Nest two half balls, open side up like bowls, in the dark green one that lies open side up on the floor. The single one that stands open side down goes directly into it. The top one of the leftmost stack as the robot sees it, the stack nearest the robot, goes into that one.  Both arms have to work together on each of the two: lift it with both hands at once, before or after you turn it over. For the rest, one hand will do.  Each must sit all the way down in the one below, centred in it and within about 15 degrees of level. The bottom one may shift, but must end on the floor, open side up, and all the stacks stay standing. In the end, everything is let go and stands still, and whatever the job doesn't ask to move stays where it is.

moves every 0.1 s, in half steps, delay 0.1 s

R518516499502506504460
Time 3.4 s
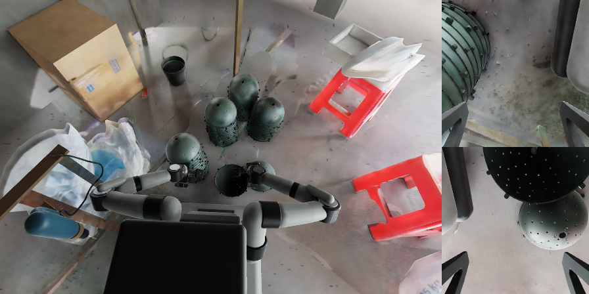C562 R545786349502600502505498600089e597699291 L454790350500600499495499400089e397701302

R538530500504510508460 L498502496
R556544497506514510460 L498502496
R564550497506518510472
R564548497506518510488e503484474
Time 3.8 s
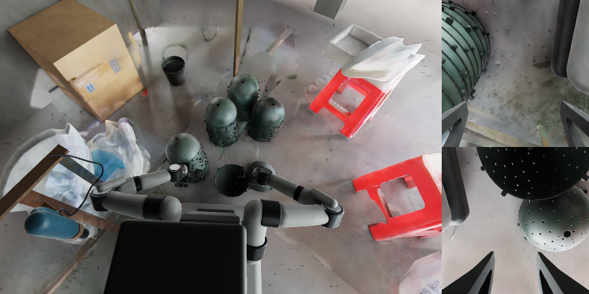C562 R552792349496600505512496599035e598699287 L454790350500600499495499400090e397701302

R560548499507518512500e501486480
R560544503509518512500
R560544507511518511500
R542534498504512508500
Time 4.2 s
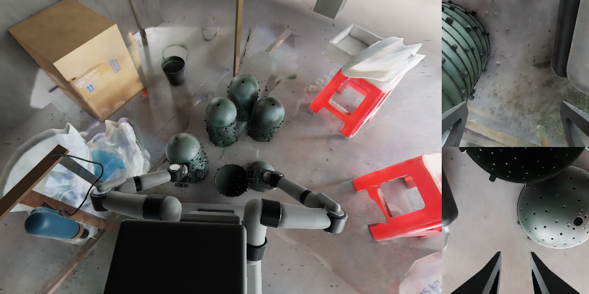C562 R563801348488599510524493597026e599698283 L454790350500600499495499400090e397701302

R540536498504514510500
R542540508509518514500
R560552507509522514500
R540538494504514506500
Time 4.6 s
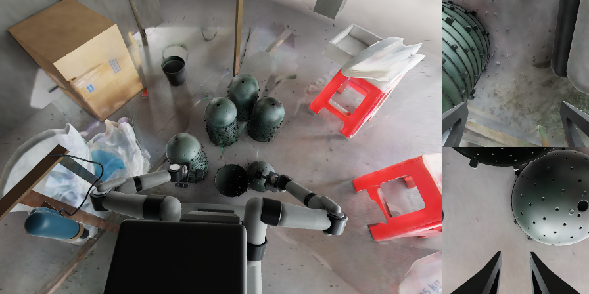C562 R571810349480597515535493593026e600700282 L454790350500600499495499400090e397701302

R534534500506514508500
R536540508511520515500
R548546508509522514500
R542556496507522516500
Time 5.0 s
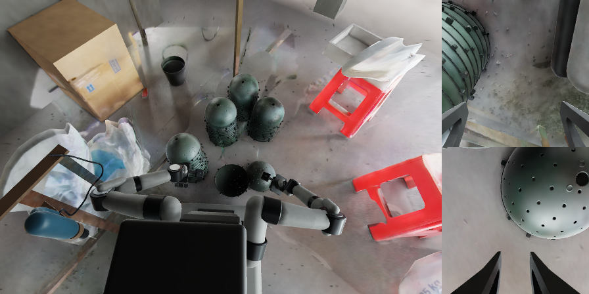C562 R579818349475594522547492588026e601704282 L454790350500600499495499400090e397701302

R536556508511526519500
R526542509509520514500
R522546501507520514500
R519544513511524519500
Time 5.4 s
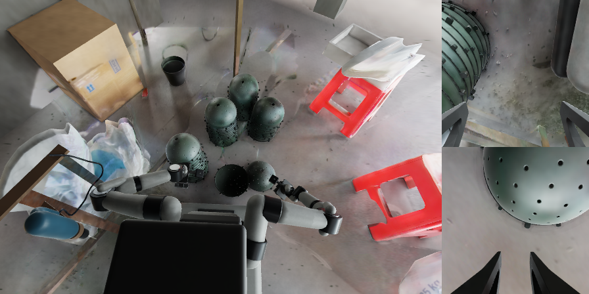C562 R586828348469590530561495579026e601711283 L454790350500600499495499400090e397701302

R521536511509520514500
R512536501507518512500
R507530512509518514500
R509530514509520514500
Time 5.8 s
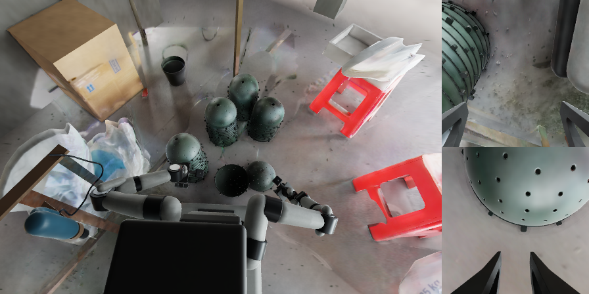C562 R589835350464585539572498570026e601719284 L454790350500600499495499400090e397701302

R504520504504512508500
R500516504504506504500
R501512512504504502500
R503512514
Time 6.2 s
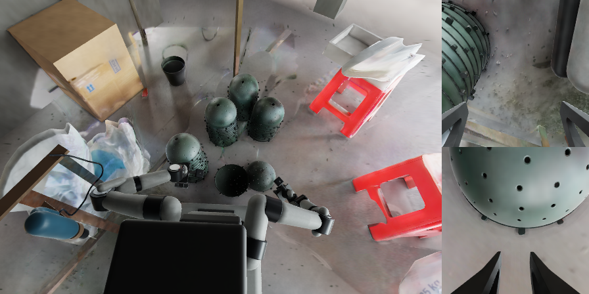C562 R589839350462582544576501564026e600724284 L454790350500600499495499400090e397701302

R502512508502504500500
R500512508
R502512508504502502500
R502510510
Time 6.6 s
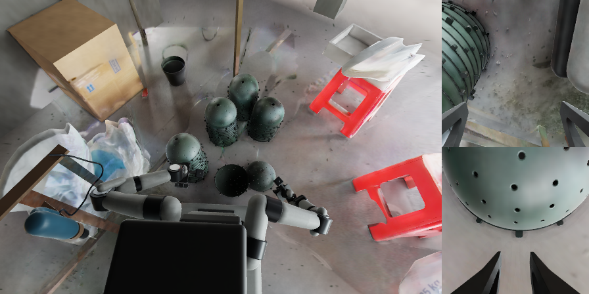C562 R589842352462581545578501563026e600727284 L454790350500600499495499400090e397701302

R502508506502502502500
R500504504
R500500504
R502498504
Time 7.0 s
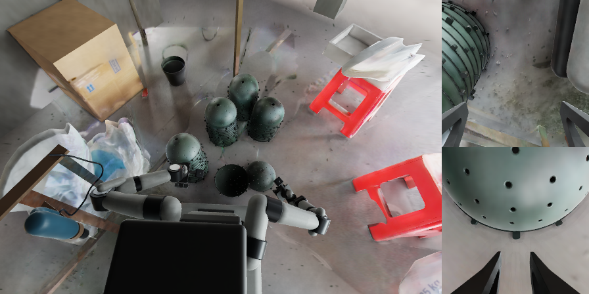C562 R589843352463580546578501562026e599729285 L454790350500600499495499400090e397701302

R502498504
R500498504
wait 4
R494514506
R491524510
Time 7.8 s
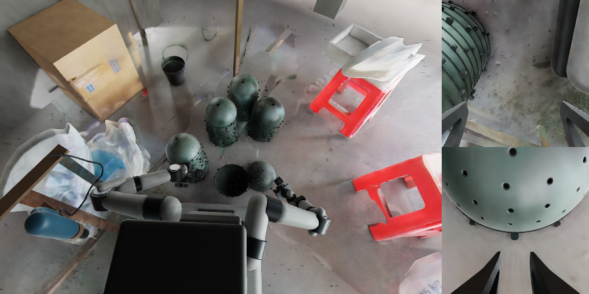C562 R590843353463580547579500562026e599730285 L454790350500600499495499400090e397701302

R484524507
R484524503
R492522502
R494518504
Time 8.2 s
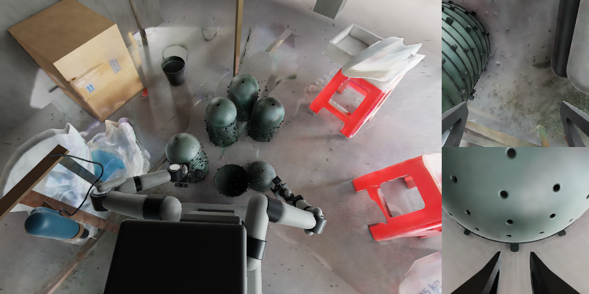C562 R588847355462579548579501561026e597734286 L454790350500600499495499400090e397701302

R492516500
R496514500
R498512500
R496512500
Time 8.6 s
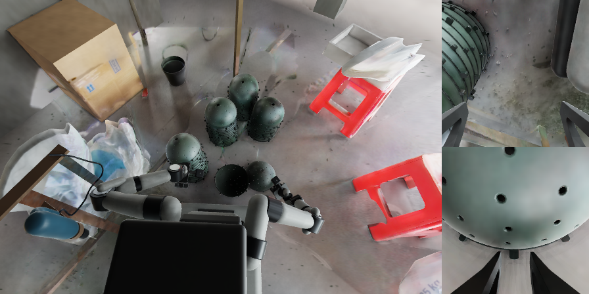C562 R587849357462579548579501561026e596737287 L454790350500600499495499400090e397701302

R494514500
R496512500
R498508498
R498504496
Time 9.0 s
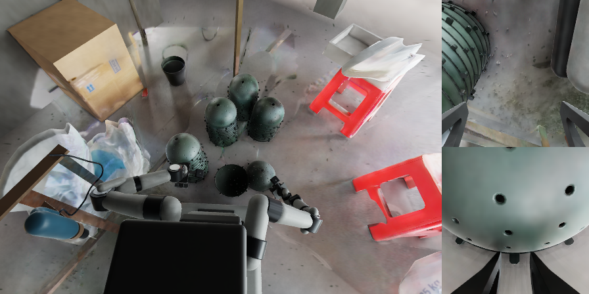C562 R586851357462579548579501561026e595739287 L454790350500600499495499400090e397701302

R500504496
R500504496
R500504498
hold
hold
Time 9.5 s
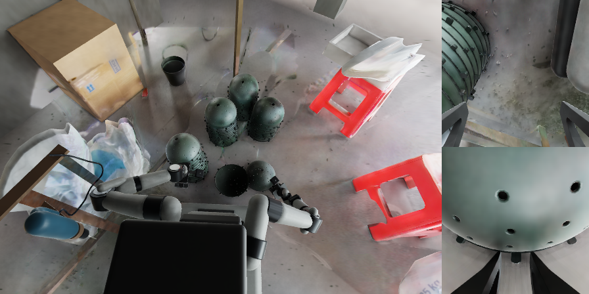C562 R586852357462580547579501562026e595739287 L454790350500600499495499400090e397701302

hold
R502500498500502500473
R500500500500502500473
R500500500500500500487
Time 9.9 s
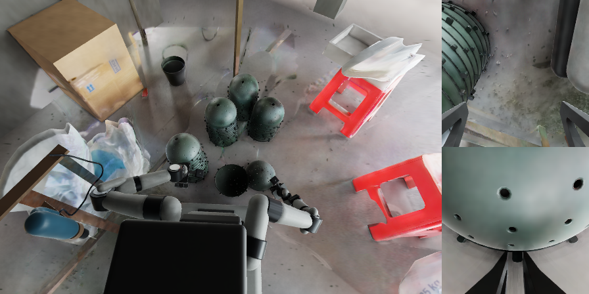C562 R586852357462580547579501562011e595739287 L454790350500600499495499400090e397701302

R500500500500500500493
R502498500500502500493
R500500500500500500493
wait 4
R504492502 L520502503498498494460
R508484504 L538504504495496488460
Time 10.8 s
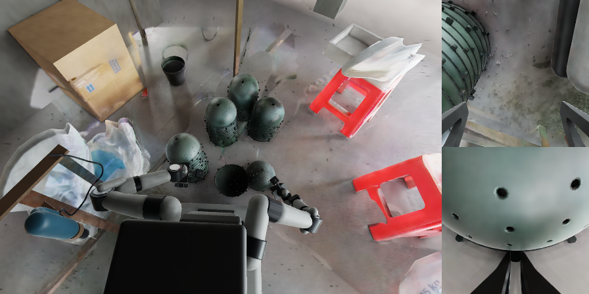C562 R586852357462580547579501562008e595739287 L454790350500600498495498400082e397702302

R514478505 L560506507495492480464
R516478505 L570510507493490476484
R509478512 L554510505495492480500e513516525
R504478510500502508493 L554512505493492480500e515514525
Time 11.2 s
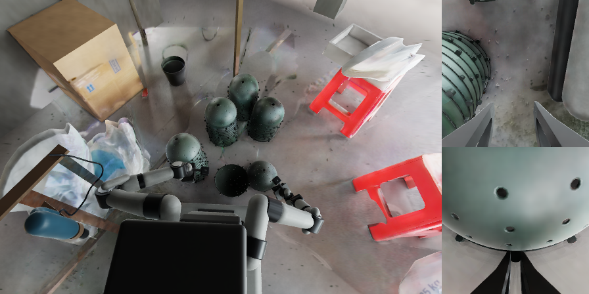C562 R589850356463581546579501561008e596737287 L466790351514599495499495400038e398707306

R502476510499504516493 L563508511493492478500
R504476508499504516493 L569502519497492476500
R506474510501506520493 L568512507493492474500
R506472504499508526493 L570516505491490472500
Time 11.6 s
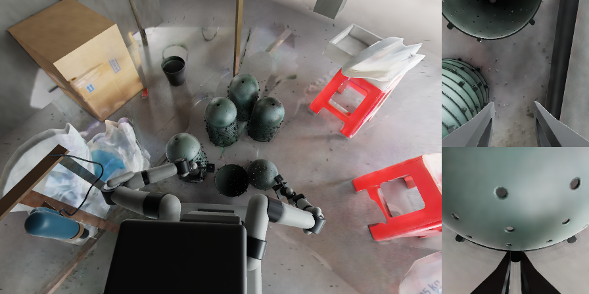C562 R588846357457577546580510559008e597735286 L478791352529595492504491401038e400712311

R508476504499506522493 L561512509493492476500e515532517
R504480500497506522493 L562512505493492476500e517530517
R498478500497508528493 L567512509493490474500
R498480504497508522493 L559506509495492476500
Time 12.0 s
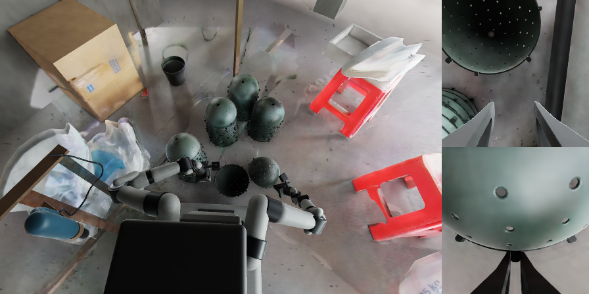C562 R589842357446570547580526554009e598735286 L490793354545588489507484401038e403720313

R500482500497508522493 L558512505493490476500
R494480500497508530492 L565514511491488472500
R498484500497506522492 L555512509493492476500
R494488498497508522492 L554514503493492476500
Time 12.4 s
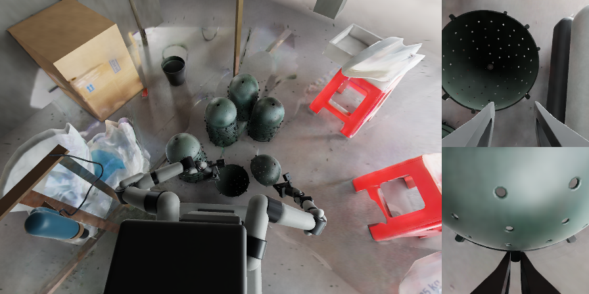C562 R588839357437561549577541548009e598736285 L503795355561579488510478403038e406730315

R484482501497510530492 L565512509493488470500
R488486501497506522492 L548510508493490478500
R488488501497508522492 L548514504491490476500
R482482503498510532492 L561516511491488470500
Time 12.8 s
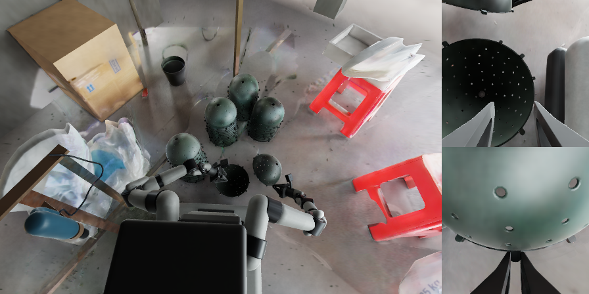C562 R586836356431552550572555542009e597737284 L513797355573567488511472405038e409740314

R474482499496512538492 L573520512490486464500
R470486495496512536492 L572522500486486465500
R466486498496512536492 L566520507488486463500
R464484500496510538492 L565518511488486463500
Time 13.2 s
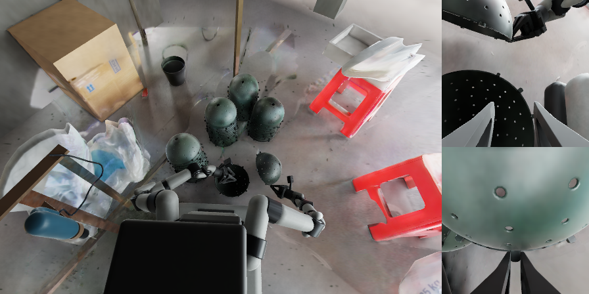C562 R581834355425536555560572534009e597739283 L526800357588547492511463408038e415752311

R460484502498510538492 L560522505488486465500
R458486502498512538492 L560522503488486465500
R456490498496512536492 L556522503488488463500
R458490496496510534492 L550522504488488467500
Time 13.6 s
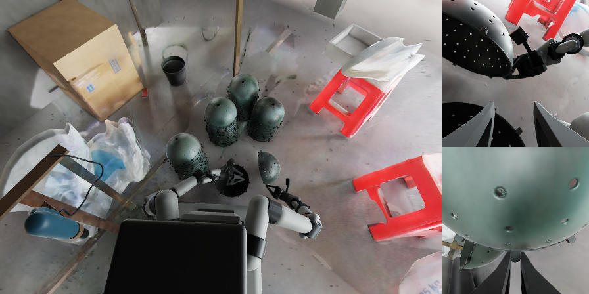C562 R574832355423519561542587526009e595743282 L538803358597523498509454412038e424764306

R466488502499506524492 L532514502493492478500
R470490503501506520492 L528510503495494482500
R472490501499506520492 L522512507495494482500
R470490501499504522492 L522512509495492482500
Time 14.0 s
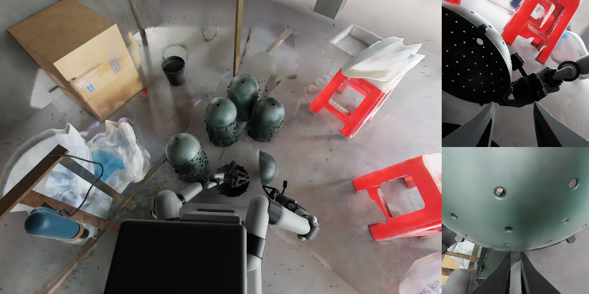C562 R568831354424508565529593522009e594746281 L544806359600507502506448415038e432771302

R472492499501504518492 L520514499495494486500
R484494501502502510492 L512510499498496492500
R488494501500502508492 L508506504
R488494503500502508492 L506508506
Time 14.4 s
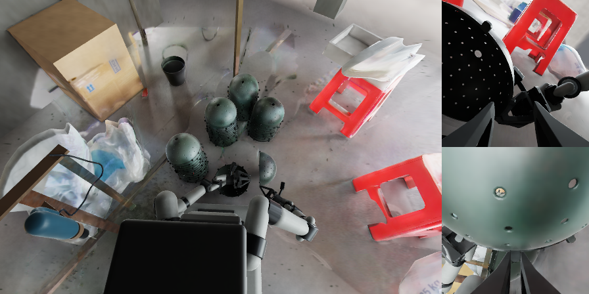C562 R564830354425502567520596520009e593748281 L548807359600499505504445416038e437774300

R484494503500502510492 L506508506
R482494501500502510492 L506510504
R482496499500502510492 L506508504
R484496501500502510492 L506508502
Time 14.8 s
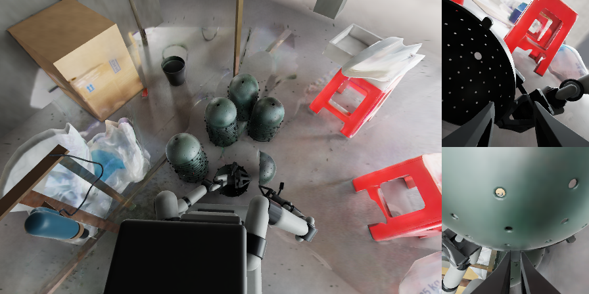C562 R563830354427499568516597519009e593749280 L549808359600499506504446416038e439774300

R488496501500500506492 L504506502
R492496500 L502506502
R496496500 L500506502
R496496502 L498506502
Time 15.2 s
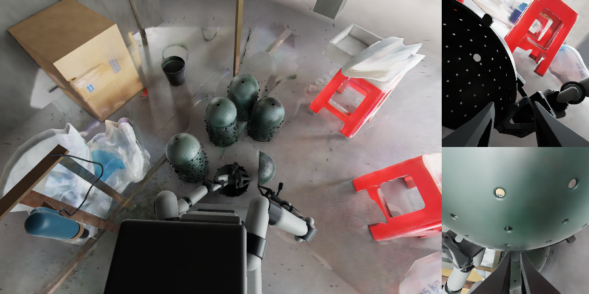C562 R561830354427497568513597519009e592749280 L550809359600499506504446416038e440774300

R496498502 L498504502
R496498500 L498504502
hold
hold
hold
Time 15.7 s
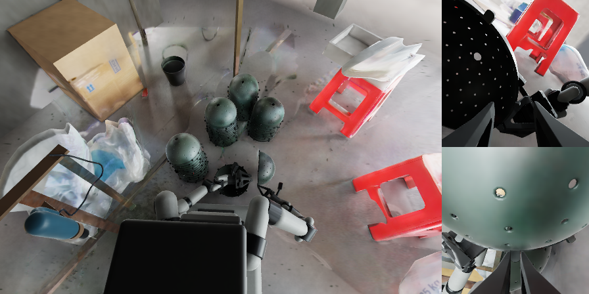C562 R561829354427496568513597519009e592749280 L550809360600499506504446416038e441775300

R500502500 L518502499498500498500
L532502498
R502504500 L530498497
L526496499
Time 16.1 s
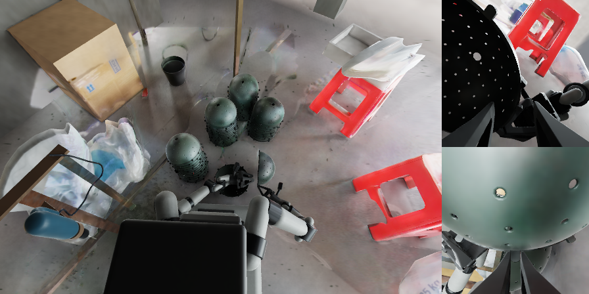C562 R561829354427496568513597519009e592750280 L553810360600498506504445417038e443775301

R500504500 L522500499500502498500
L522502497
R502504500 L520498497
L516498497
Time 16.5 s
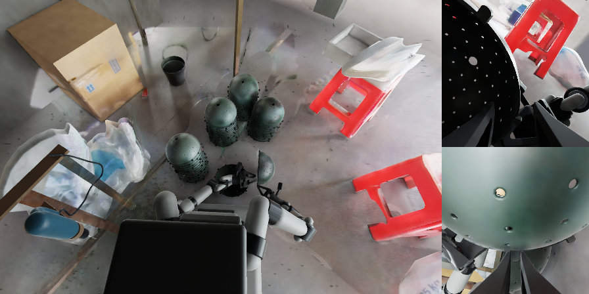C562 R560830354427496569512597519009e592750280 L557810360600497506503445417038e447775301

R502504498 L512498497
L512500497
L514500497
L514500497
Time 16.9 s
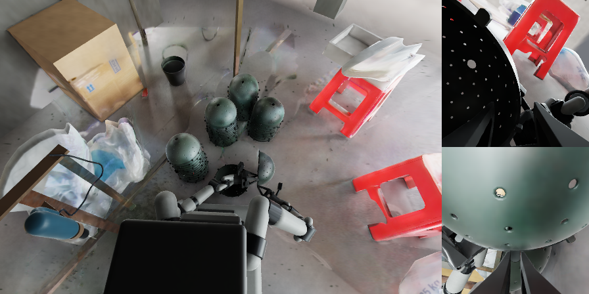C562 R560830354427495569512597519009e592750280 L559810360600497505503445417038e449776302

L512498495
L506500496
L504502494
L504502494
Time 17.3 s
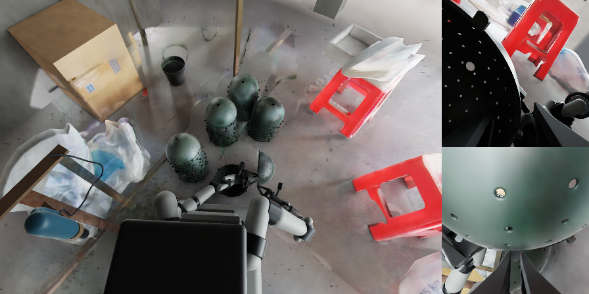C562 R561830354427495568512597520009e592750280 L561810360600497505503445417038e450776302

L504502494
L504500494
L502500496
hold
L500500500500500500462
L500500500500500500462
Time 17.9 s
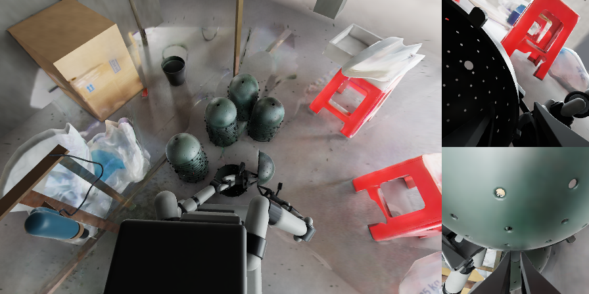C562 R561830354427495568512597520009e592750280 L561810360600497505503445417031e450776302

L500500500500500500477
hold
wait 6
R498476498 L498478500
R496452498 L496454500
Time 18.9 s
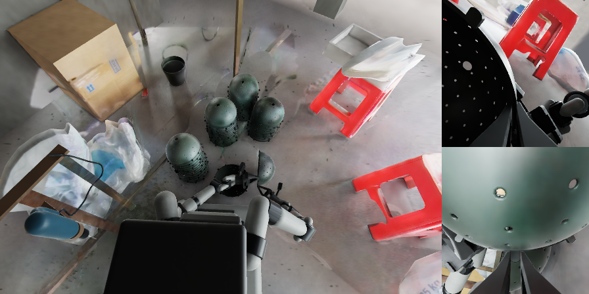C562 R561830354427496568512597519009e592749280 L561809360600497505503445416004e449775302

R488428495 L490426495
R482420493 L482418491
R469418490 L469416490
R465422488 L463422486
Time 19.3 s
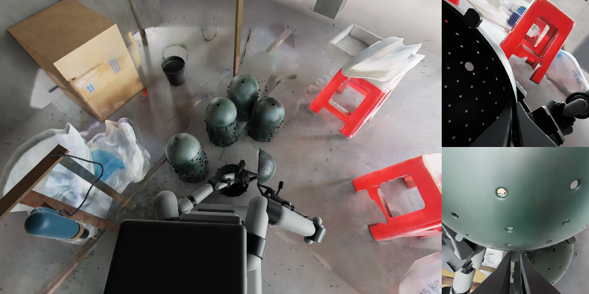C562 R558817352428496569512597519009e598738278 L559797358600497506503445417004e442774301

R455428482 L455428482
R449434479 L449434477
R443440477 L445440477
R443446477 L443446477
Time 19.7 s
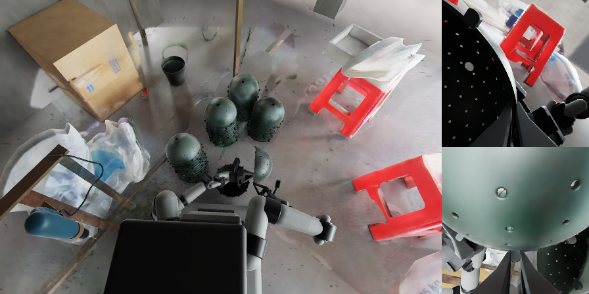C562 R550804349427496569512597519009e602725277 L550784355600497506503445417004e431771300

R465466490 L465468486
R486484499 L486484495
R496494504 L498492498
R498494504 L500494500
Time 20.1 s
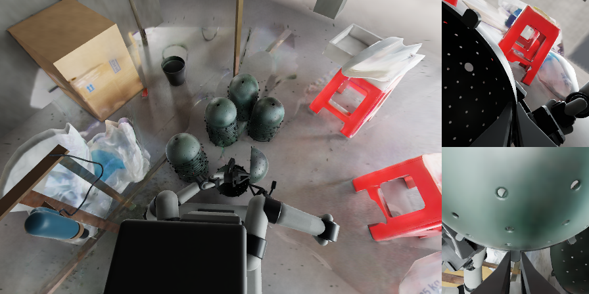C562 R544799346427496568512598518009e602721276 L544779352600497506503445416004e424768298

R498494504 L500492500
R498494504 L500492498
R498496504 L500494498
R498496502 L500494498
L500496498
L502496498
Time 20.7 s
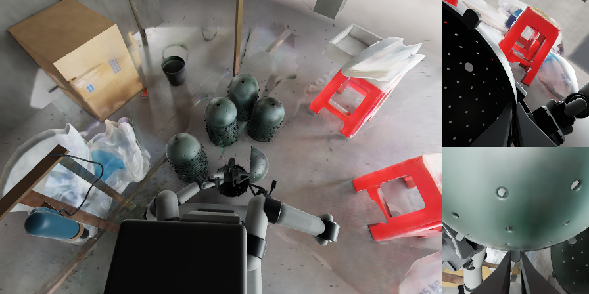C562 R544799347427496568512597519009e602720276 L544778352600497506503445417004e424768298

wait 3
R500500500500500502520
R500500500500500502520
R500500500500500500516
L498506502
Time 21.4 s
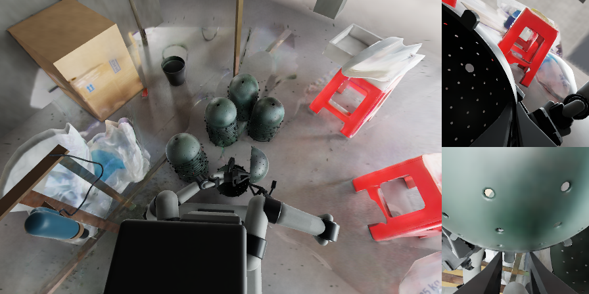C562 R544799346427496568512597519025e602720276 L544777352600496505502445417004e424768298

L498506502
L500506502
hold
R510502492
R519502483 L498504500
R527502475
R530506468
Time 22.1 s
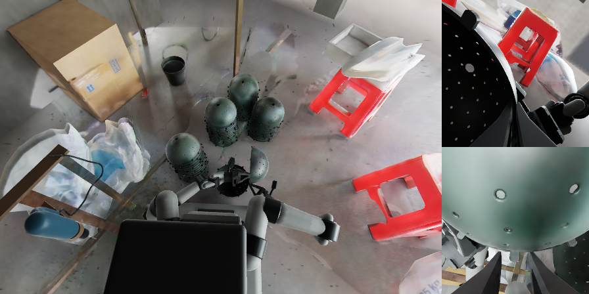C562 R545797346427494568511597520026e602720276 L544778352600496506503445417004e424768298

R525508479506500494500 L502488498502502506498
R515508487511498489500 L504476496507504514498
R508502494519492483500 L504456494513506523498
R508500498525490479500 L502444492517510527498
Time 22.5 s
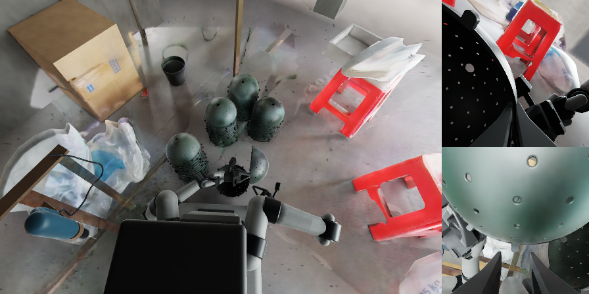C562 R548797343426494567516595527026e602718276 L545776352600504503505447416004e423766301

R510500500529490479500 L498448490520512531498
R508498502531490478500 L494454490520510533498
R506498500531490476500 L491460486520510533498
R506500498531490476500 L487464485520512533498
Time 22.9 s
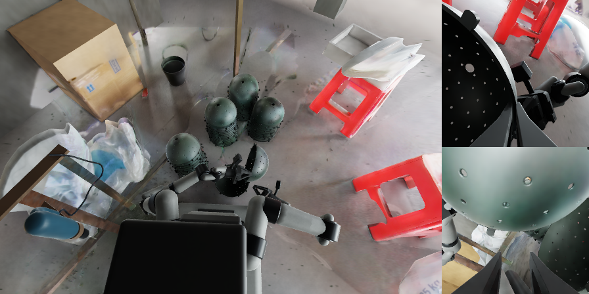C562 R549796343420493560527584547026e602719276 L544768350596526498510459409004e421757311

R508502500531490476500 L483474485518512533498
R508502502529490477500 L481476485518512531498
R506502502529490477500 L481484483520512531498e496432544
R508502502531490476500 L479490483520512533498e498428542
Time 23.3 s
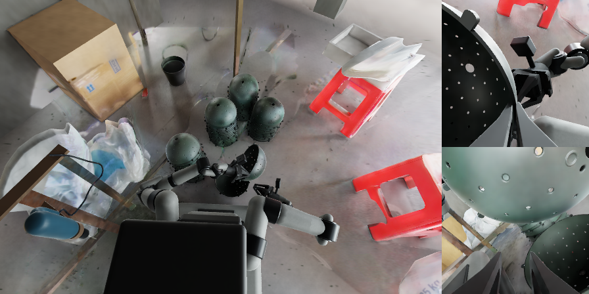C562 R549795343414493551534566567026e602721277 L540765347587549495510471405004e420747319

R508504504531492474500 L473496485520512535498
R508504502529492475500 L471502489520510533498
R506504500529492477500 L473510481520512533498
R508504504531492476500 L475514481520512531498
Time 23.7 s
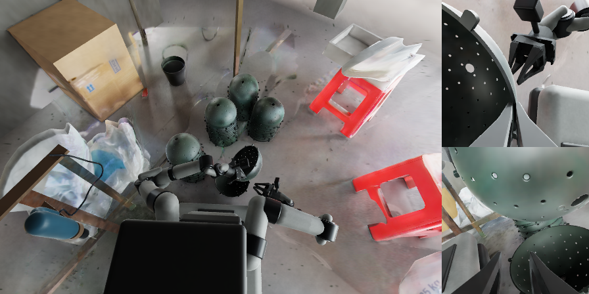C562 R549794343410497543538544582026e602723277 L534767344572570496509485402004e421735326

R506504504531492474500 L475518485520512531498e515448523
R506504504531492474500 L473526489520512533498e519446523
R506504504529492477500 L472536495522512533498
R508504506531492476500 L472542497522510533498
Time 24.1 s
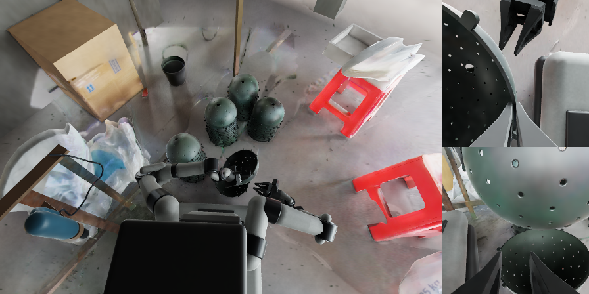C562 R549795343407503536536518591026e602724278 L528773340553585499502497400004e424727330

R506502506531490476500 L474550495520510533498
R506502506531492476500 L478554497520512533498e541474520
R504502508531492476500 L480562499520512531498e545478520
R506502506529492477500 L480562503520512531498
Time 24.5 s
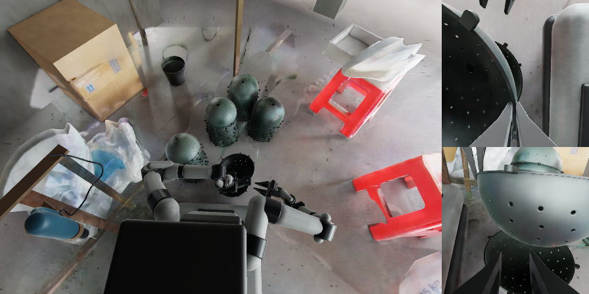C562 R549795344406511531530492595026e602726278 L522785338532595505493508401004e431724333

R506502506519496485500 L490538504515508519498
R506502506517498487500 L496536504513506515498
R506504504515496487500 L496538506513506515498
R506502504515496487500 L492546500511506517498e536508506
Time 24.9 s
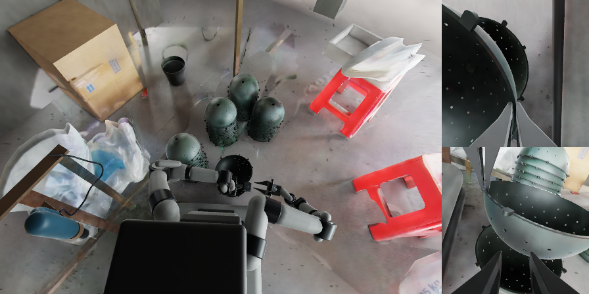C562 R549795344406517528524475594026e602726279 L519794338517598513486516402003e438724335

R506502504513498489500 L496534498509506514498
R506502504508500494500 L504516502504504506498
R506502502506500496500 L504512502504502502498
R506500502506500496500 L502516502
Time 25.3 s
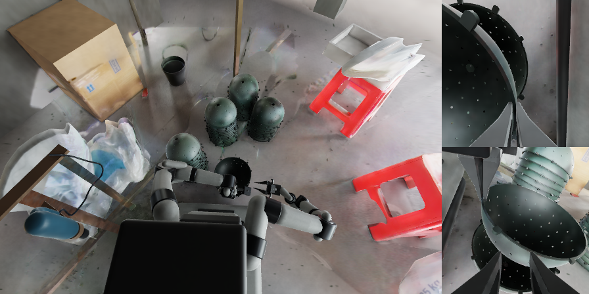C562 R549795344406521528520467592026e602725279 L518801338510598516482518403003e443725336

R504500502506500496500 L500518502504502502498
R504502502506500496500 L502514502
R504502502506500496500 L506510502
L506510500502500500498
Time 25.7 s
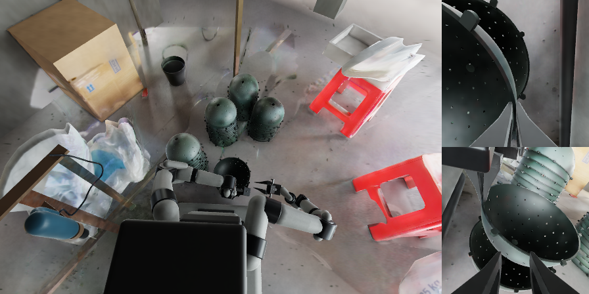C562 R550795345407522528518463591026e602725280 L516804339507598518481519404003e444726336

R502500500504498498500 L504512500
R502500502504498496500 L504512500502502502498
R504500502 L502510502
L504504502
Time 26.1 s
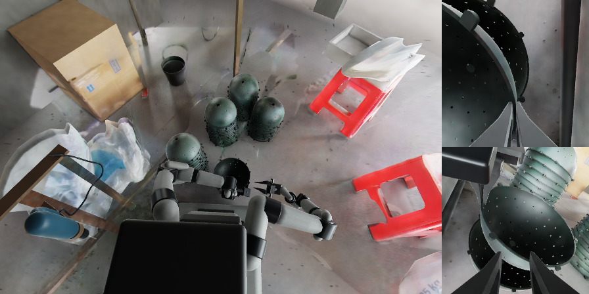C562 R549795345406523527516460590026e602725280 L516806339506598518481519404003e444727336

R504502502 L504500500
R504502502 L504500500
R504502502 L504500500
R504502500 L504500500
R504502500
hold
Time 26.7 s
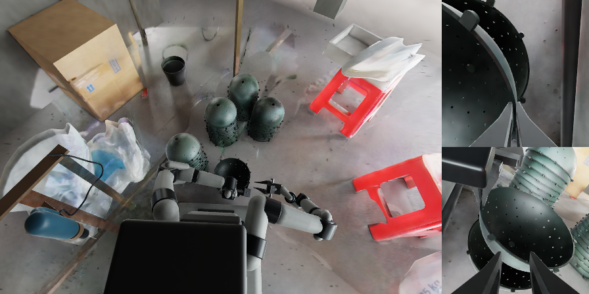C562 R550795345407523527516460590026e602725280 L517806339506598518481519404003e445727336

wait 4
L502520500502500496498
L502542498504500494498
L496552496
L496544498
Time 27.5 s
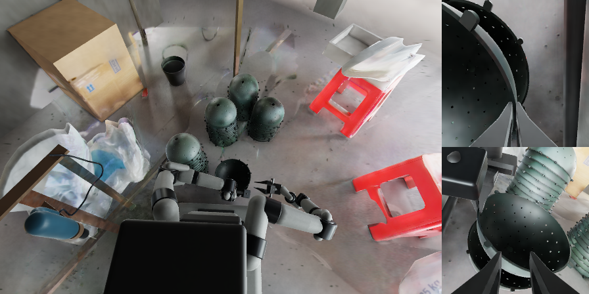C562 R550795345407523527516460590026e602725280 L517812338509598520481521404003e445730335

L502532500
L504526498e494528490
L502522498e491530488
L498520494
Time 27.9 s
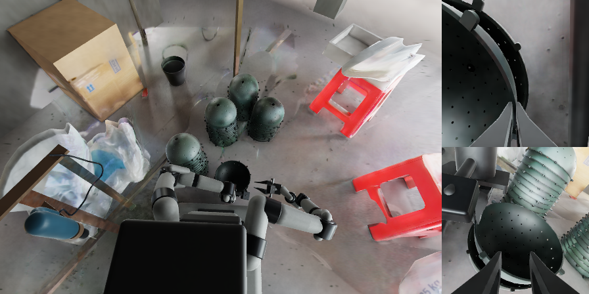C562 R550795345407523527516460590026e602725280 L518818338510597521480523405003e445734334

L494512500
L494510506
L496510502
L496510502e492514492
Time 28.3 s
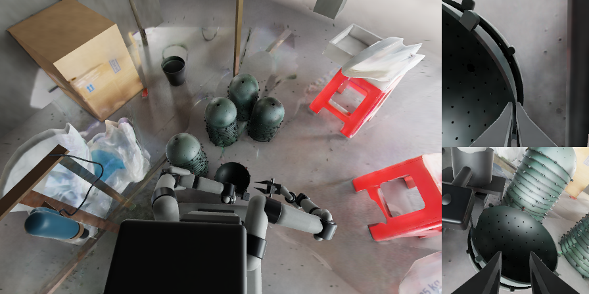C562 R550795345407523527516460590026e602725280 L518821338509597521481522404003e445737333

L498510498e490516493
L496512496
L498504500
L496500502
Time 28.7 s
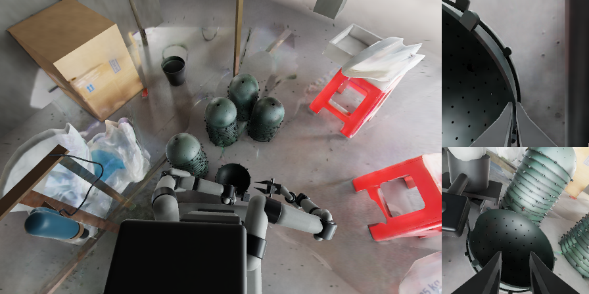C562 R550795345407523527516460590026e602725280 L518823337510597520480521404003e445739332

L494498504
L496498504
L496498504
L496498504
L496498502
L498500502
hold
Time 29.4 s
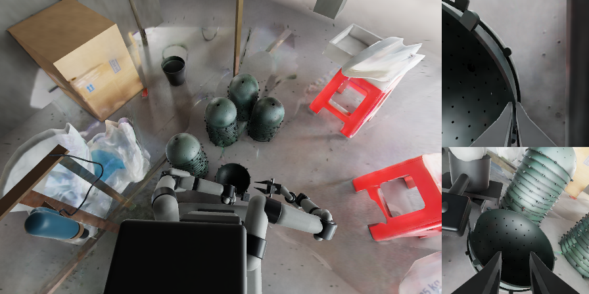C562 R550795345407523527516460590026e602725280 L518823337510598520481521404003e445739332

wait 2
L500500500500500498525
L500500500500500498525
L498500500500500498519
hold
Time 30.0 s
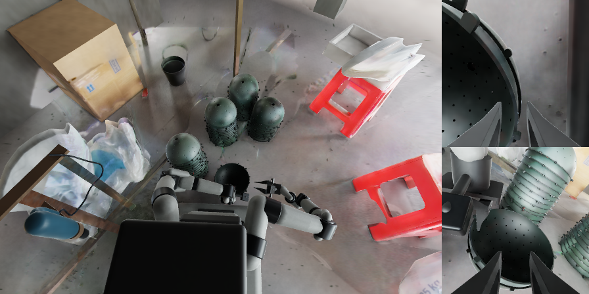C562 R550795345407523527516460590026e602725280 L517824338509598520481521404025e444739331

hold
hold
hold
L500486498
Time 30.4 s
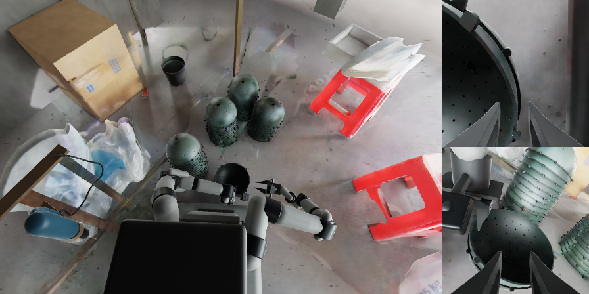C562 R550795345407523527516460590026e602725280 L517823337510598520481521404027e444739332

L500472498
L500462498
L494462498
R482494501508498496500 L472474501
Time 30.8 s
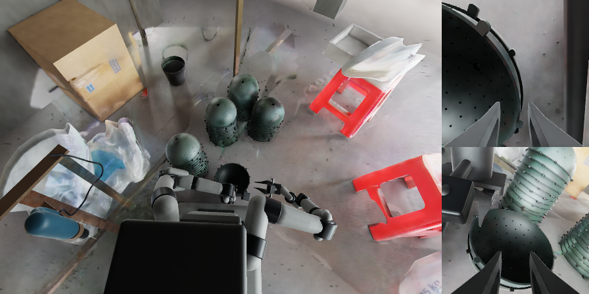C562 R550795345407523527516460590026e602725280 L519818337512597520481522404027e442737332

R464488502514496491500 L454484506
R444478503519492487500 L430488511
R440478505523492485500 L424488508
R452478506519492487500 L434490505e445464489
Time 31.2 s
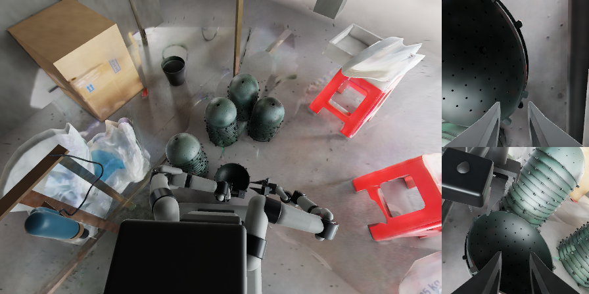C562 R542794345408528527510450586026e603722280 L510813339512597521481523404027e435731332

R454480506517492487500 L434490511e447460485
R448480507521492485500 L431486513
R446478505521492489500 L431486515
R450480504519492487500 L429484520
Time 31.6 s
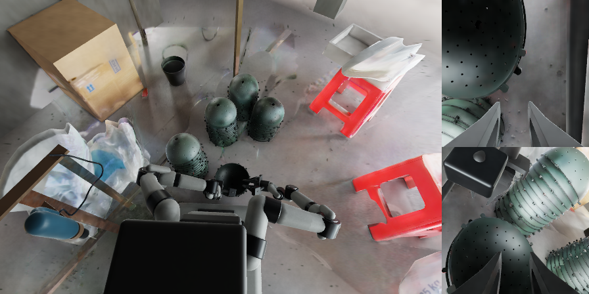C562 R532790346409534526499438578026e603718280 L498810341511597520481522404027e425722329

R448482503521492485500 L431484515
R450478502519492487500 L433486517
R450482500519492487500 L433484521
R448486503521492485500 L433482519
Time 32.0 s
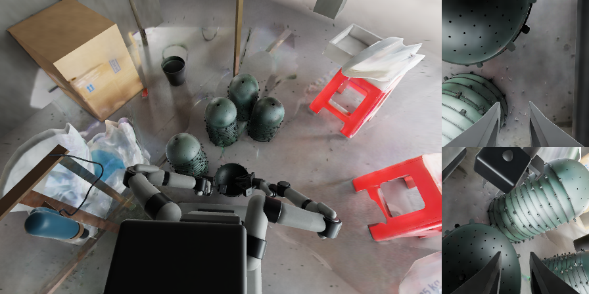C562 R523787348412540527488428568026e603717281 L485807345511597520481522404027e417710324

R450484500519492489500 L437484519
R450484502519492489500 L437484521
R448486503521490485500 L435484521
R452484500517490487500 L437486521
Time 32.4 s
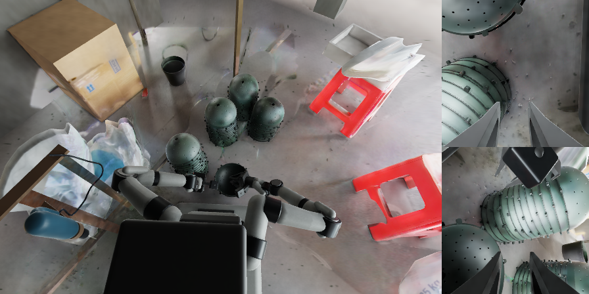C562 R514784349415545529477420556026e603717281 L475804349512597520480522404027e411700318

R454486500517492487500 L435484527
R450488502521490483500e493506516 L431484527
R454488498517490487500e491502518 L437488523
R456480508521490487500 L437488525
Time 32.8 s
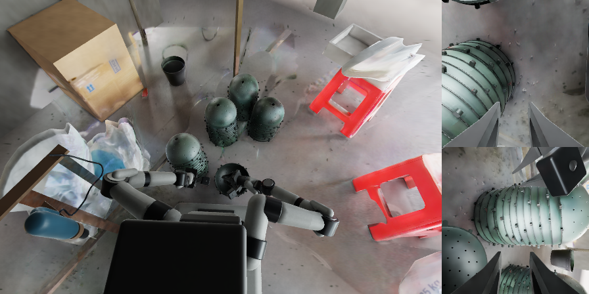C562 R505782349418550530466417544026e602720283 L464800354512597520480522405027e407692310

R457482516527490483500 L437486525
R458486502517492489500 L441490523
R456488498517492487500 L439488527498492500500
R454492504523490481500e485506529 L441486525494490494500
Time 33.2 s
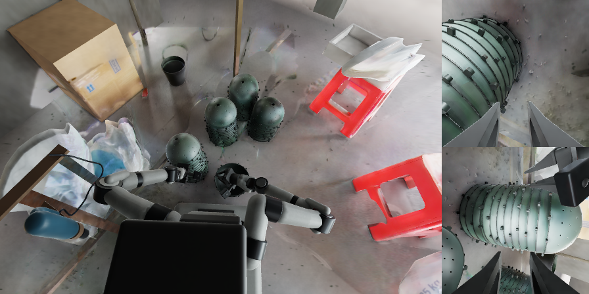C562 R499780352423553534455416529026e600722286 L454797359512597520481522404027e405688304

R460488502515490489500e486496531 L447488525496488496500e483498473
R465484512521490487500 L445484531496484494500e483500475
R467494520527492479500 L449486525491482486500
R450492510529488479500 L433490527487476485500
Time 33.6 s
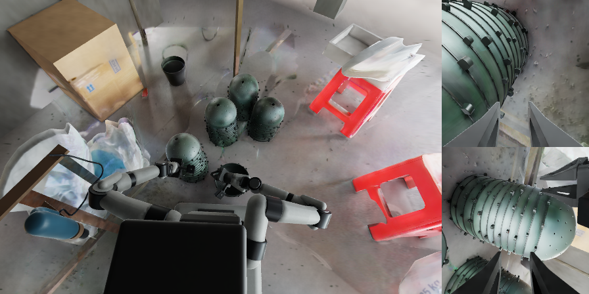C562 R492778354427557538444418514026e598723290 L446793365516597518488520403027e402687300

R448490505527486479500e476506541 L430484536489474487500
R452486508529486479500e476494545 L443486531489478485500
R459488516533486476500 L449488529489478483500
R465492522533490478500 L449492527489476485500
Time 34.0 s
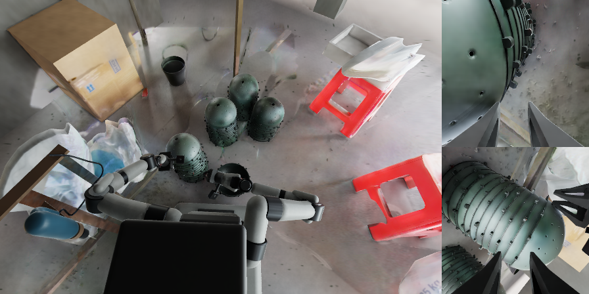C562 R483776355432559543432428492026e594726297 L434789372524596515504514401027e400687297

R462500510529488479500 L453490526489476485500
R466502510527488477500e472492541 L461492522489478483500
R469498514529488477500e472482545 L463494524489478483500
R471496517531488476500 L467496520487478485500
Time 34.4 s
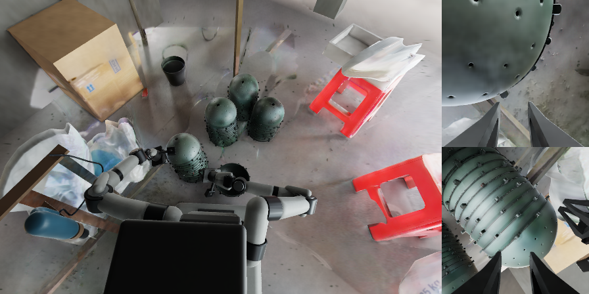C562 R476776358438560551423442473026e589728304 L426786377533594513520506402027e400688298

R473498517531488476500 L473498517487478485500
R475506511529486477500 L481498515489478483500
R479508511529486477500 L487500515489478483500
R483506515529488477500e474482531 L493504510489478483500
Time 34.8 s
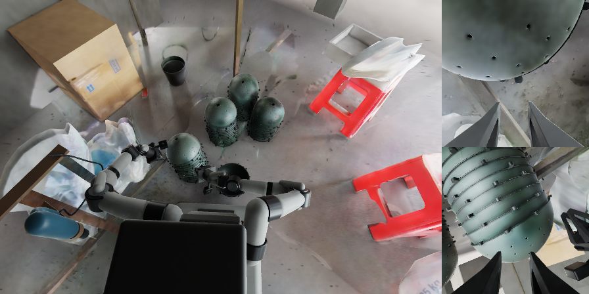C562 R472775362443557559418463456026e584726310 L421784381541590512535497406027e399690299

R483508513529488475500e472480531 L496506508489478483500
R485506517531488474500 L500508502487478483500
R487506517531488476500 L502510500487478483500
R491514512529488477500 L508510498489478485500
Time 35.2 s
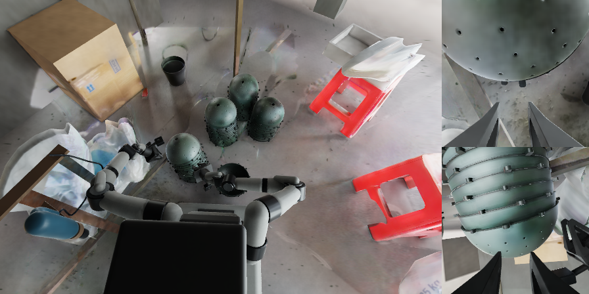C562 R469776366447552567418486445026e580724316 L420784383550585513547486413027e399692301

R495514514527488477500 L512512493489480485500
R496510508517492485500e481476519 L508510494492486490500
R498508506508496492500e485476515 L506510496496492494500
R498506506 L506508496498494496500
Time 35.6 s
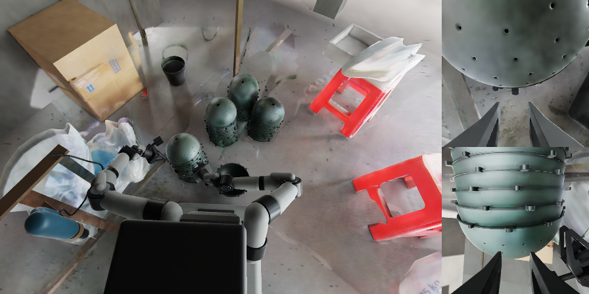C562 R468778368448548571421505438026e576722319 L422785382556582513554476419027e399693301

R500506506 L510508494498494496500
R500506504502500498500 L512508493496494496500
R500508504e488484509 L508508492496494498500
R498508504e487482511 L505512490496494498500
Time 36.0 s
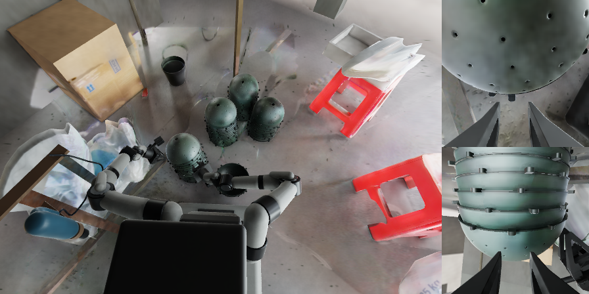C562 R468779370449548571421507439026e575720320 L424785382558580515555475421027e398693301

R498506504 L507512490496496498500
R498504502 L502512490
R498506498 L500510490
R498504496 L500508492
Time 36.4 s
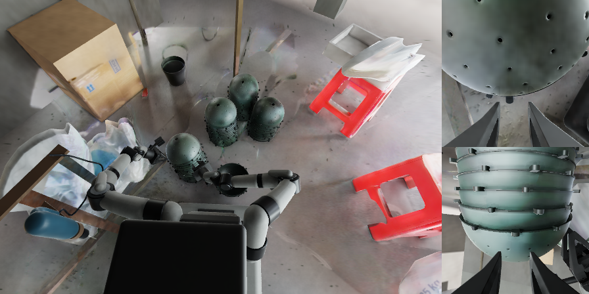C562 R468779371449547572421508439026e574718321 L425786381558580515556474421027e398693301

R500504496 L498508492
R500504496 L498508494
R500504496 L498508494
R500504498 L498506494
L498504496
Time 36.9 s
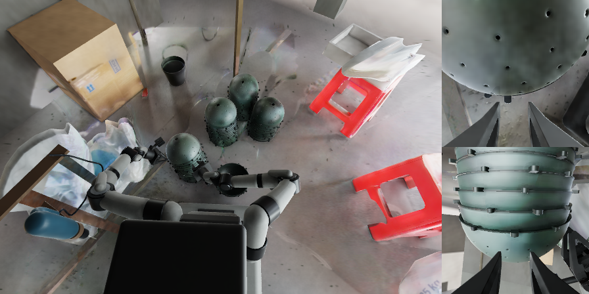C562 R468779371449547572421508439026e574718321 L425786381558580515556473422027e398693301

hold
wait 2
R493508512 L502514500
R487514523 L502526500
R487510519 L504526500498502500500
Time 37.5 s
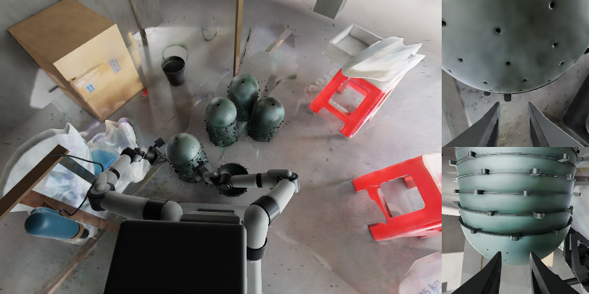C562 R467781372450548572421509439026e573719322 L425788380558580515557473423027e398694301

R485504513 L504520504
R485506513498500502500e483496513 L508516508
R489508515e481494513 L508516506
R489500513 L504514506
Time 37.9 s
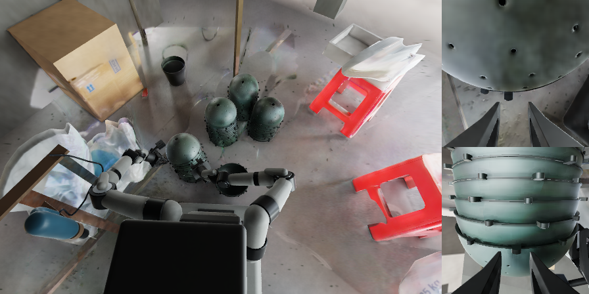C562 R465783375450548572421508440026e570720324 L425793379558580513558471424027e398696303

R490500506 L504508508
R492502506 L504506508
R492504506 L504506510
R492504506 L504508510
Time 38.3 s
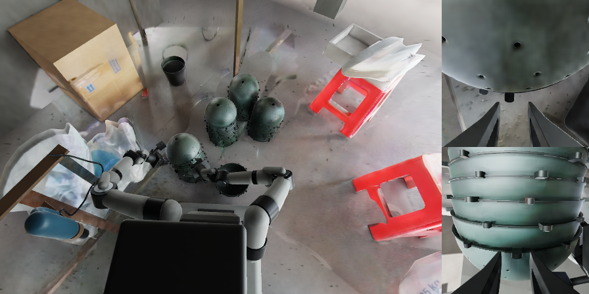C562 R464784377450548572421508439026e568720325 L425795379558581513558471424027e399697303

R492504506 L504508510
R492502504 L504502510
R494498504e492494504 L503498512
R496496502e494492504 L503494512
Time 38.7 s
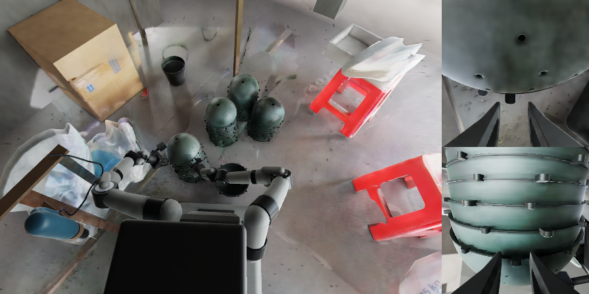C562 R463785378450548572421508439026e567720325 L426797379558581513558470424027e399698304

R496494502 L503496512
L504496510
L504496510
L502496508
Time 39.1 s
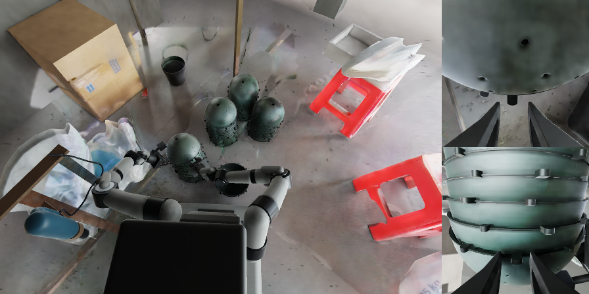C562 R463784378450548572421508439026e566719326 L426797379558581513557471423027e399699304

L500498506
L500498502
hold
R500500500498500500474 L502500500498500500474
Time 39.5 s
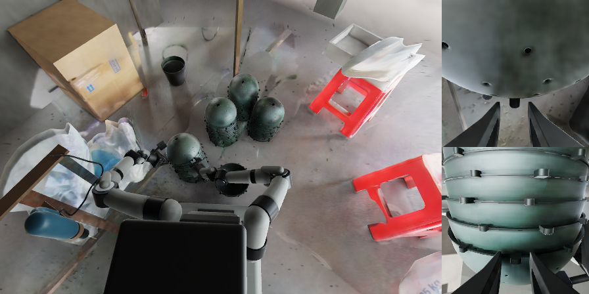C562 R463784378449548572421508439026e566719326 L426796380558580514557472423027e399699305

R500500500498500500474 L502500498498500500474
R502500502500502498487 L502500500498500500487
R502502500500502498492 L502500500500500498492
R502500500500502500492 L502500498500500498492
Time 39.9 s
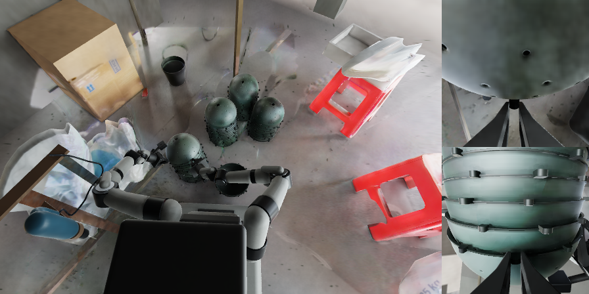C562 R463784378449548571421507439009e566719326 L426796380558581514557472423009e399699305

R502498500500500500492 L500500500498500500492
hold
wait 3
R496484504 L496484504
R492468508 L494468506
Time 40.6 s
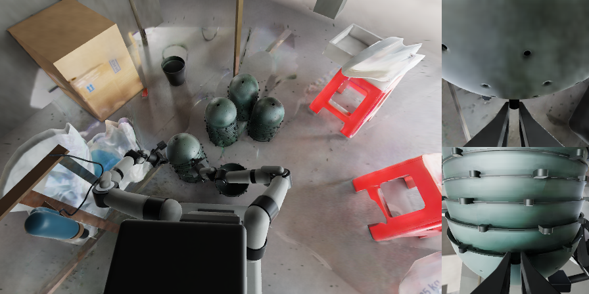C562 R463784378449548571421507439009e566719326 L426796380558580513557471423009e399698305

R493450510 L493450510
R493434514 L493434516
R499428516 L499430518
R507430516 L505432516
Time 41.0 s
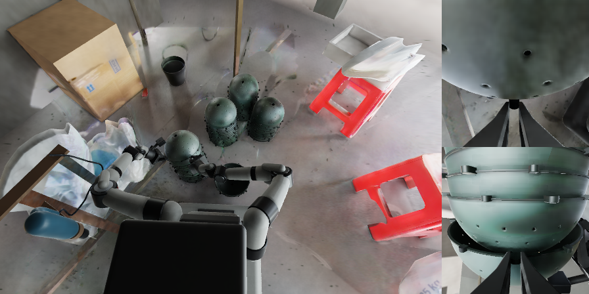C562 R462776380450549571421507439009e567714326 L425788382558581512557471423009e399695304

R515434513 L515436515
R521436513 L521438513
R512460509 L514462507
R504482504 L504484504
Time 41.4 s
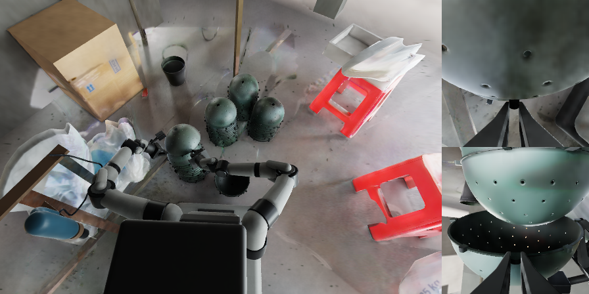C562 R465765383450549571421507439009e569707325 L428777385558581512557471423009e400691302

hold
hold
hold
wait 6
L500500498500500500538
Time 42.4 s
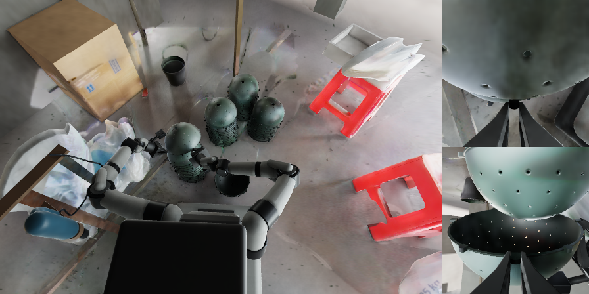C562 R465763383450548572421508439009e570705324 L428775385558581513557472423009e400690302

L500500500500500500538
L500500500500500500530
L500502500500500500510
hold
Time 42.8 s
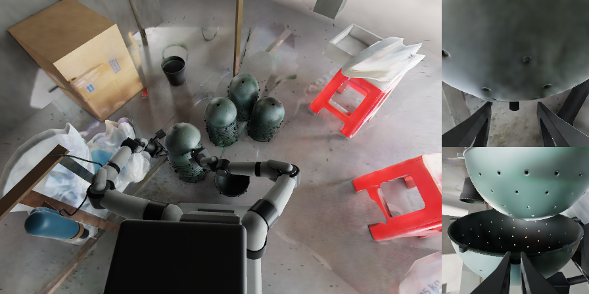C562 R465763383450549571421508439009e570705324 L428775385558581513557472423045e400690302

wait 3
L494490502
L486480503
L482472505
L474466509
R508492506492502506492 L478478509
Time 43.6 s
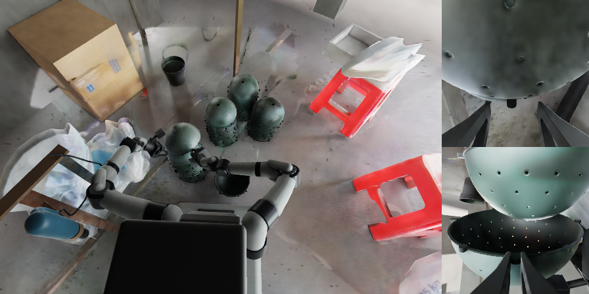C562 R465763383450549571421508439009e570705324 L428772385559580512556470423045e400689301

R516484509487504511492 L484492505
R531474514479506517492 L488500501
R537472514473506519492 L490500502
R545470516471508523492 L488502505
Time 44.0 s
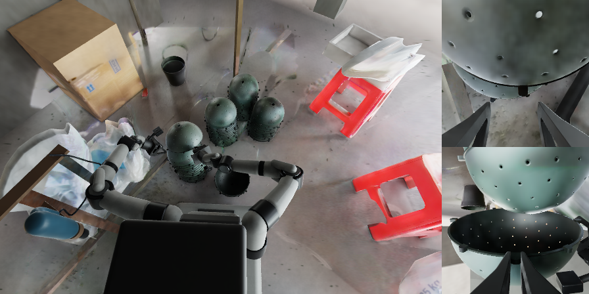C562 R469759384447552567419493441009e573704322 L426770386559580512556471423045e400688301

R547474512471508523492 L488502505
R548478506469508524492 L490502504
R548478506467508524492 L492502502
R548478504469508524492 L490502504
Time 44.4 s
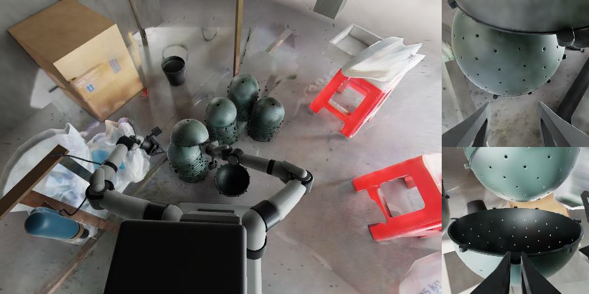C562 R477754387441556558420468450009e580701317 L424770387558580513557471423045e400688301

R550480502469508524492 L492502504
R554488499469508524492 L492502504
R554488499469508524492 L494502506
R558492499469510524492 L496502506
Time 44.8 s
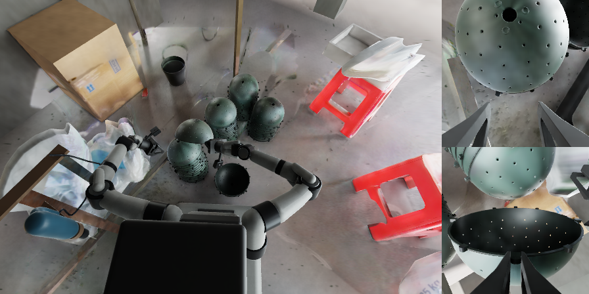C562 R486749386434557548425445463009e585699311 L423771387558581513558471424045e400688301

R558492497469510524492 L498500504
R556494493469508526492
R556494495469508526492
R556498491467508524492
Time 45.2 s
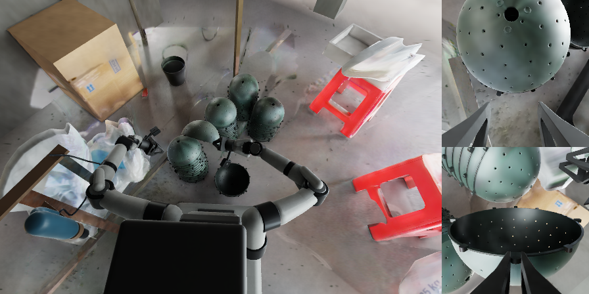C562 R496747384426555540435426481009e589698306 L422771387558581513558471424045e400689302

R556500489469510524492
R555502487469510526492
R555506485469510526492
R555510485469510524492
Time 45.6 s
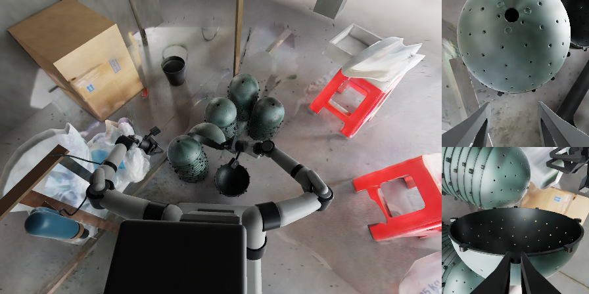C562 R506747381419550532448415502009e592697301 L422771387558581513557471423045e400689302

R553510483469508526492
R551512481467508526492
R551516481467510526492
R549520480469510526492
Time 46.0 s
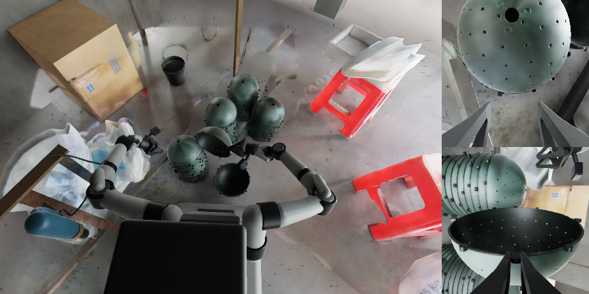C562 R515749377413542526464410524009e594698298 L422771387558581513557471423045e400689302

R549524476467510526492
R549530474467508526492
R547532472467508524492
R543536472465508524492
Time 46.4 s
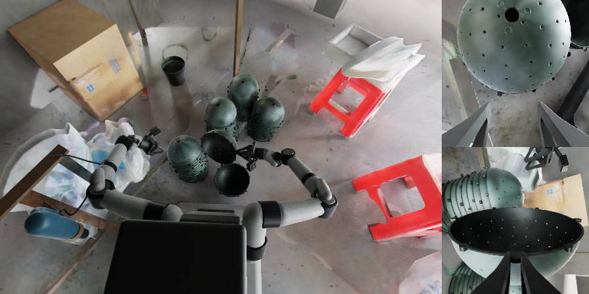C562 R524752373408531524482412544009e596701296 L422771387558581513557471423045e400689302

R541538470465508524492
R541544470467508524492
R538544468467508524492
R534548468465508524492
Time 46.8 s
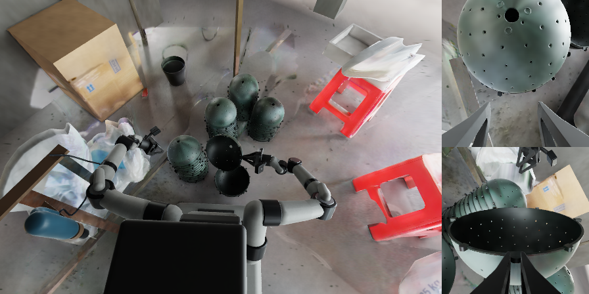C562 R532758368405519524500422563009e596705295 L422771387558581513557471423045e400689302

R530548468467506524492
R529552471467506524492
R525552471467506526492
R521556471467506526492
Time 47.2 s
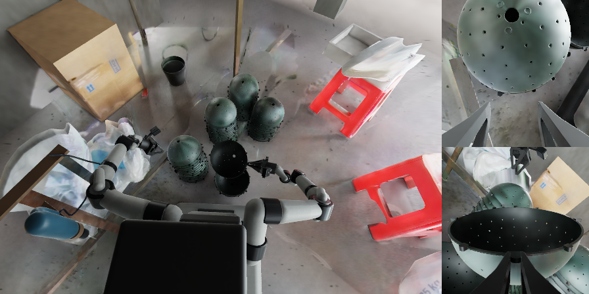C562 R539767363404508526516440578009e596712295 L422771387558581513557471423045e400689302

R519556471467506524492
R515560471467506524492e499554488
R513560471469506526492e501560480
R513566471467508526492
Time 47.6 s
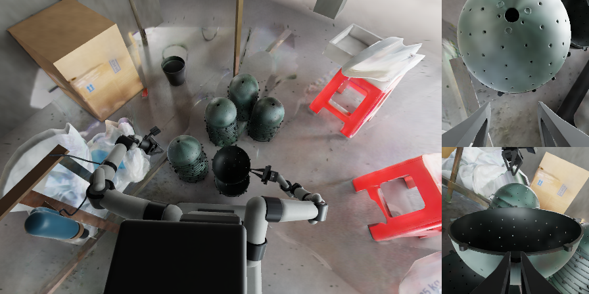C562 R543778359405498530528463589009e596721295 L422771387558581513557471423045e400689302

R509568472467506526492
R505562480471506523492
R503554486475506517492
R501544484481504513492
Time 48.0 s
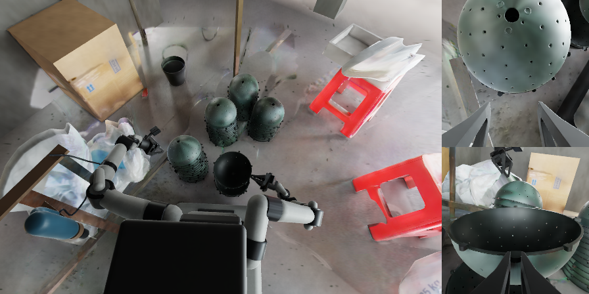C562 R545789354407489536537488592009e595732291 L422771387558581513557471423045e400689302

R502526492488502509492
R500522496494502504492e499524486
R500522498496500502492e497524486
R498522494
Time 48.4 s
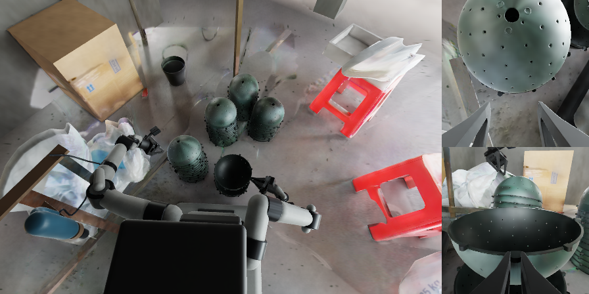C562 R546794354409487539540496592009e594737289 L422771387558581513557471423045e400689302

R495524486496498502492
R498520492496500502492
R502512500
R500512500498500502492
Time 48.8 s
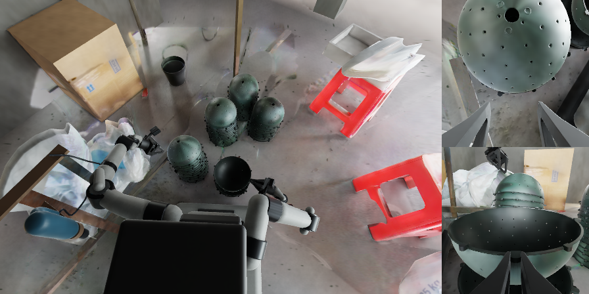C562 R545798352409486539539499592009e594740288 L422771387558581513557471423045e400689302

R500512500
R500516496
R500512496
R500506498
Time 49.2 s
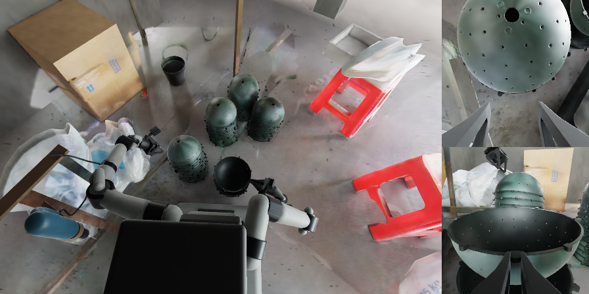C562 R545800352409486539539499592009e593742288 L422771387558581513557471423045e400689302

hold
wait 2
R500524498
R500546500
R498556496
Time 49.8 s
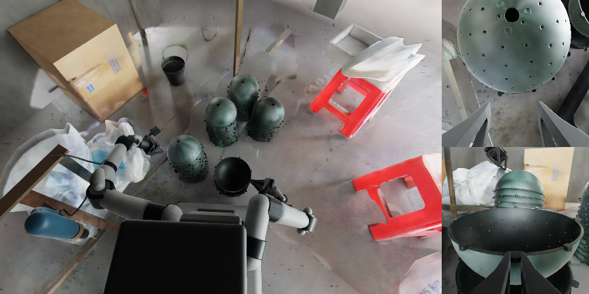C562 R546802353409486539539499592009e591744288 L422771387558581513557471423045e400689302

R492550492
R494540496
R498530500
R498524500
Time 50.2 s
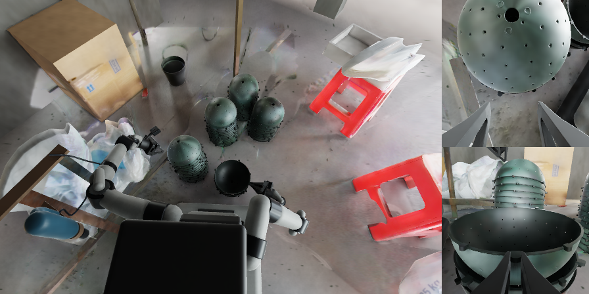C562 R545811352409486539539499592009e587753288 L422771387558581513557471423045e400689302

R498520498
R496518498
R498514498
R498510500e497514488
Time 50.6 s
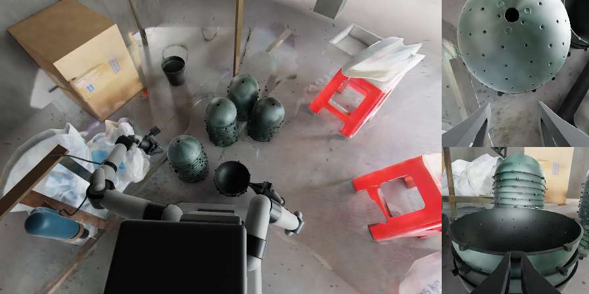C562 R545815352409486539539499592009e584757287 L422771387558581513557471423045e400689302

R500512498e497514486
R496514494
R494514494
R496508498
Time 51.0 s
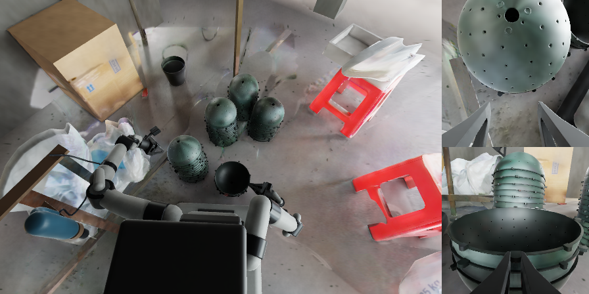C562 R545817352409486539539499592009e583759286 L422771387558581513557471423045e400689302

hold
hold
hold
R500500498498500500540
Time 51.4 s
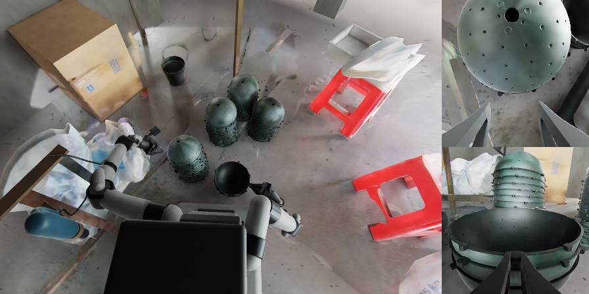C562 R545817352409485539540499592009e582760286 L422771387558581513557471423045e400689302

R500500498498500500540
R500500500498500500540
R500500500500500500524
R500500500500500500511
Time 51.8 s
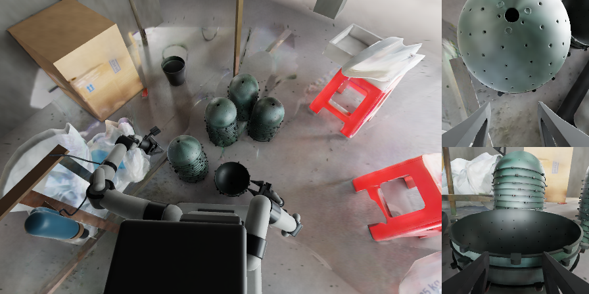C562 R545818352409486539539500592053e582760286 L422771387558581513557471423045e400689302

hold
hold
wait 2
R512500495
R525500489
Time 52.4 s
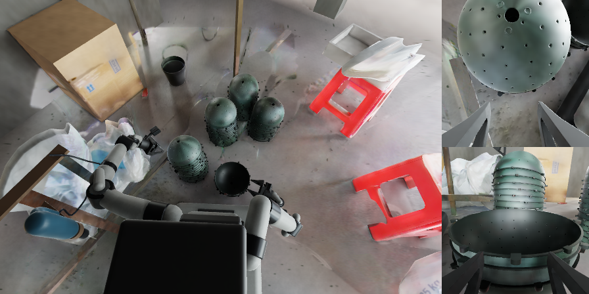C562 R545818352409486539539500592060e582760286 L422771387558581513557471423045e400689302

R539488482
R547476478
R539456480
R531446482
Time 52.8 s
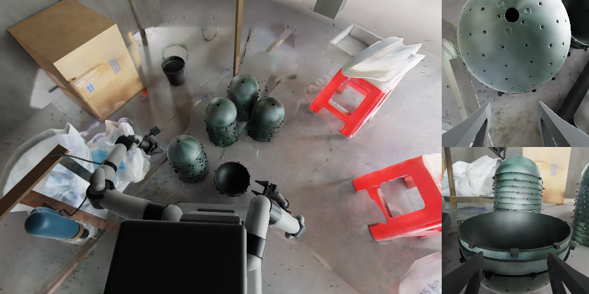C562 R552814350409485539540500592060e586757283 L422771387558581513557471423045e400689302

R518464491e531466480
R510486502e511490487
R504498502
R494506492
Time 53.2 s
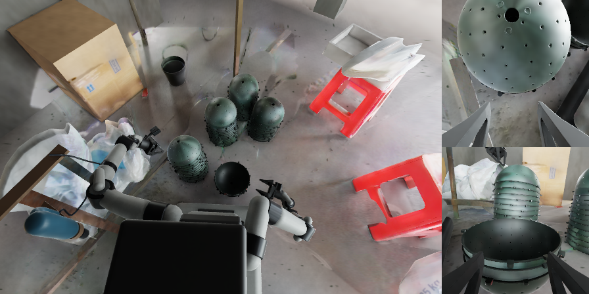C562 R557807349409486539540498592060e591750281 L422771387558581513557471423045e400689302

R494504494
R496502498
hold
hold
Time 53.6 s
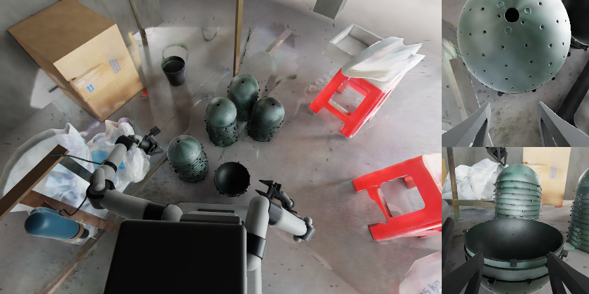C562 R556807348409486539540499592060e591751280 L422771387558581513557471423045e400689302

hold
hold
hold
hold
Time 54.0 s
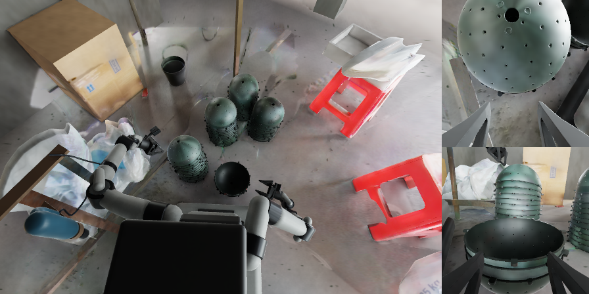C562 R556808348409486539540500592060e591751280 L422771387558581513557471423045e400689302

hold
hold
hold
hold
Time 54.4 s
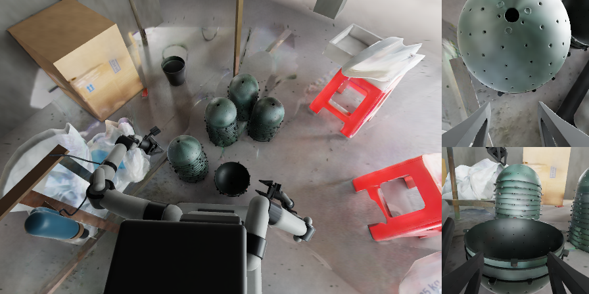C562 R556808348409486539540500592060e591751280 L422771387558581513557471423045e400689302

hold
hold
hold
hold
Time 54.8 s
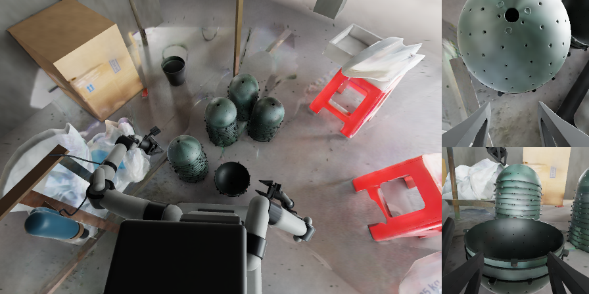C562 R556808348409486539540500592060e591751280 L422771387558581513557471423045e400689302

done
